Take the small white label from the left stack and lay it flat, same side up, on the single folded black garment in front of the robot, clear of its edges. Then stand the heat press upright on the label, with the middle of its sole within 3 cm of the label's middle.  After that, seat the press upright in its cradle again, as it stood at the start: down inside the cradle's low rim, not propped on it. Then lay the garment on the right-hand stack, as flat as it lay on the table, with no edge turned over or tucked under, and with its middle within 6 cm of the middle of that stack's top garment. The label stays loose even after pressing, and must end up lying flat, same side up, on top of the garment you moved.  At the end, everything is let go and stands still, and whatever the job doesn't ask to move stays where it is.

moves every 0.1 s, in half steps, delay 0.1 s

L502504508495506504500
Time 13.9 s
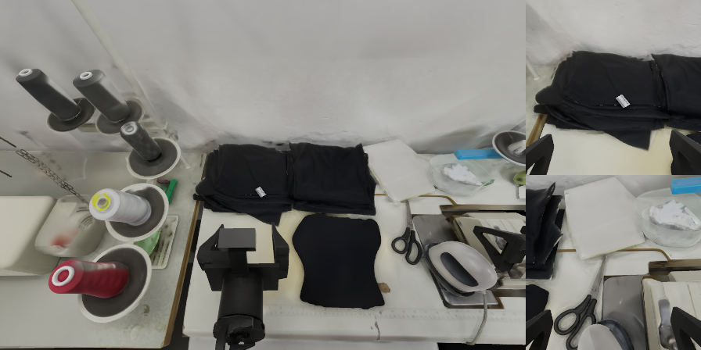C556 R614596281499562579600503498089e639582134 L493591282500536593600498501089e499583123

R505500503 L504510513487514506500
R505500503 L503514524482522511491
L500512531479526514491
L499514534478526517490
L500512535478526517500
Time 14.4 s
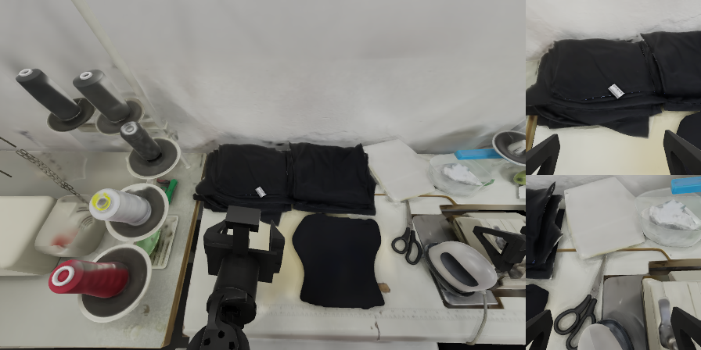C556 R614596281499562579600503498089e639582134 L494595286511549587599504485079e486585132

L501514535477528515492
L500514535477528515495
L496514537478526517491
L498514536478526517494
L497512534478528517491e346442603
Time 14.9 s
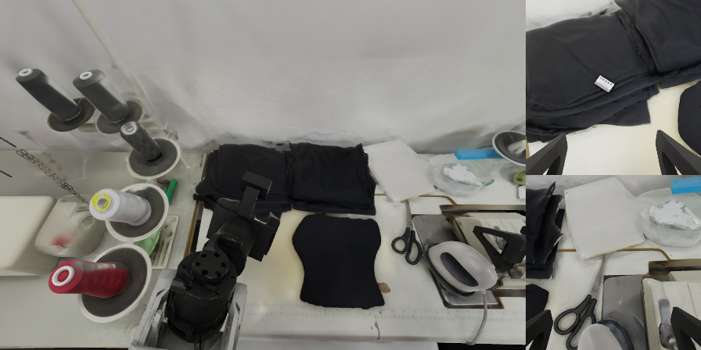C556 R614596281499562579600503498089e639582134 L496599294523567570592510461066e464584151

L493512535478526517495e275378638
L493518533472532518492e264344659
L489530534465538522495e267316690
L476532542458542528491e277290718
L460530549455544533495e294270736
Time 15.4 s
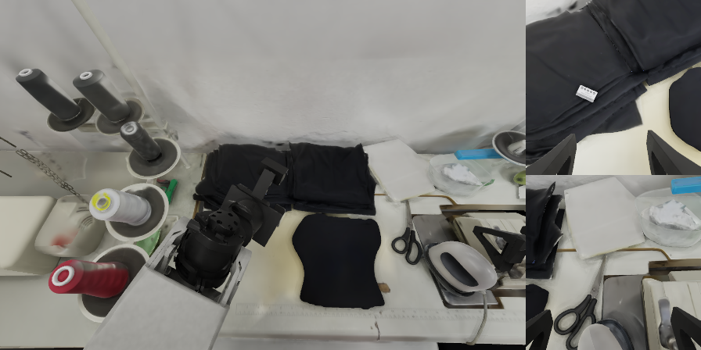C556 R614596281499562579600503498089e639582134 L502601298530575559583510446053e442575168

L446534551450546537492e316254749
L435544551445550540495e340242759
L424550555443548543500e363246754
L411554560444546545500e384256746
L397556564444542545500e401264733
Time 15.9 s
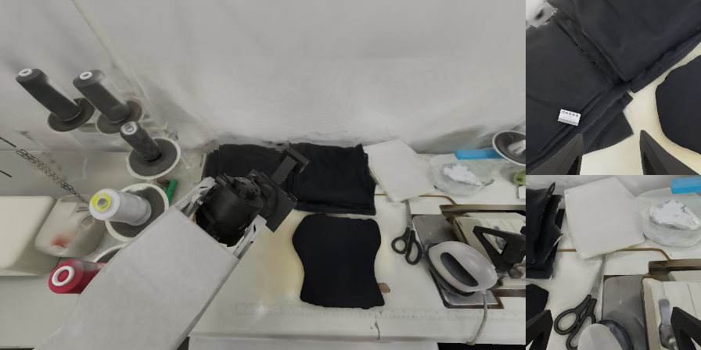C556 R614596281499562579600503498089e639582134 L510603303535581548573509432043e430563187

L387556565446538544500e414272721
L378550561452532543500e421284699
L372542556455526540500e427294676
L369534553461520538500e433306654
L368526549466514534500e438318636
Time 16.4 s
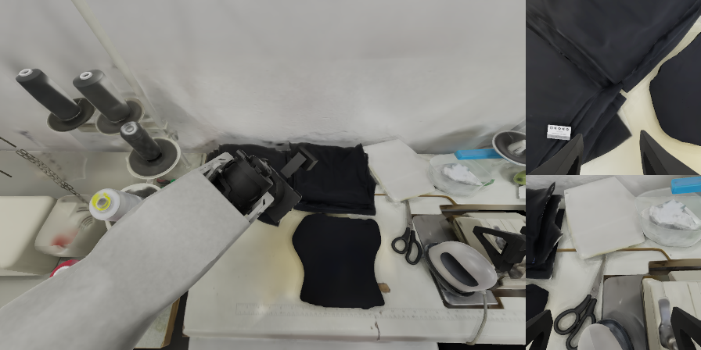C556 R614596281499562579600503498089e639582134 L513607305535587535563506422043e426553202

L373524550467512532500e448330625
L377518549473510528500e454344610
L385516549475510528500e465356605
L395516548476510525500e476370598
L408514549477510523500e487384593
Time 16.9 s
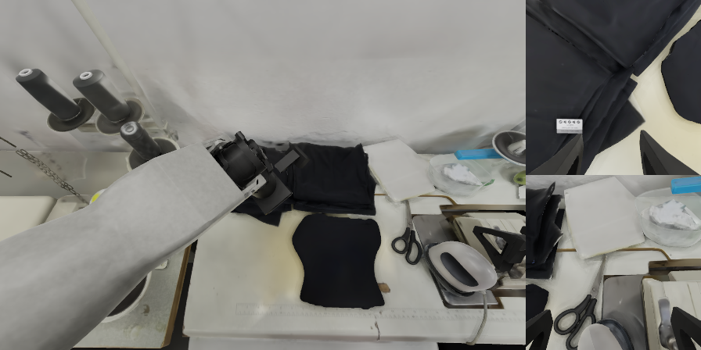C556 R614596281499562579600503498089e639582134 L507611308530592525557504418043e422542213

L419510545479510520500e493396585
L431504542484508517500e495414570
L444498537489504513500e496432553
L457492531492502508500e498450538
L473490522e498470521
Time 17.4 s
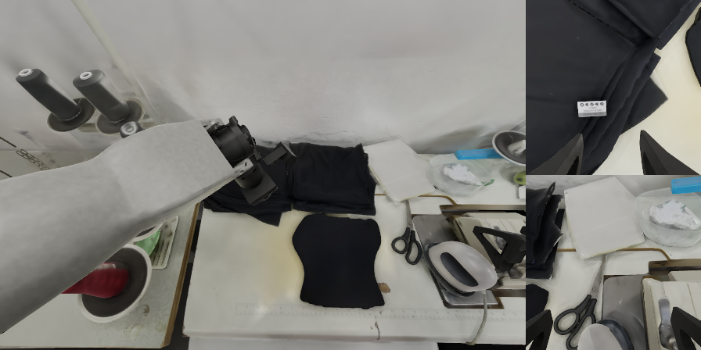C556 R614596281499562579600503498089e639582134 L499614312522596515553501415043e421531222

L492488515
L504498501
L506506492
L506506490
L505504495
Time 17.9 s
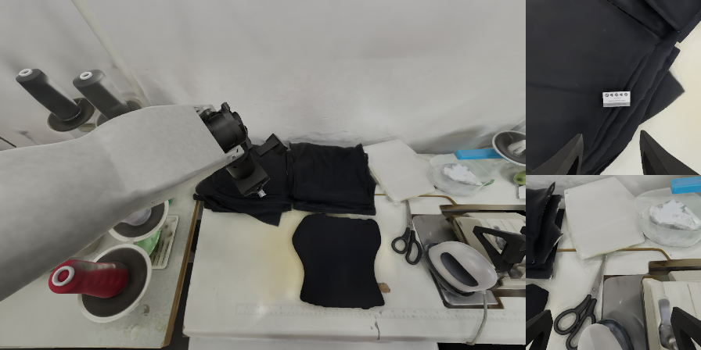C556 R614596281499562579600503498089e639582134 L495612315521597515553502415043e421527225

L505500496
L504500499
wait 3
L507518504502498501500
L514536506502496501500
L516532500
L515530500500498500500
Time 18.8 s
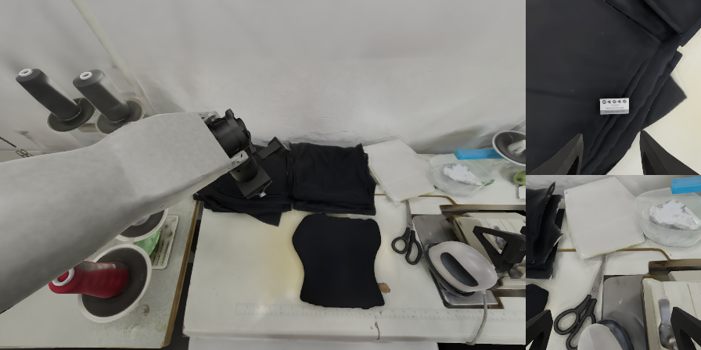C556 R614596281499562579600503498089e639582134 L497615315521597516554502416043e422529225

L510526506502496501500e510500514
L507530509e511496518
L505516509
L507504517
L503508512
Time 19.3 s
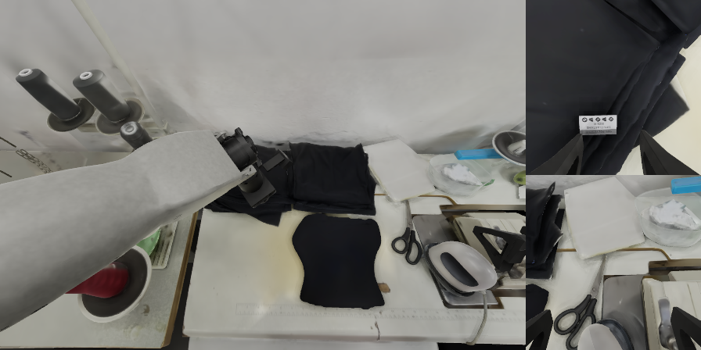C556 R614596281499562579600503498089e639582134 L499623314520597515556502417043e424531227

L500512508
L500512506e504490513
L501514504e504488513
L499510504
L497506505501498502495
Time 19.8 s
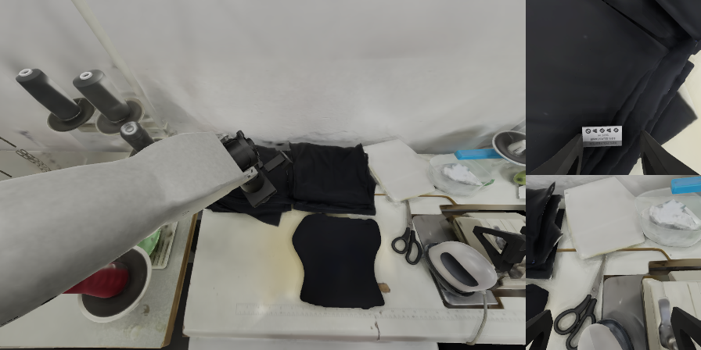C556 R614596281499562579600503498089e639582134 L499625316520597517556503417043e425530229

L499502504500498500495
L500502500500498500495
L500502500500500500495
L499504498500500500495
L499502498498500501495
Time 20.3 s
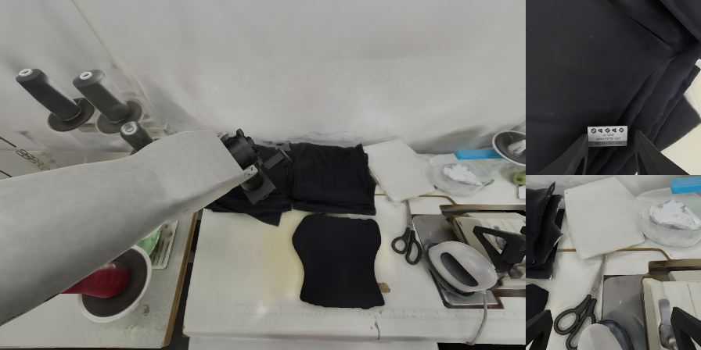C556 R614596281499562579600503498089e639582134 L499625317520596518556504418034e426530229

L499502498498500501495
L500502500500500500495
L500502500500500500495
L500502500500500500495
L500502500500500500495
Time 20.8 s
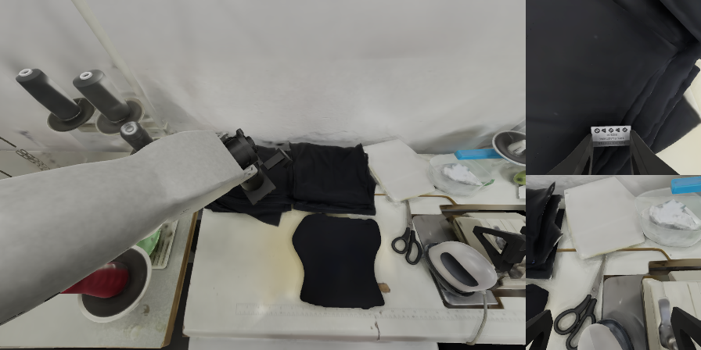C556 R614596281499562579600503498089e639582134 L499625317520596517556503418028e426530229

L500500500500500500495
L500500500500500500508
hold
hold
hold
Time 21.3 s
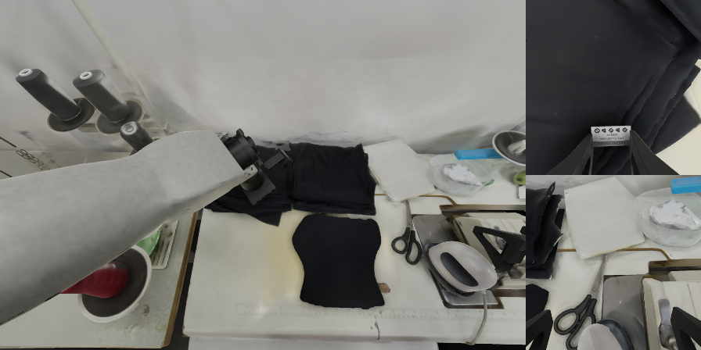C556 R614596281499562579600503498089e639582134 L499625317520596517556503418027e426530229

hold
L501484502
L501466504
L507452496
L518446489502502499500
L529466471502504499500
L540484458502506499500e493492498
L549496445500506500500e495496497
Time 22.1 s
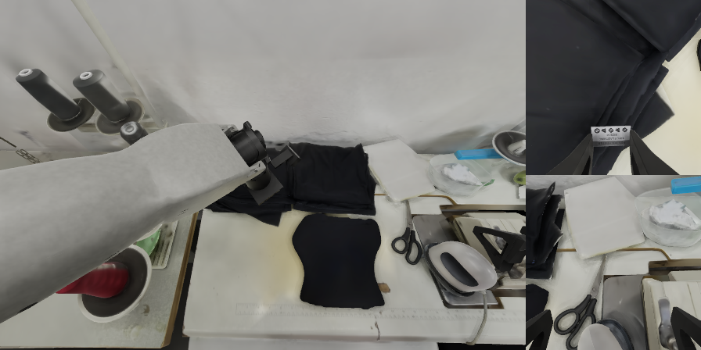C556 R614596281499562579600503498089e639582134 L504618313520597517555503417028e424528229

L550500440500508500500
L549500445502506499500
L548502443500506500500
L532500460
L535500461500504500500
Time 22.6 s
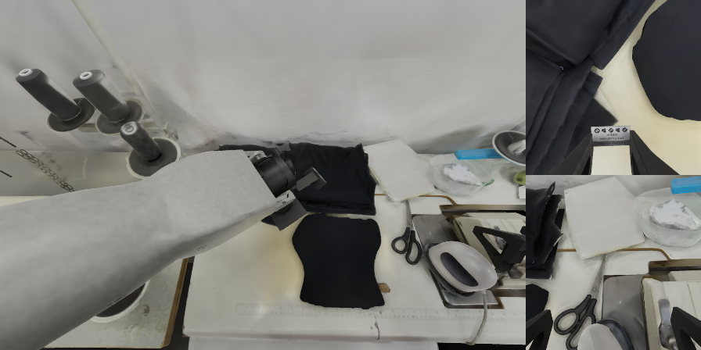C556 R614596281499562579600503498089e639582134 L515620298520597515551503414028e424530227

L542500457502506499500e504500505
L551500446501508498500e506502507
L541494461499506498500
L539498468502504499500
L543504459502504499500
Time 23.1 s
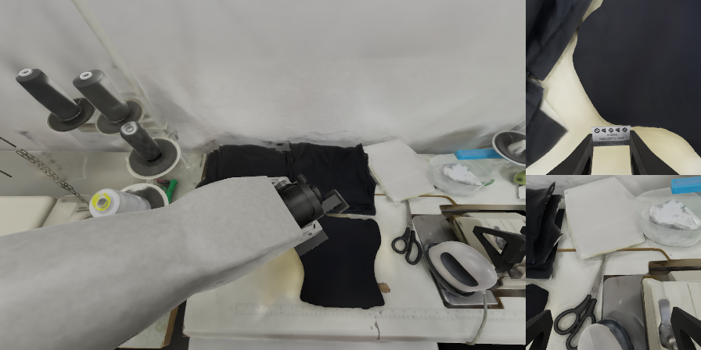C556 R614596281499562579600503498089e639582134 L524621287521597514547502412028e425532227

L550508449502506499500
L541506455498506499500
L537514461
L531516470502502499500
L531516470
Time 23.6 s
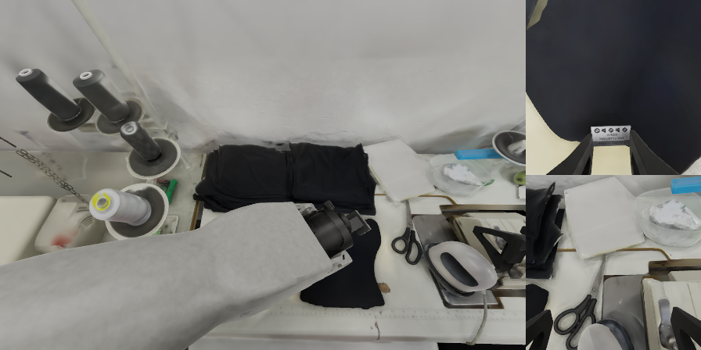C556 R614596281499562579600503498089e639582134 L533624278521597514544503410028e428535228

L529516469
L523510477
L517510485
L512508492e507498510
L511510495e507498510
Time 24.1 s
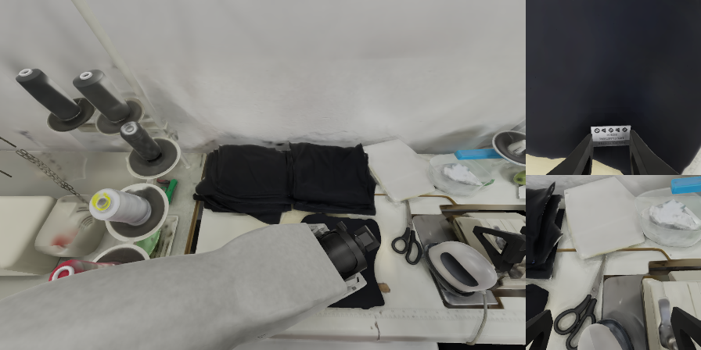C556 R614596281499562579600503498089e639582134 L538629272521597513544503410028e431539228

L510504499502502499500
L508498506
L502504508
L500508508
L500512506
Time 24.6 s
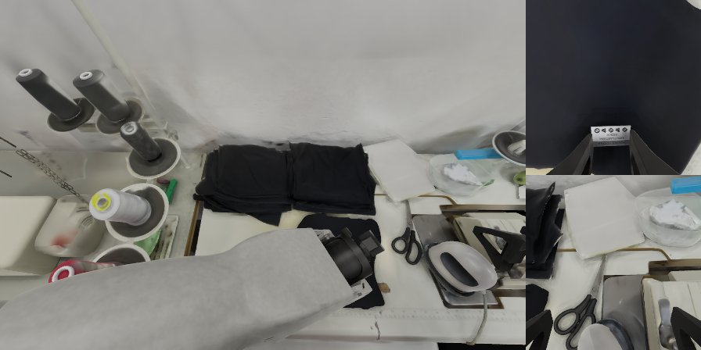C556 R614596281499562579600503498089e639582134 L540630270522597513543503410028e432540229

L502506506
L501502504
L501498504
L500496506
L500496506
L500498506
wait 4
L500500500500500500514
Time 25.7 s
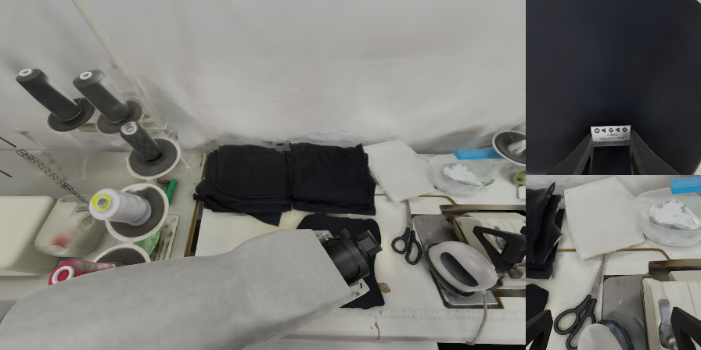C556 R614596281499562579600503498089e639582134 L540632271522597514543503410028e433540229

L500500500500500500514
L500500500500500500509
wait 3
L500482500
L498464501
L492460500499494496500
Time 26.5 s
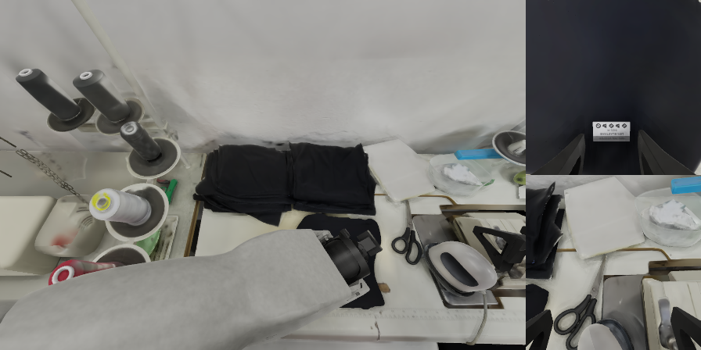C556 R614596281499562579600503498089e640582134 L540631270521597513543503410040e432540229

Re535490507 L485460506500488492500
Re544488508 L471472508501478487500
L466482503500470484500
R504496501 L460490497497466482500
R496500499e531490508 L457492495497466482500
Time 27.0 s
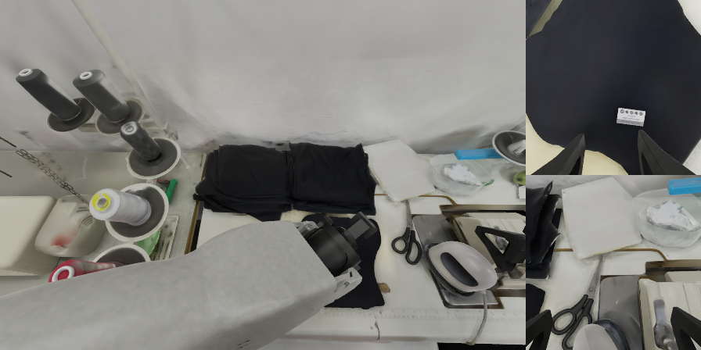C556 R616596281500562579600502498089e645580135 L536622275529594520558499418040e425538222

R493502498e543486511 L456494500497466482500e458482456
L455492502497466482500e461478459
R514498492499496496500 L454488513500466484500
R504504476494488500500e574462498 L454490513501464483500
R502512454489476497500e614436493 L459498503499466482500
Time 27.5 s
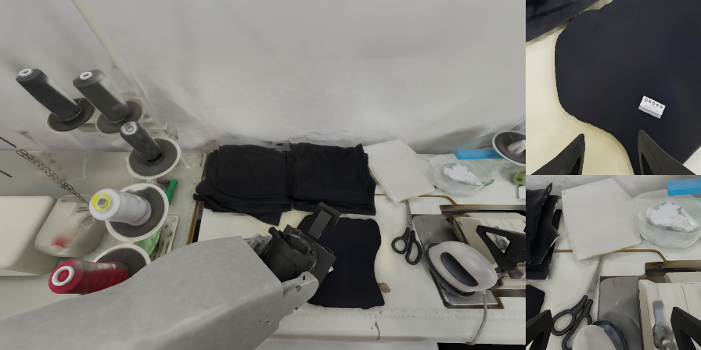C556 R615595280499562578600503499089e651577136 L526619277537588530578487439040e417535212

R510516441486468494500 L464504498497466482500
R514518432483464492493e642396489 L466504497497466482500
R514520430481466493493e636390497 L468502498498470484500
R507516444486474496500e612406508 L477500500499480490500
R506514448487474497500e603406511 L479502500500482492500
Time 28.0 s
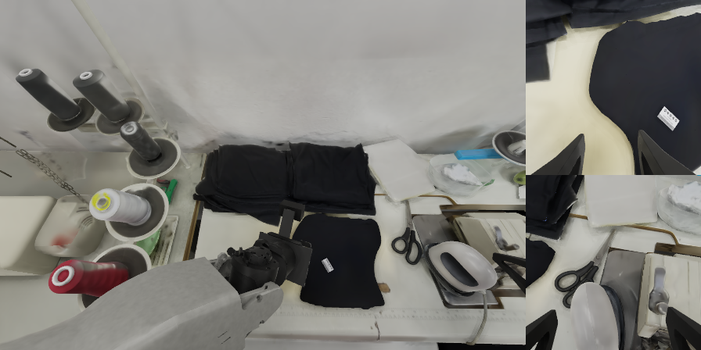C556 R617598270485569571598501520082e673563134 L518619279541582540589474463040e412533203

R508514454488478495500e589414514 L484500500499482490500
R506512461490482494500 L485502500499484490500
R502510468491486498500 L483504499498488492500
R500508477494490500500 L487502499498490494500
R498508478494492500500e545448521 L490500501499492496500
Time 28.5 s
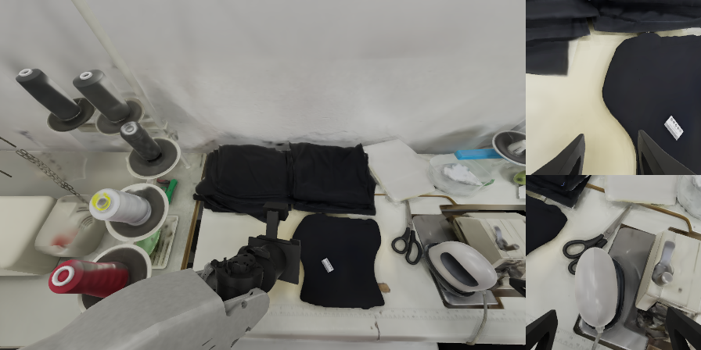C556 R619600262477574563594499535082e689547137 L515619280541579546591468474040e410533199

R498506478494492502500e549444526 L490500501499492496500
R502506479494490500500 L489500499498490494500e498504484
R505508480495492497500 L487502499498490494500e497504482
R499508482496496499500 L492506494499494496500
R496508487e518474514 L497508488
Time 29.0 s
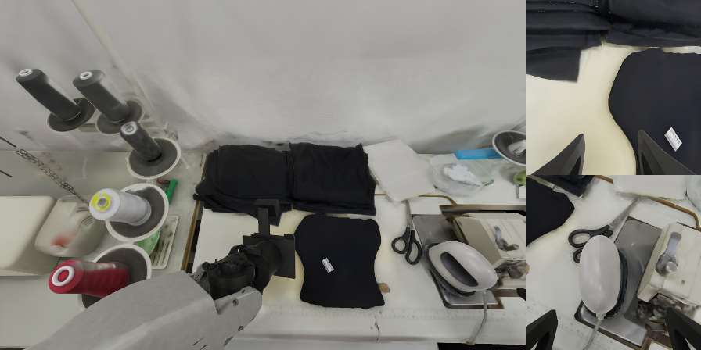C556 R620600259474576559591499541082e696539140 L513618282541577549591464480040e409533197

R495504491e516480514 L498504494
R496504495
R499502496
hold
R497502497
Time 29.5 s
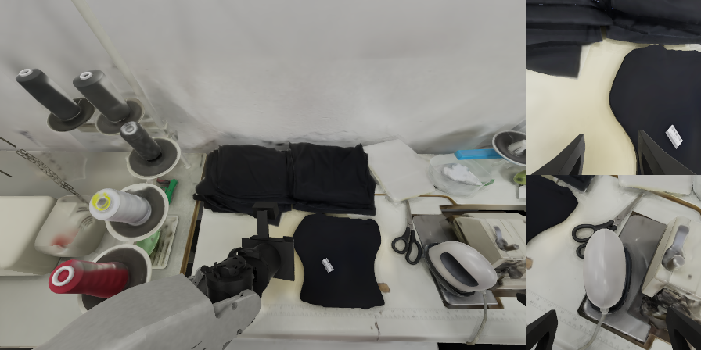C556 R620601258473577558591500542082e698537141 L513618281541577549591463481040e409533196

R497502497
hold
hold
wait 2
R492510515
R483520528500502500500
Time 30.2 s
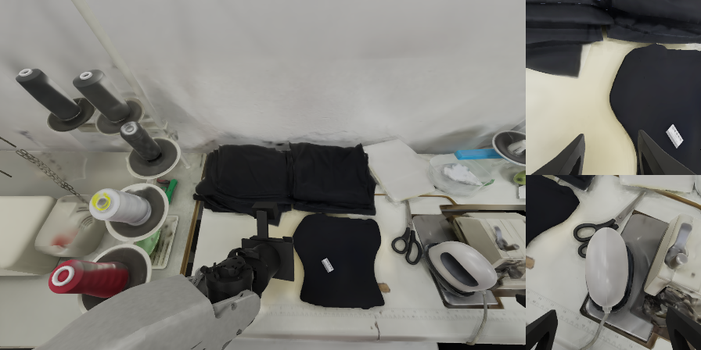C556 R619601257473577558591501542082e697537141 L512619281541577549591463481040e409533196

R483536542500504500495
R491542548502504499495
R492542540e485534535
R497524526e500512529
R496516522
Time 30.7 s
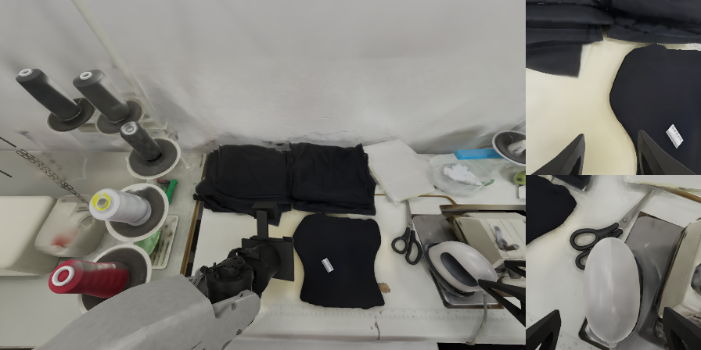C556 R614611264473577557591502541077e693547147 L512619281541577549591463481040e409533196

R501516527
R498522521
R496520516
R496510509
R496510507e504500513
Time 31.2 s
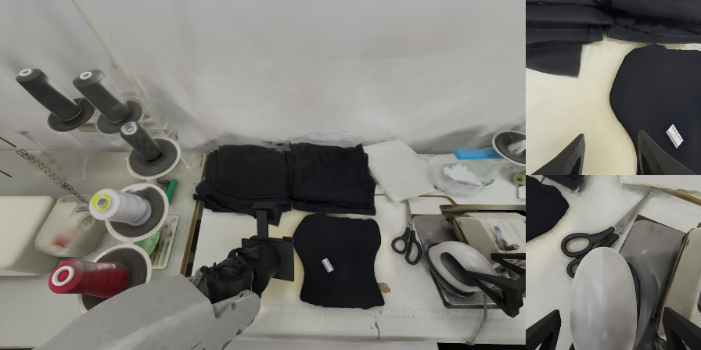C556 R614615268474577558591500540077e692550151 L512619281541577549591463481040e409533196

R496512507e504498515
R496512509
R504510515
R500510515
R500508506500500500491
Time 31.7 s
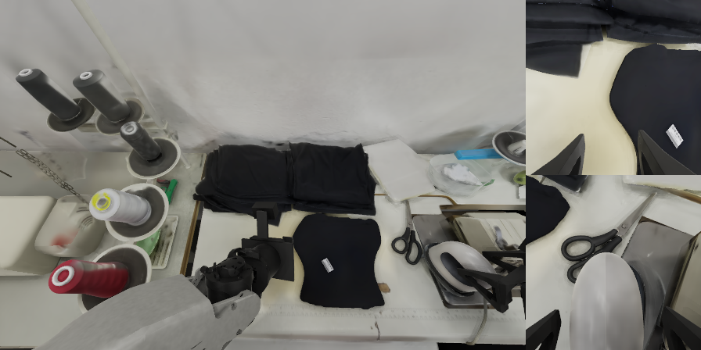C556 R613617270474577558591501541077e691551154 L512619281541577549591463481040e409533196

R498506501500500500491
R500504500500500500482
R500504500500500500482
R500504500500500500482
R502504499500500500482
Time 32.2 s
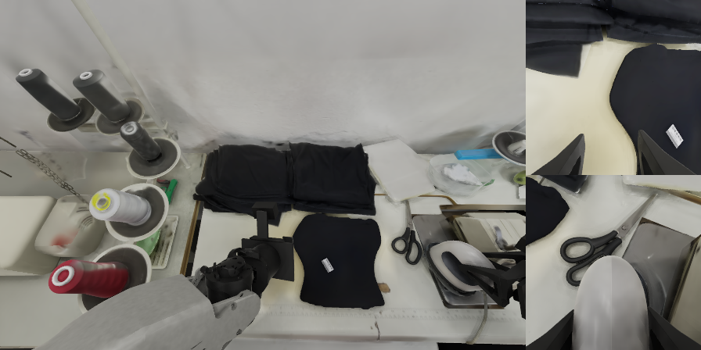C556 R612617270473577558591501541051e691551154 L512619281541577549591463481040e409533196

R502502499500500500491
R502502499500500500491
R502502499500500500491
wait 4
R497494505
R496488509502500501490
R496476507
R496462507
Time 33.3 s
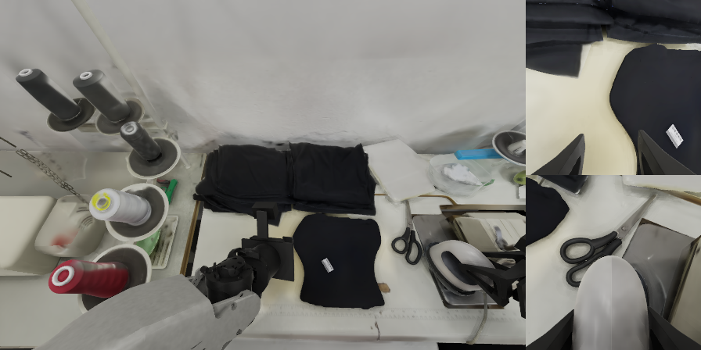C556 R612617270473577558591501541051e691551154 L512619281541577549591463481040e409533196

R496442507
R490424507e523472514
R462432504504496501490e510490522
R437448503504492501490
R438460509505494503490
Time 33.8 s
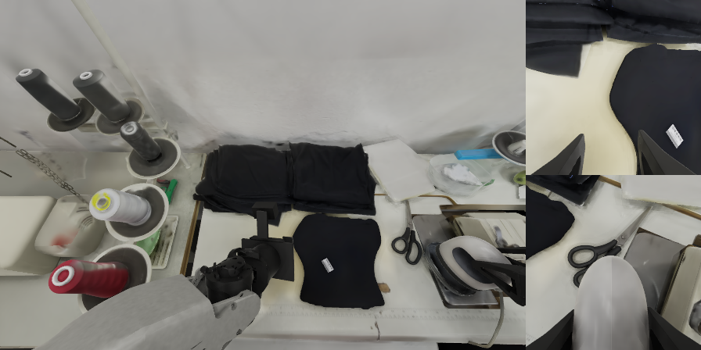C556 R611608271475578558591499541051e693549157 L512619281541577549591463481040e409533196

R427470506504494507490
R425480506505494503490e475534536
R418480511505494503490e471536545
R440474515505496505490
R443472518507498504490
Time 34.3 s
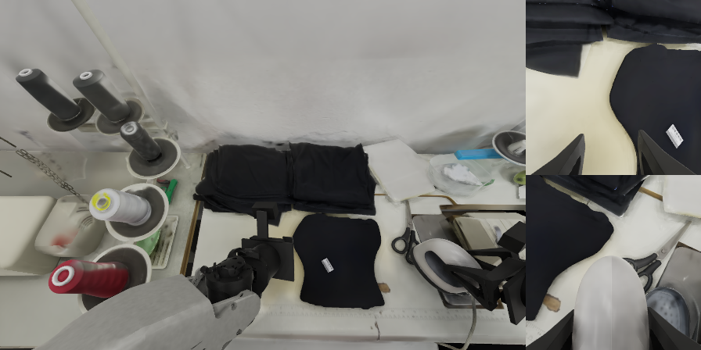C556 R594607269470578555589501546051e687557163 L512619281541577549591463481040e409533196

R433480513506496500490e473530539
R414484505503492503490e468532548
R434478508504494505490
R443472518507496504490
R438478515506498500490e471524545
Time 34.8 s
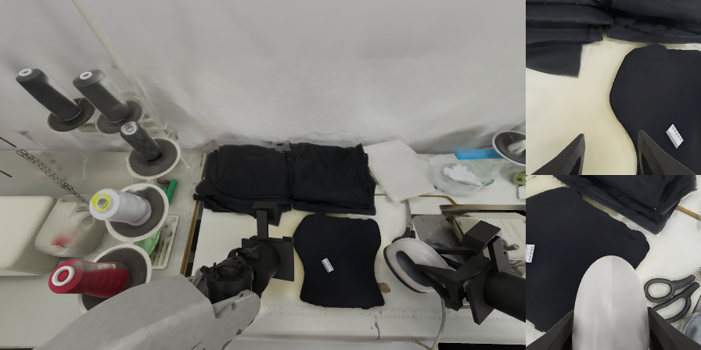C556 R580607270467577555587501549051e680565169 L512619281541577549591463481040e409533196

R419486506503494503490e465526553
R436480508502494506490
R440472515505496505490
R435478512505496503490e465520545
R419486508503494503490e459522553
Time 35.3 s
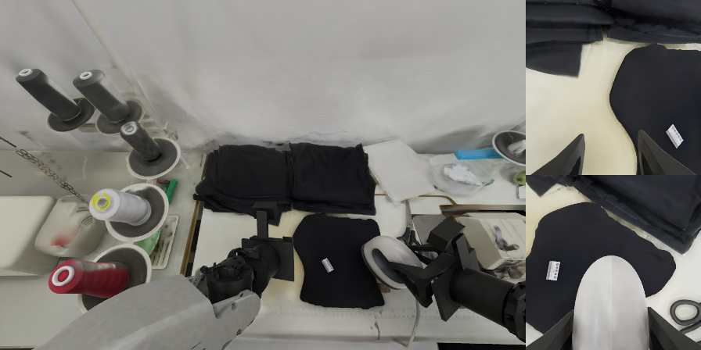C556 R567607270467576555586500552051e672570177 L512619281541577549591463481040e409533196

R436478508504494505490
R442472514505496505490
R435480512505496503490
R419488506502494501490e449520549
R434482502503496503490e469508546
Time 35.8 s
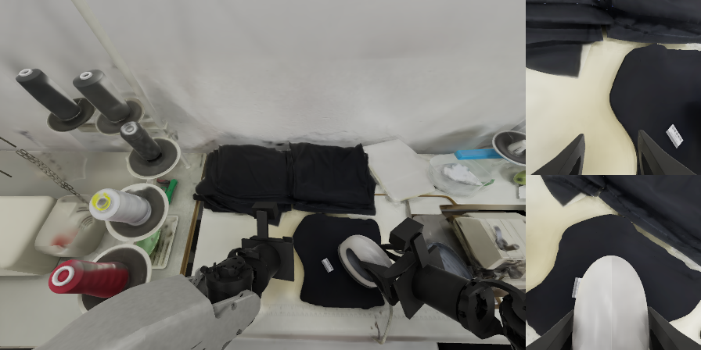C556 R552608271465577554584499555051e664575185 L512619281541577549591463481040e409533196

R446488507504496505490
R464500518507500504490
R464514514
R464514504501498504490e484502525
R469494500502496506490e493496527
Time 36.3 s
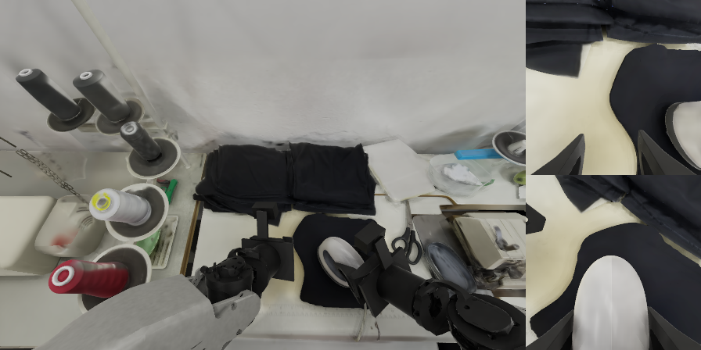C556 R542613271464576554582499557051e657577191 L512619281541577549591463481040e409533196

R486492510
R499494517505502503490
R498502509
R496502501
R494498500e508492514
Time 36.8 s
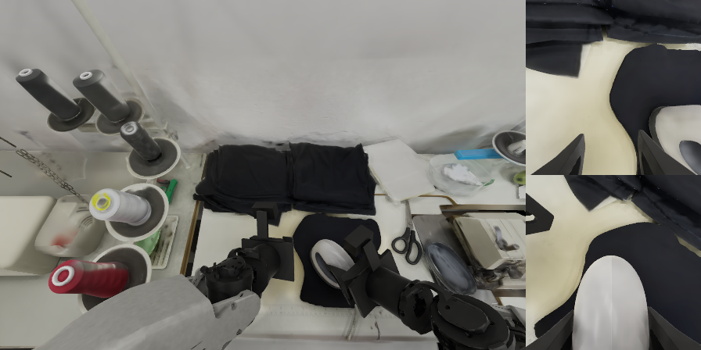C556 R540616271463576553582500557051e657577193 L512619281541577549591463481040e409533196

R495500497e509490516
R498502501
R499504498
R499502498500498500514
R500500500500500500511
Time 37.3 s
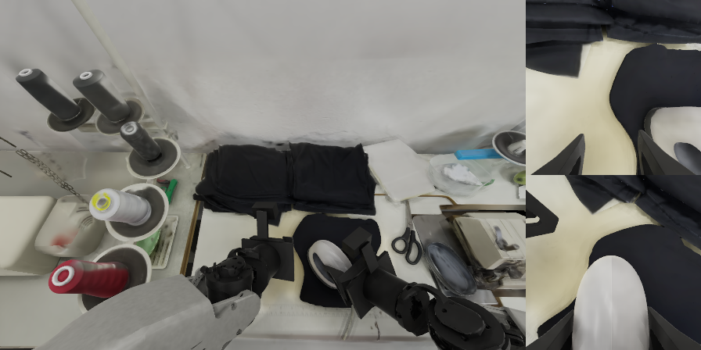C556 R538617271461574554582501557052e658576195 L512619281541577549591463481040e409533196

R499500498500500500508
R498496499
R498496499
R498496499
R497496497
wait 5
R500500500500500500491
R500500500500500500491
R500500500500500500482
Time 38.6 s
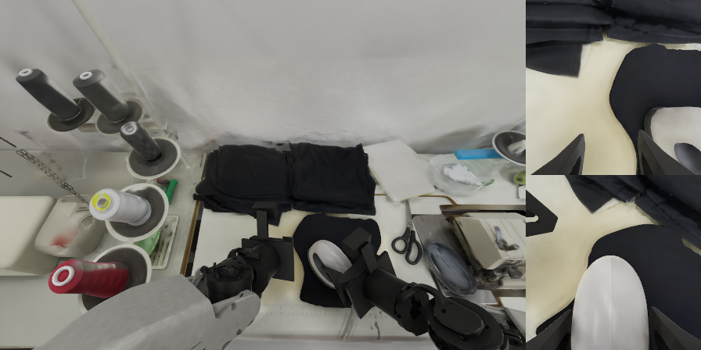C556 R538617271461574554582501558054e658576195 L512619281541577549591463481040e409533196

R500500500500500500482
R500500500500500500482
R500500500500500500491
R500500500500500500491
R500480500500500500491
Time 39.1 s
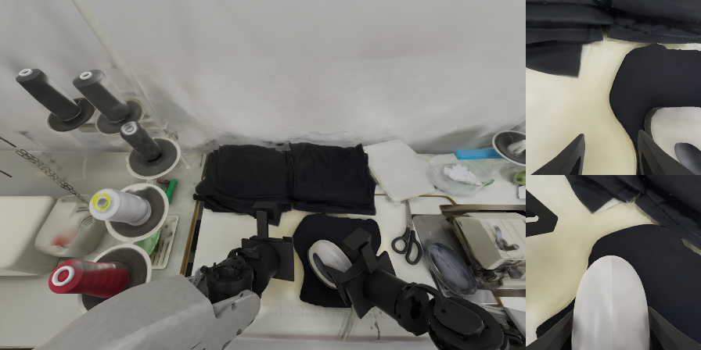C556 R538617271461574554582501558051e658576195 L512619281541577549591463481040e409533196

R498460501
R504438501
R513422511
R541436511507504504490
R562460506507506504490
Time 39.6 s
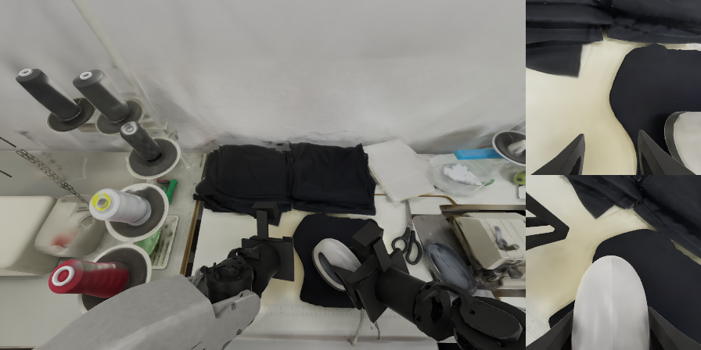C556 R540607270461575553581502558051e660575195 L512619281541577549591463481040e409533196

R569482503505506503490e567462486
R573492502504506501490e568458483
R573490500505504503490
R574486504509506504490
R578488503507506504490
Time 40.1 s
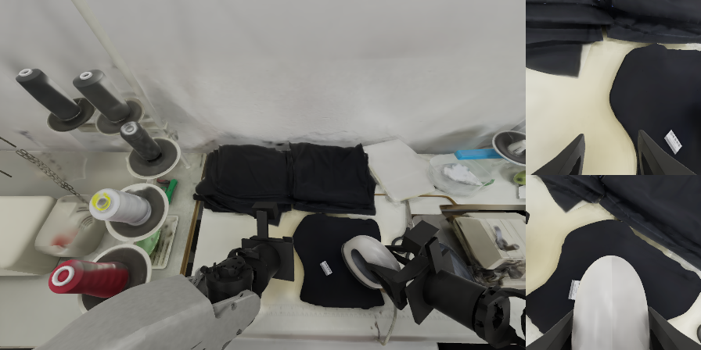C556 R557604270462573557584501554051e675566190 L512619281541577549591463481040e409533196

R579492501507506502490
R580492503507506502490
R578492503507506502490e553450460
R578490503507506502490e553448458
R577490501507508502490
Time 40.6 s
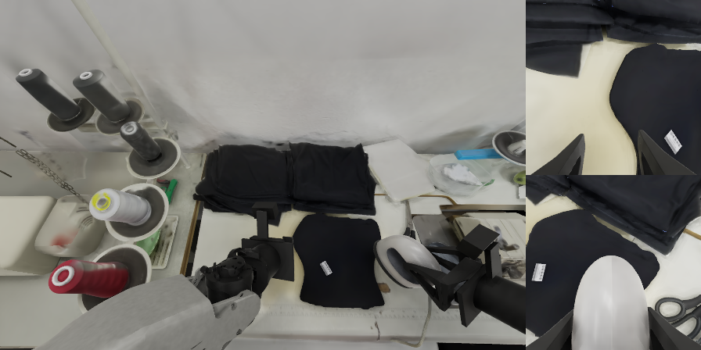C556 R576604270464570562587500550051e689553183 L512619281541577549591463481040e409533196

R573496492505504503490
R577492499507504504490
R580488505509506502490
R582490504509506502490
R577490501507506502490
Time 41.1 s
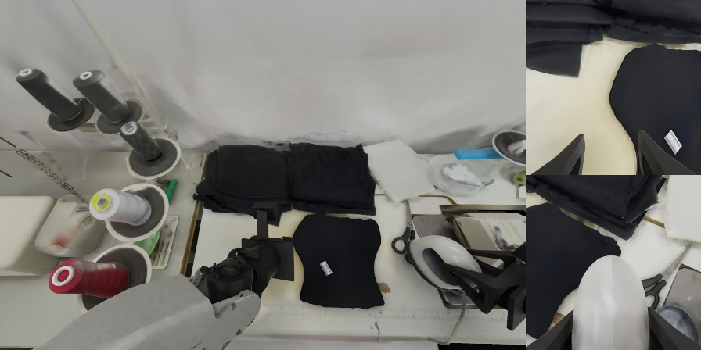C556 R594604269465566566589501546051e700539176 L512619281541577549591463481040e409533196

R573492500505506503490
R549492503
R539496506504502501490
R535500507505502503490
R533500505505502505490
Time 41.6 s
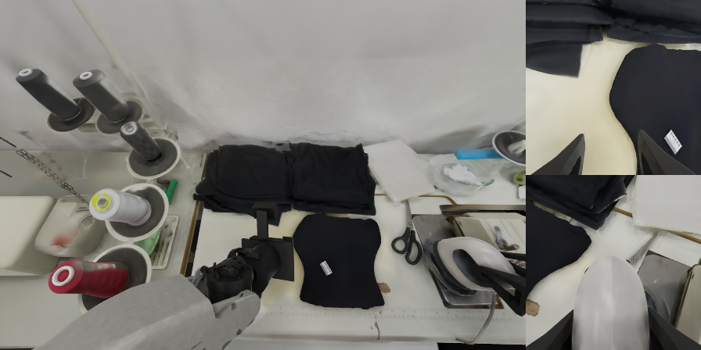C556 R607604268467565569590501543051e707526173 L512619281541577549591463481040e409533196

R533500505504502501490
R525498508
R512500507
R504502507
R502506508e495514491
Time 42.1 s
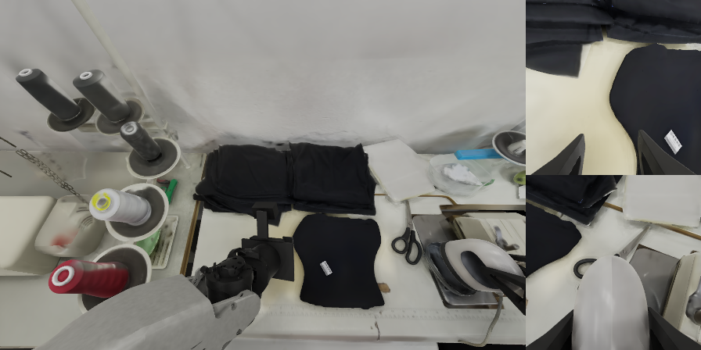C556 R613607268467564569591501542051e708523172 L512619281541577549591463481040e409533196

R500506508e495516491
R501510504
R496512499
R497500505
R497490511507502502490
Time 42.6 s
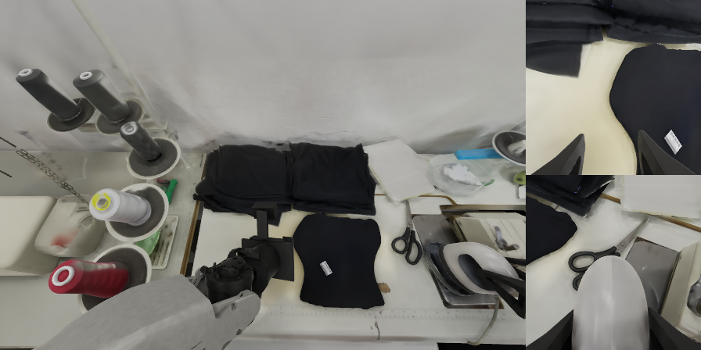C556 R614611267468565569591501542051e707524170 L512619281541577549591463481040e409533196

R497486511507502502490
R496488509
R498490509
R498490509
R498490507
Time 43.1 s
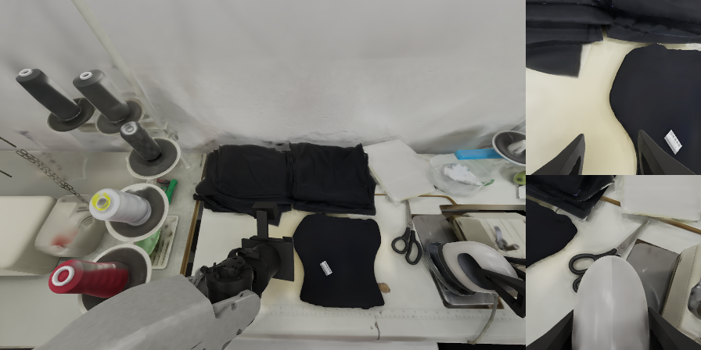C556 R614610268467563570591501542051e707525170 L512619281541577549591463481040e409533196

R499494504
R499496502
hold
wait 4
R500510500
R501520498
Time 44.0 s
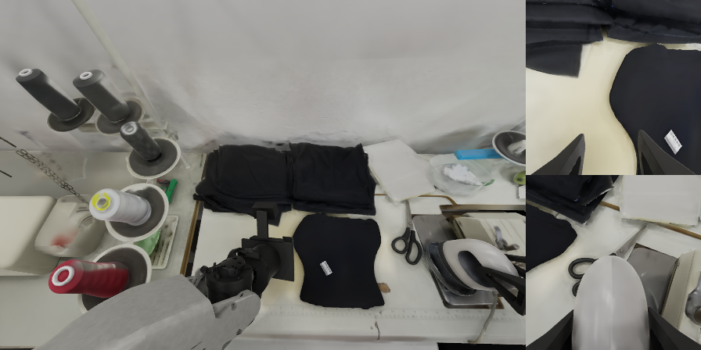C556 R614609268467562571591500542051e707525170 L512619281541577549591463481040e409533196

R505528495501500502490
R506530490
R507522488
R504516484496498499490
R504508491495498497490
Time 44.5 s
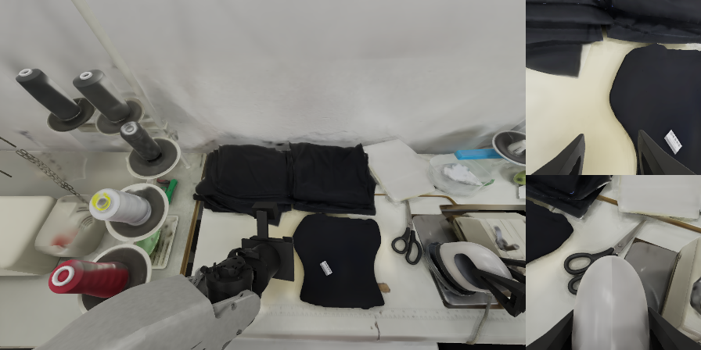C556 R614613268467561572591501541051e706527170 L512619281541577549591463481040e409533196

R501508496493500496490
R499508498491500496490
R497504503491500496490
R498504507493500496490
R496504507493500498490
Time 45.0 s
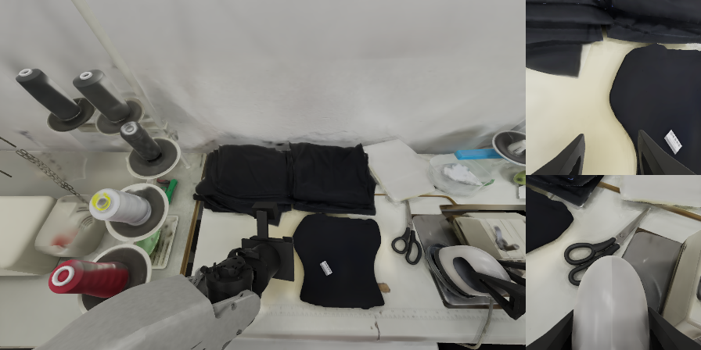C556 R615615267469566568591500542051e706527170 L512619281541577549591463481040e409533196

R497504505491500498490
R500506506491500496490
R500504506493498496490
R500504506493500496490
R502506506491500496490
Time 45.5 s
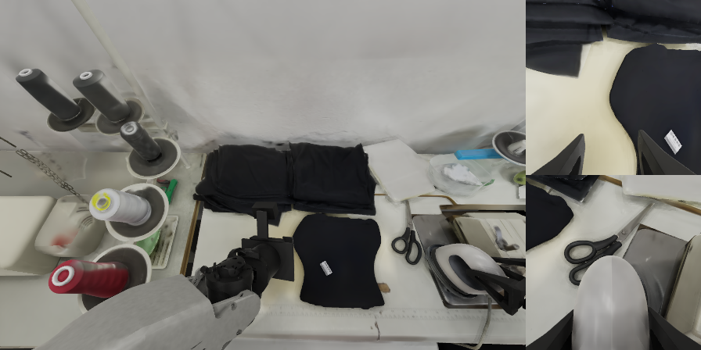C556 R613616268470571564591501542051e705529172 L512619281541577549591463481040e409533196

R500506506491500496490
R500506506493500496490
R500506506493500496490
R501506504495500497490
R503504503
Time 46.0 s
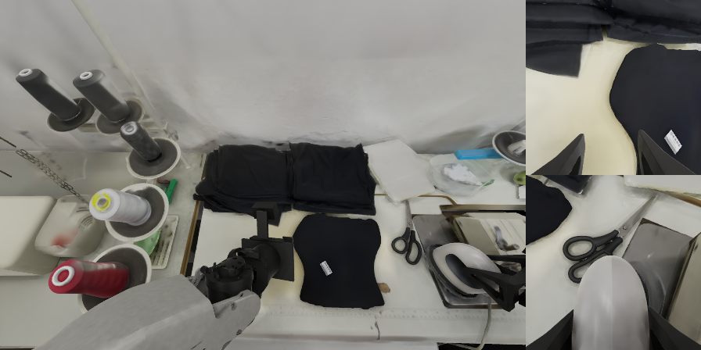C556 R613616269472575559591501542051e704531173 L512619281541577549591463481040e409533196

R504502501
R504504501
R504504501
R504504501
hold
hold
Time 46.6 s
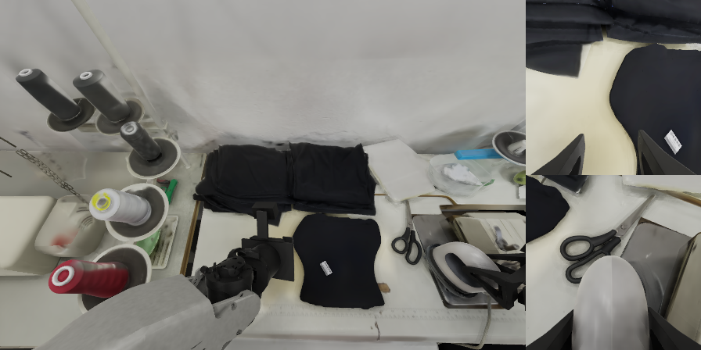C556 R613617269472576559591500542051e704531173 L512619281541577549591463481040e409533196

hold
R499500498498500501523
R500500500498500501523
R500500500500500500516
R500506494
R500506492
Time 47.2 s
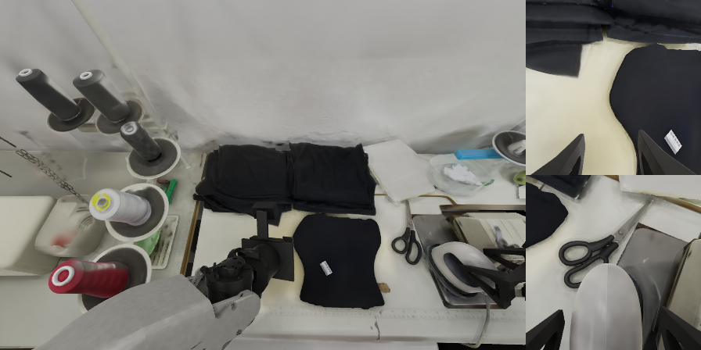C556 R613616271472575560591500542072e705531173 L512619281541577549591463481040e409533196

R500504494
R499502496
R505480488
R509458479
R506438469499502502500
R508430475499504502500
R499452482
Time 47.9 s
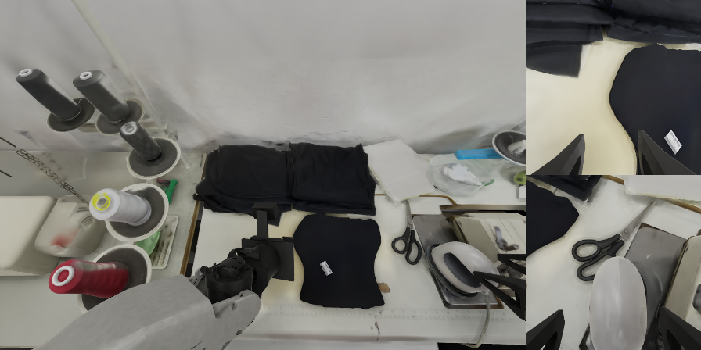C556 R613608266471575559591503541072e707526173 L512619281541577549591463481040e409533196

R471478494496508514494
R450496508491518525494
R424502511489520534490
R418504512491520534493
R449504512495514520500
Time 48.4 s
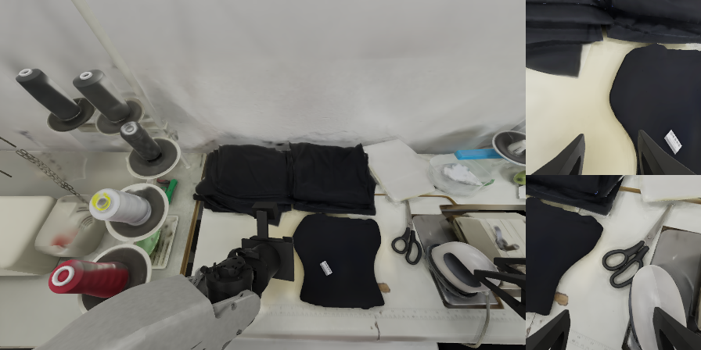C556 R603603265464574557593521530060e705528173 L512619281541577549591463481040e409533196

R449510512493514521493 L505504496499496496500
R442518514491518527494 L511506495499492490500
R463516515495514518500e466560489 L510506493500494492500
R453526509495510518495e457566487 L512512490499494490500
R448540506491512519495 L517512493500490485500
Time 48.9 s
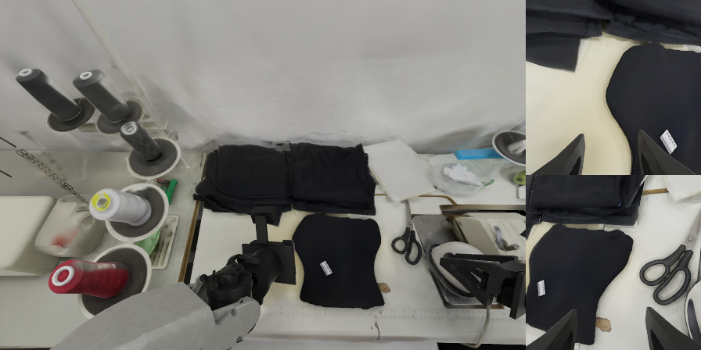C556 R590605269458569559590540517051e697544172 L513620279543575551590459485040e409534195

R443550512489514522500 L520516490499488482500
R439552511492512523495 L521518486499490482500
R446550509493512521495 L517516487500490484500
R463548510494510514500 L514514490499490488500
R469540507495508512500 L512512492499492490500
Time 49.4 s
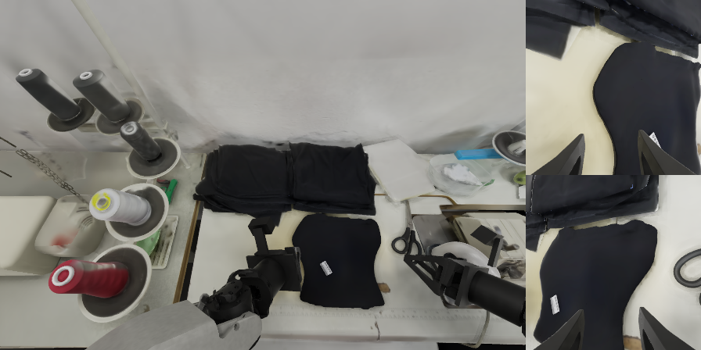C556 R579616272453566559584554505041e686558171 L517623277548568555584446493040e410537193

R477528506496506509500e468530488 L512506497500496492500
R483522505498506509500 L508504500500496494500
R484522502498504507500 L507504502500496494500
R486520502497504505500 L506504500
R488514503 L506504498499498496500
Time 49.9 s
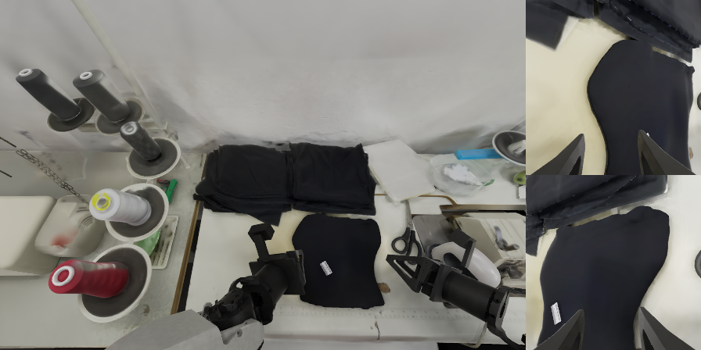C556 R574622273452564560580560500041e679565169 L519624276550565557581441496040e411538191

R490512503499502504500 L506502498
R490514503500502506500 L506502500499498496500
R493516504499504504500 L506502500501498496500
R494512502 L504502501
R496506499
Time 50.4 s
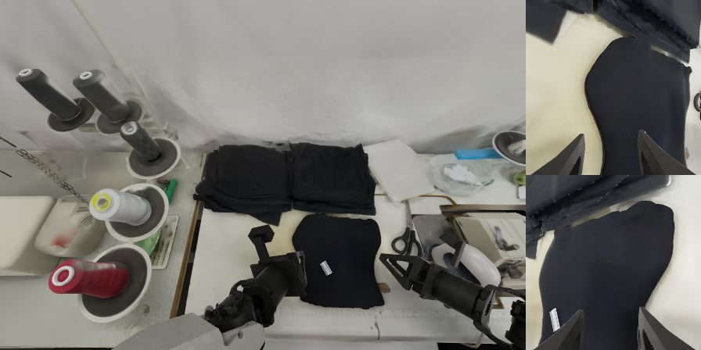C556 R572625274451563560578563498041e677567169 L520625275551564557579439498040e411539191

R498504499
L503500503
L503500503
hold
hold
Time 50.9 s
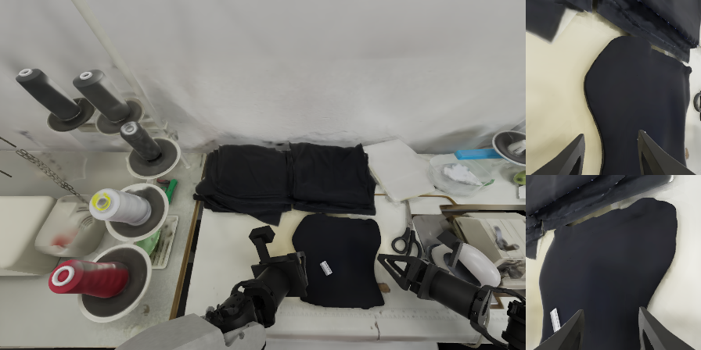C556 R571626274451563560578563498041e676568169 L520625275552564557579438498040e412540191

hold
R494514508 L506512507
R490526515 L512524513
R489520511 L511522511
R489512513 L513518509
R489512513 L510520507
R494516516 L506522507
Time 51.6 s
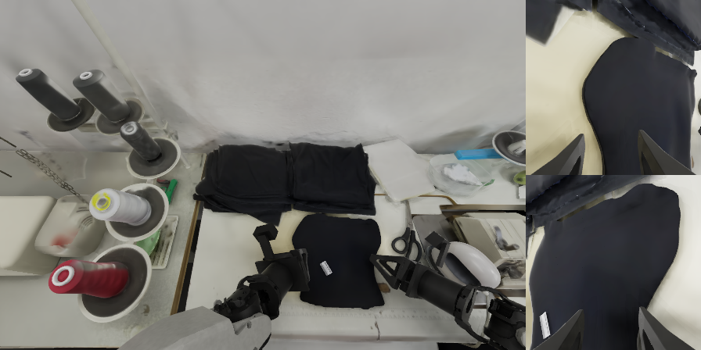C556 R569631275451563560577563497041e673570169 L522629278552563558579438498040e414543193

R494510510 L507514504
R495506505 L506510500
R497508505 L502514499
R499514504 L499518498
R499508502 L501514496
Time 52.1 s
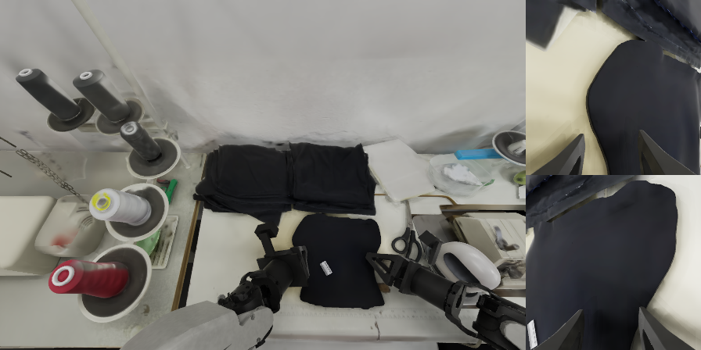C556 R569635276451563560578563497041e671572170 L523632280551563558579438498040e416545194

R499502502501500502494 L503510495498500501494
R499502504501500502494 L503506495500500500494
R501504504500500500488 L501508496500500500488
R501504504500500500488 L499510496500500500488
R499502502500500500488 L501508496498500501488
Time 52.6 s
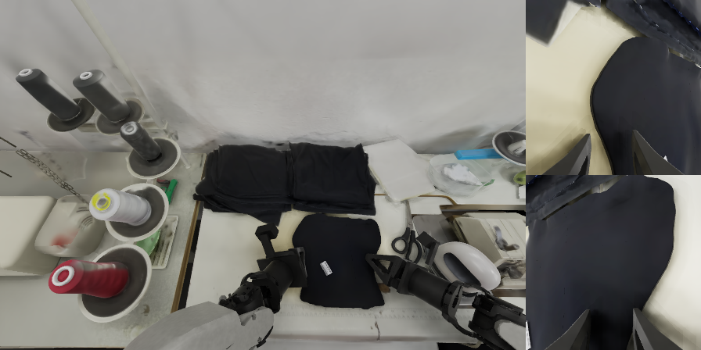C556 R569636276450563560577564497028e670572170 L523634280551563558579438498028e417546194

R501502502500500500488 L501504496500500500488
R502502501500500500489 L503502497500502500488
R505502503499500498491 L501502496500502500491
R502502501499500498493 L501502496500500500493
R502500501499500498494 L499502498500500500494
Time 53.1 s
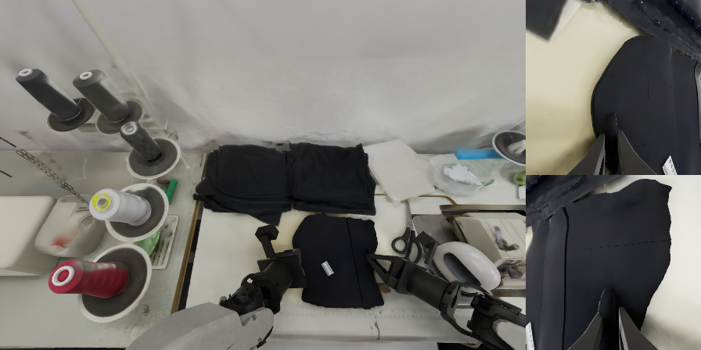C556 R568636276450562560577564497011e670572170 L523634279551563558579438498009e417546194

R502500501500500500495 L499502498498500501494
R502500501500500500495 L500500500498500501495
R500500500500500500504 L500500500500500500504
hold
hold
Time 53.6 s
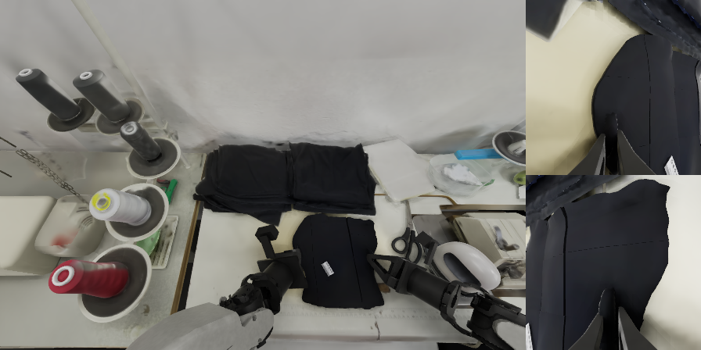C556 R568636276450562560577564497011e670573170 L523635279551563558579438498009e417547194

hold
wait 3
R500492500500500492500 L500494500500500506500
R498486501500498485500 L500486500500500515500
R497480503500498479500 L500484500500500521500
R493476506501498481500 L505478503502500520500
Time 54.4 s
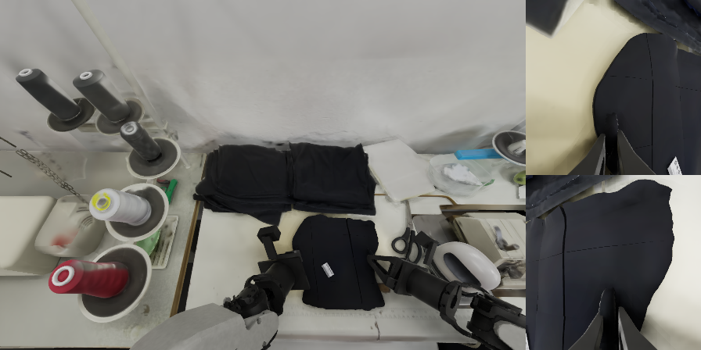C556 R568636276454567559581558497011e669573171 L523634278547567557583444499009e417547195

R491474507503498481500 L507480504503500520500
R491476507503498481500 L507480504503500520500
R491478507500500479500 L509482504502500520500
R491478507500498479500 L509482504502500520500
R491476507503498482500 L509480504501500518500
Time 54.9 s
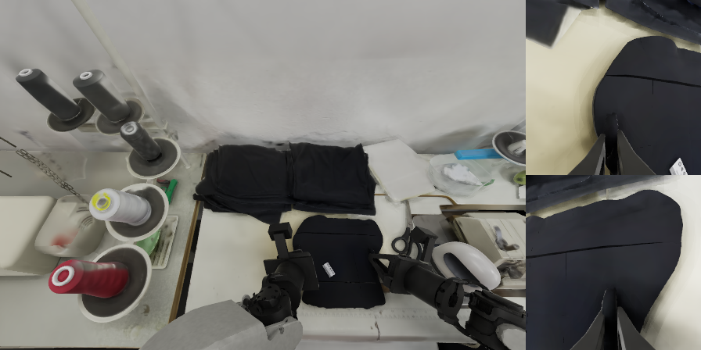C556 R568632276467575558591542497009e668574175 L523631278533575558592460499009e418547198

R491474507502498485500e479514506 L509478504502500516500
R493472504502498491500e483512499 L509474502502500508500
R490468503 L509470502
R491468498 L506470500
R494470500 L504470499
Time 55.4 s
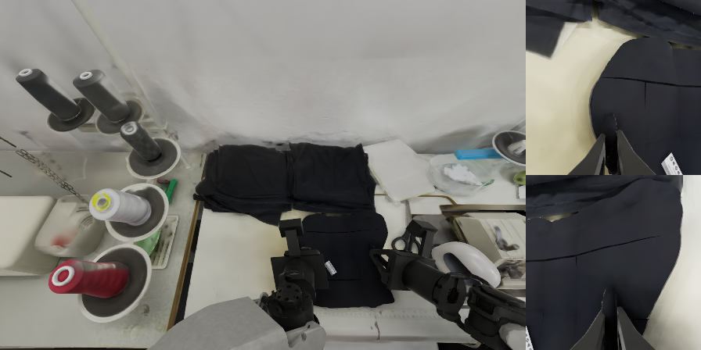C556 R566626277473577558594534499009e664576177 L525626278526577559595469499009e420547201

R501480502 L496484501e498500492
R501490504 L494492502e500502492
R501496502e496504493
hold
hold
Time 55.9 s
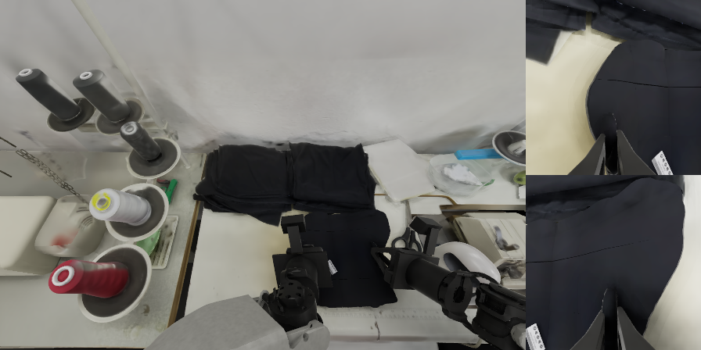C556 R566624277473576559594534499009e665576177 L525623279526577559595468499009e419547200

hold
R498496499
hold
hold
hold
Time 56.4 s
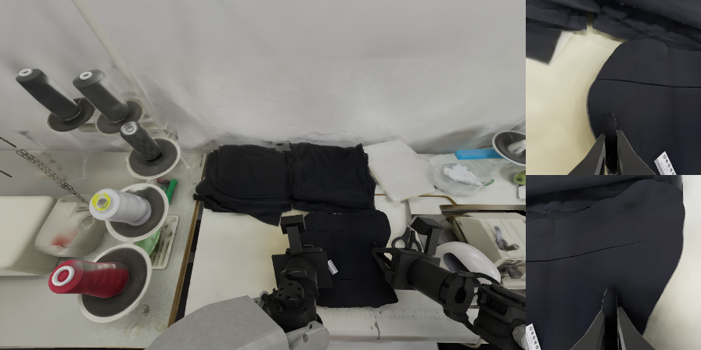C556 R566623277473576559594534499009e665576176 L525623279526577559595468499009e419546200

hold
R500480506 L501480504500498500500
R501458510500498500500 L500460506
R500438516 L503440510500498500500
R502430522502496499500 L500430516500496500500
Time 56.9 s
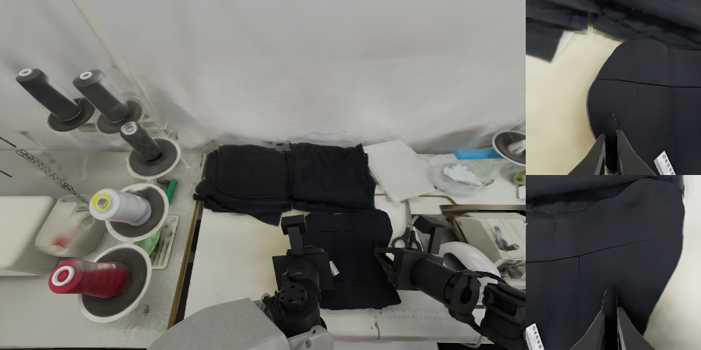C556 R566620277472577557594534500009e664576177 L525619278525577559595469501009e418546200

R501432535e486506518 L502432531
R500438544500496500500e479510522 L504440538502498499500
R503460562 L504460557
R495478572 L504478567
R500490566 L507488562
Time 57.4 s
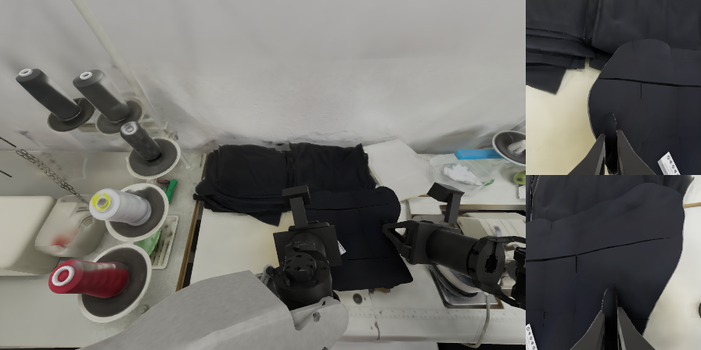C556 R566606287471577557594533502009e662577183 L524606286523577560595469503009e418542204

R503492570 L507492569
R500494573e467510538 L507496571
R500496568e466510534 L506500567
R499494571 L505496569
R498496573 L507498571
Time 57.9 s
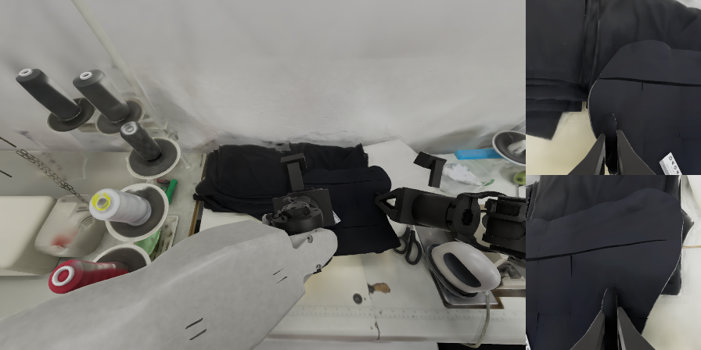C556 R567606303472577557594533502009e655578193 L524605302523577560595470503009e423543212

R500496568 L506498567
R503494572 L507494571
R500494575 L508494573
R502496568 L506496567
R499492571 L507494569
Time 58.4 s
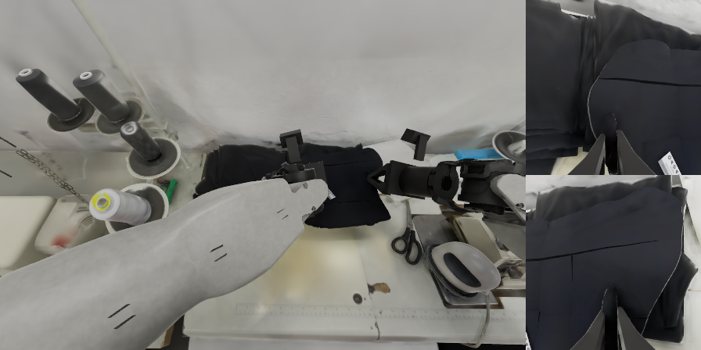C556 R568606319472577557594533502009e650577204 L525605318523577560595470503009e428545219

R498494573 L508496573
R500496568 L508498566
R502500568 L508500566
R500508568 L508508566
R503524549 L507526546e536520517
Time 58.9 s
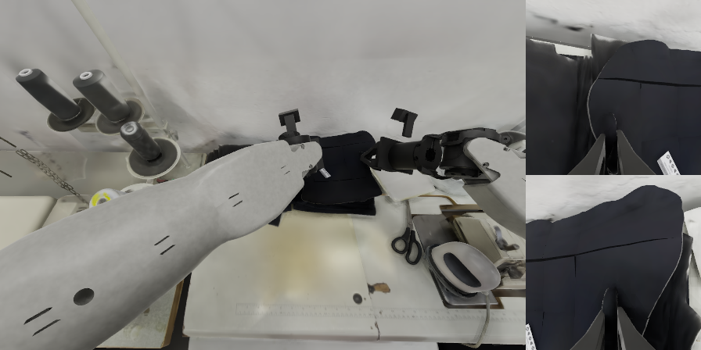C556 R567606334471577557594534502009e645575214 L525606334523577560595469503009e435545227

R502532522 L507536519e526524503
R497532503e507494504 L508540498
R494540493e509496502 L510542491
R497530497500498506500 L508532498498502494500
R503518503501500510500 L509522502499500490500
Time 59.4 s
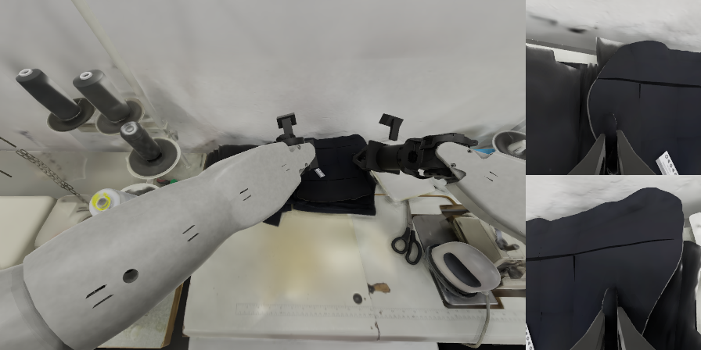C556 R566614338471577557594534502009e643574217 L525614338523577560595469503009e439549228

R512518505500502515500 L501516504500500484500
R514522504499502519500 L499516502500500477500
R515526500498502523500 L495522497499500475500
R512526497498502523500 L488526495498498478500
R507518496497500513500 L490520494496498487500
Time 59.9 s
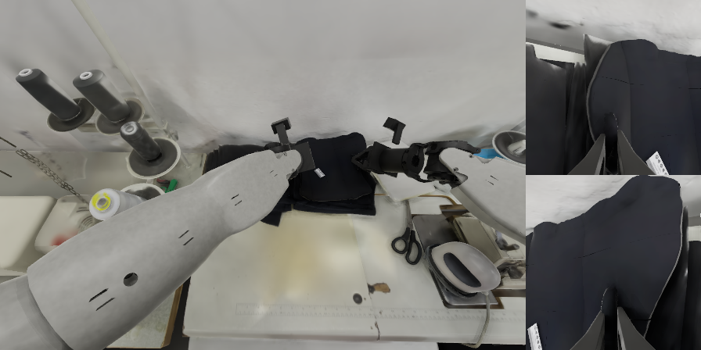C556 R567617339460571558588548503009e645574215 L526616339536571561589454501009e439551225

R505516496499500513500 L498516494497500488500
R504514501499500517500 L501512498500500484500
R504512501499500517500 L502510499500500484500
R503518497497500513500 L501518496498500484500
R501518498500500515500 L499518496498500484500e506518484
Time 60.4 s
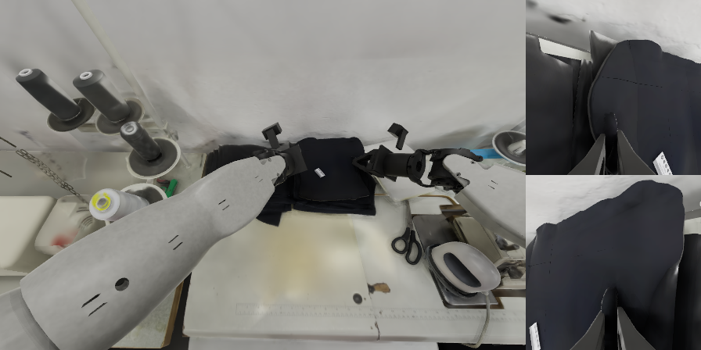C556 R568620339451566557581558502009e646575213 L524618339543566561583444502009e438552222

R501516498499500513500 L501518496498500486500e506518484
R501512498498500507500 L504516493498502492500
R503508497 L507512494
R502506499 L508502498
R501506498 L508502498
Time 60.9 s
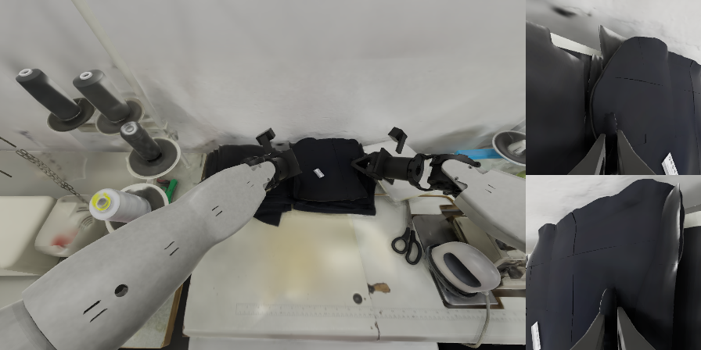C556 R568621339446562557577564503009e646575212 L523621339548563561579438503009e438554220

R501506498 L508502498
R504506499 L508502498
R502504499 L508502498
L506500498
L504500499
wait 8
R500498500500500500514 L502496499500500500514
R500494500500500500508 L502494499500500500507
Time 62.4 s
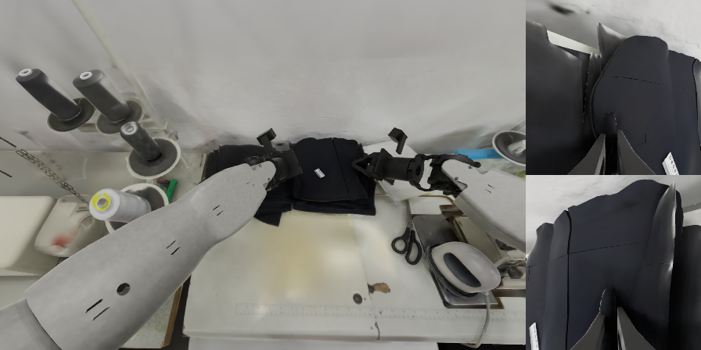C556 R568622339446562557577564502011e646575212 L523621339548563560579438502010e438554220

R500490500500500500518 L498492501501498502517
R500488500500500500512 L496488501501498502511
R501470498502500499512 L492470500500498500512
R505456496502500499506 L486454502502498499506
R512440482502500501505 L479442485502498499505
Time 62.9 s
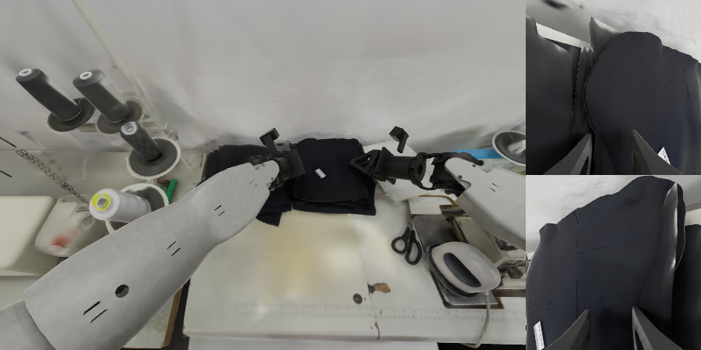C556 R568619339447563557577564502032e647575211 L525619337549564559579438502031e437554220

R517440466 L470434473
R520444438 L465436448
R525450420 L460442432
R522458423 L464456431e446480442
R520466436e531502448 L465468441e456484448
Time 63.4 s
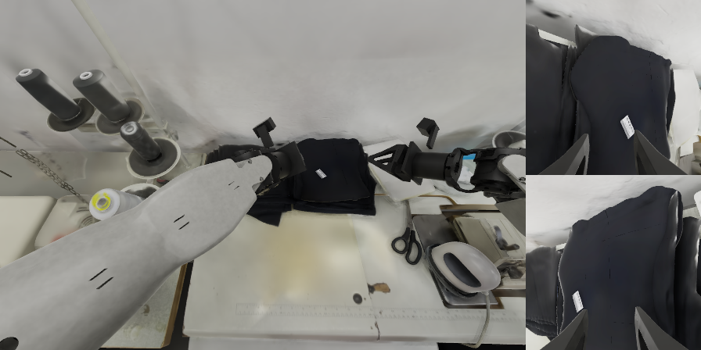C556 R573604328446562558577564502035e656574203 L521603327549563560578437501034e427548213

R511482466e510506468 L480486464
R502494485 L487500485
R492506492 L490498503
R496500499 L491496505
L493496504
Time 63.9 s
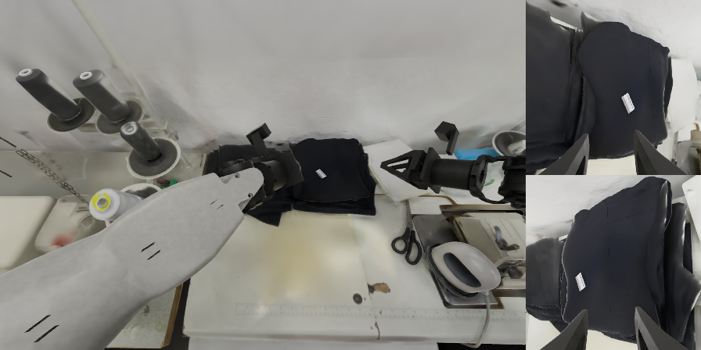C556 R576601322447562557577564502035e660574197 L519600320549563560578438502034e422546207

L495500504
L497500503
hold
hold
hold
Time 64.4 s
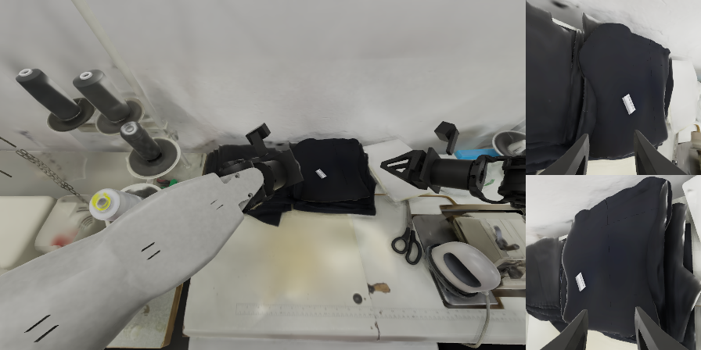C556 R576601322447562558577564502035e660574197 L519600320549563560578438502034e422546207

hold
hold
hold
hold
hold
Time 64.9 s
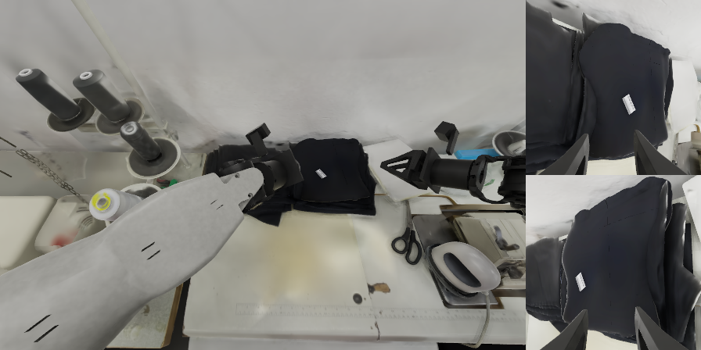C556 R576601322447562558577564502035e660574197 L519600320549563560578438502034e422546207

hold
hold
hold
hold
hold
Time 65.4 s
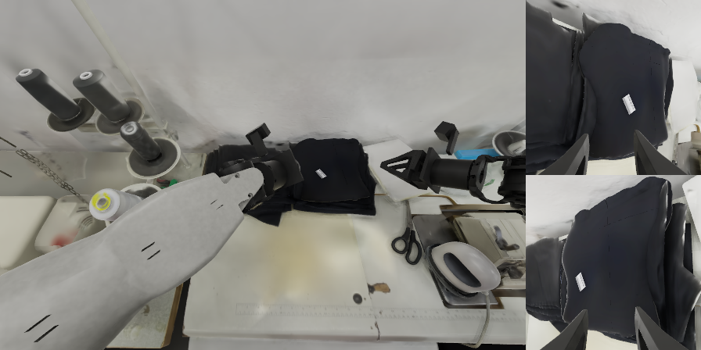C556 R576601322447562558577564502035e660574197 L518600320549563560578438502034e422546207

done
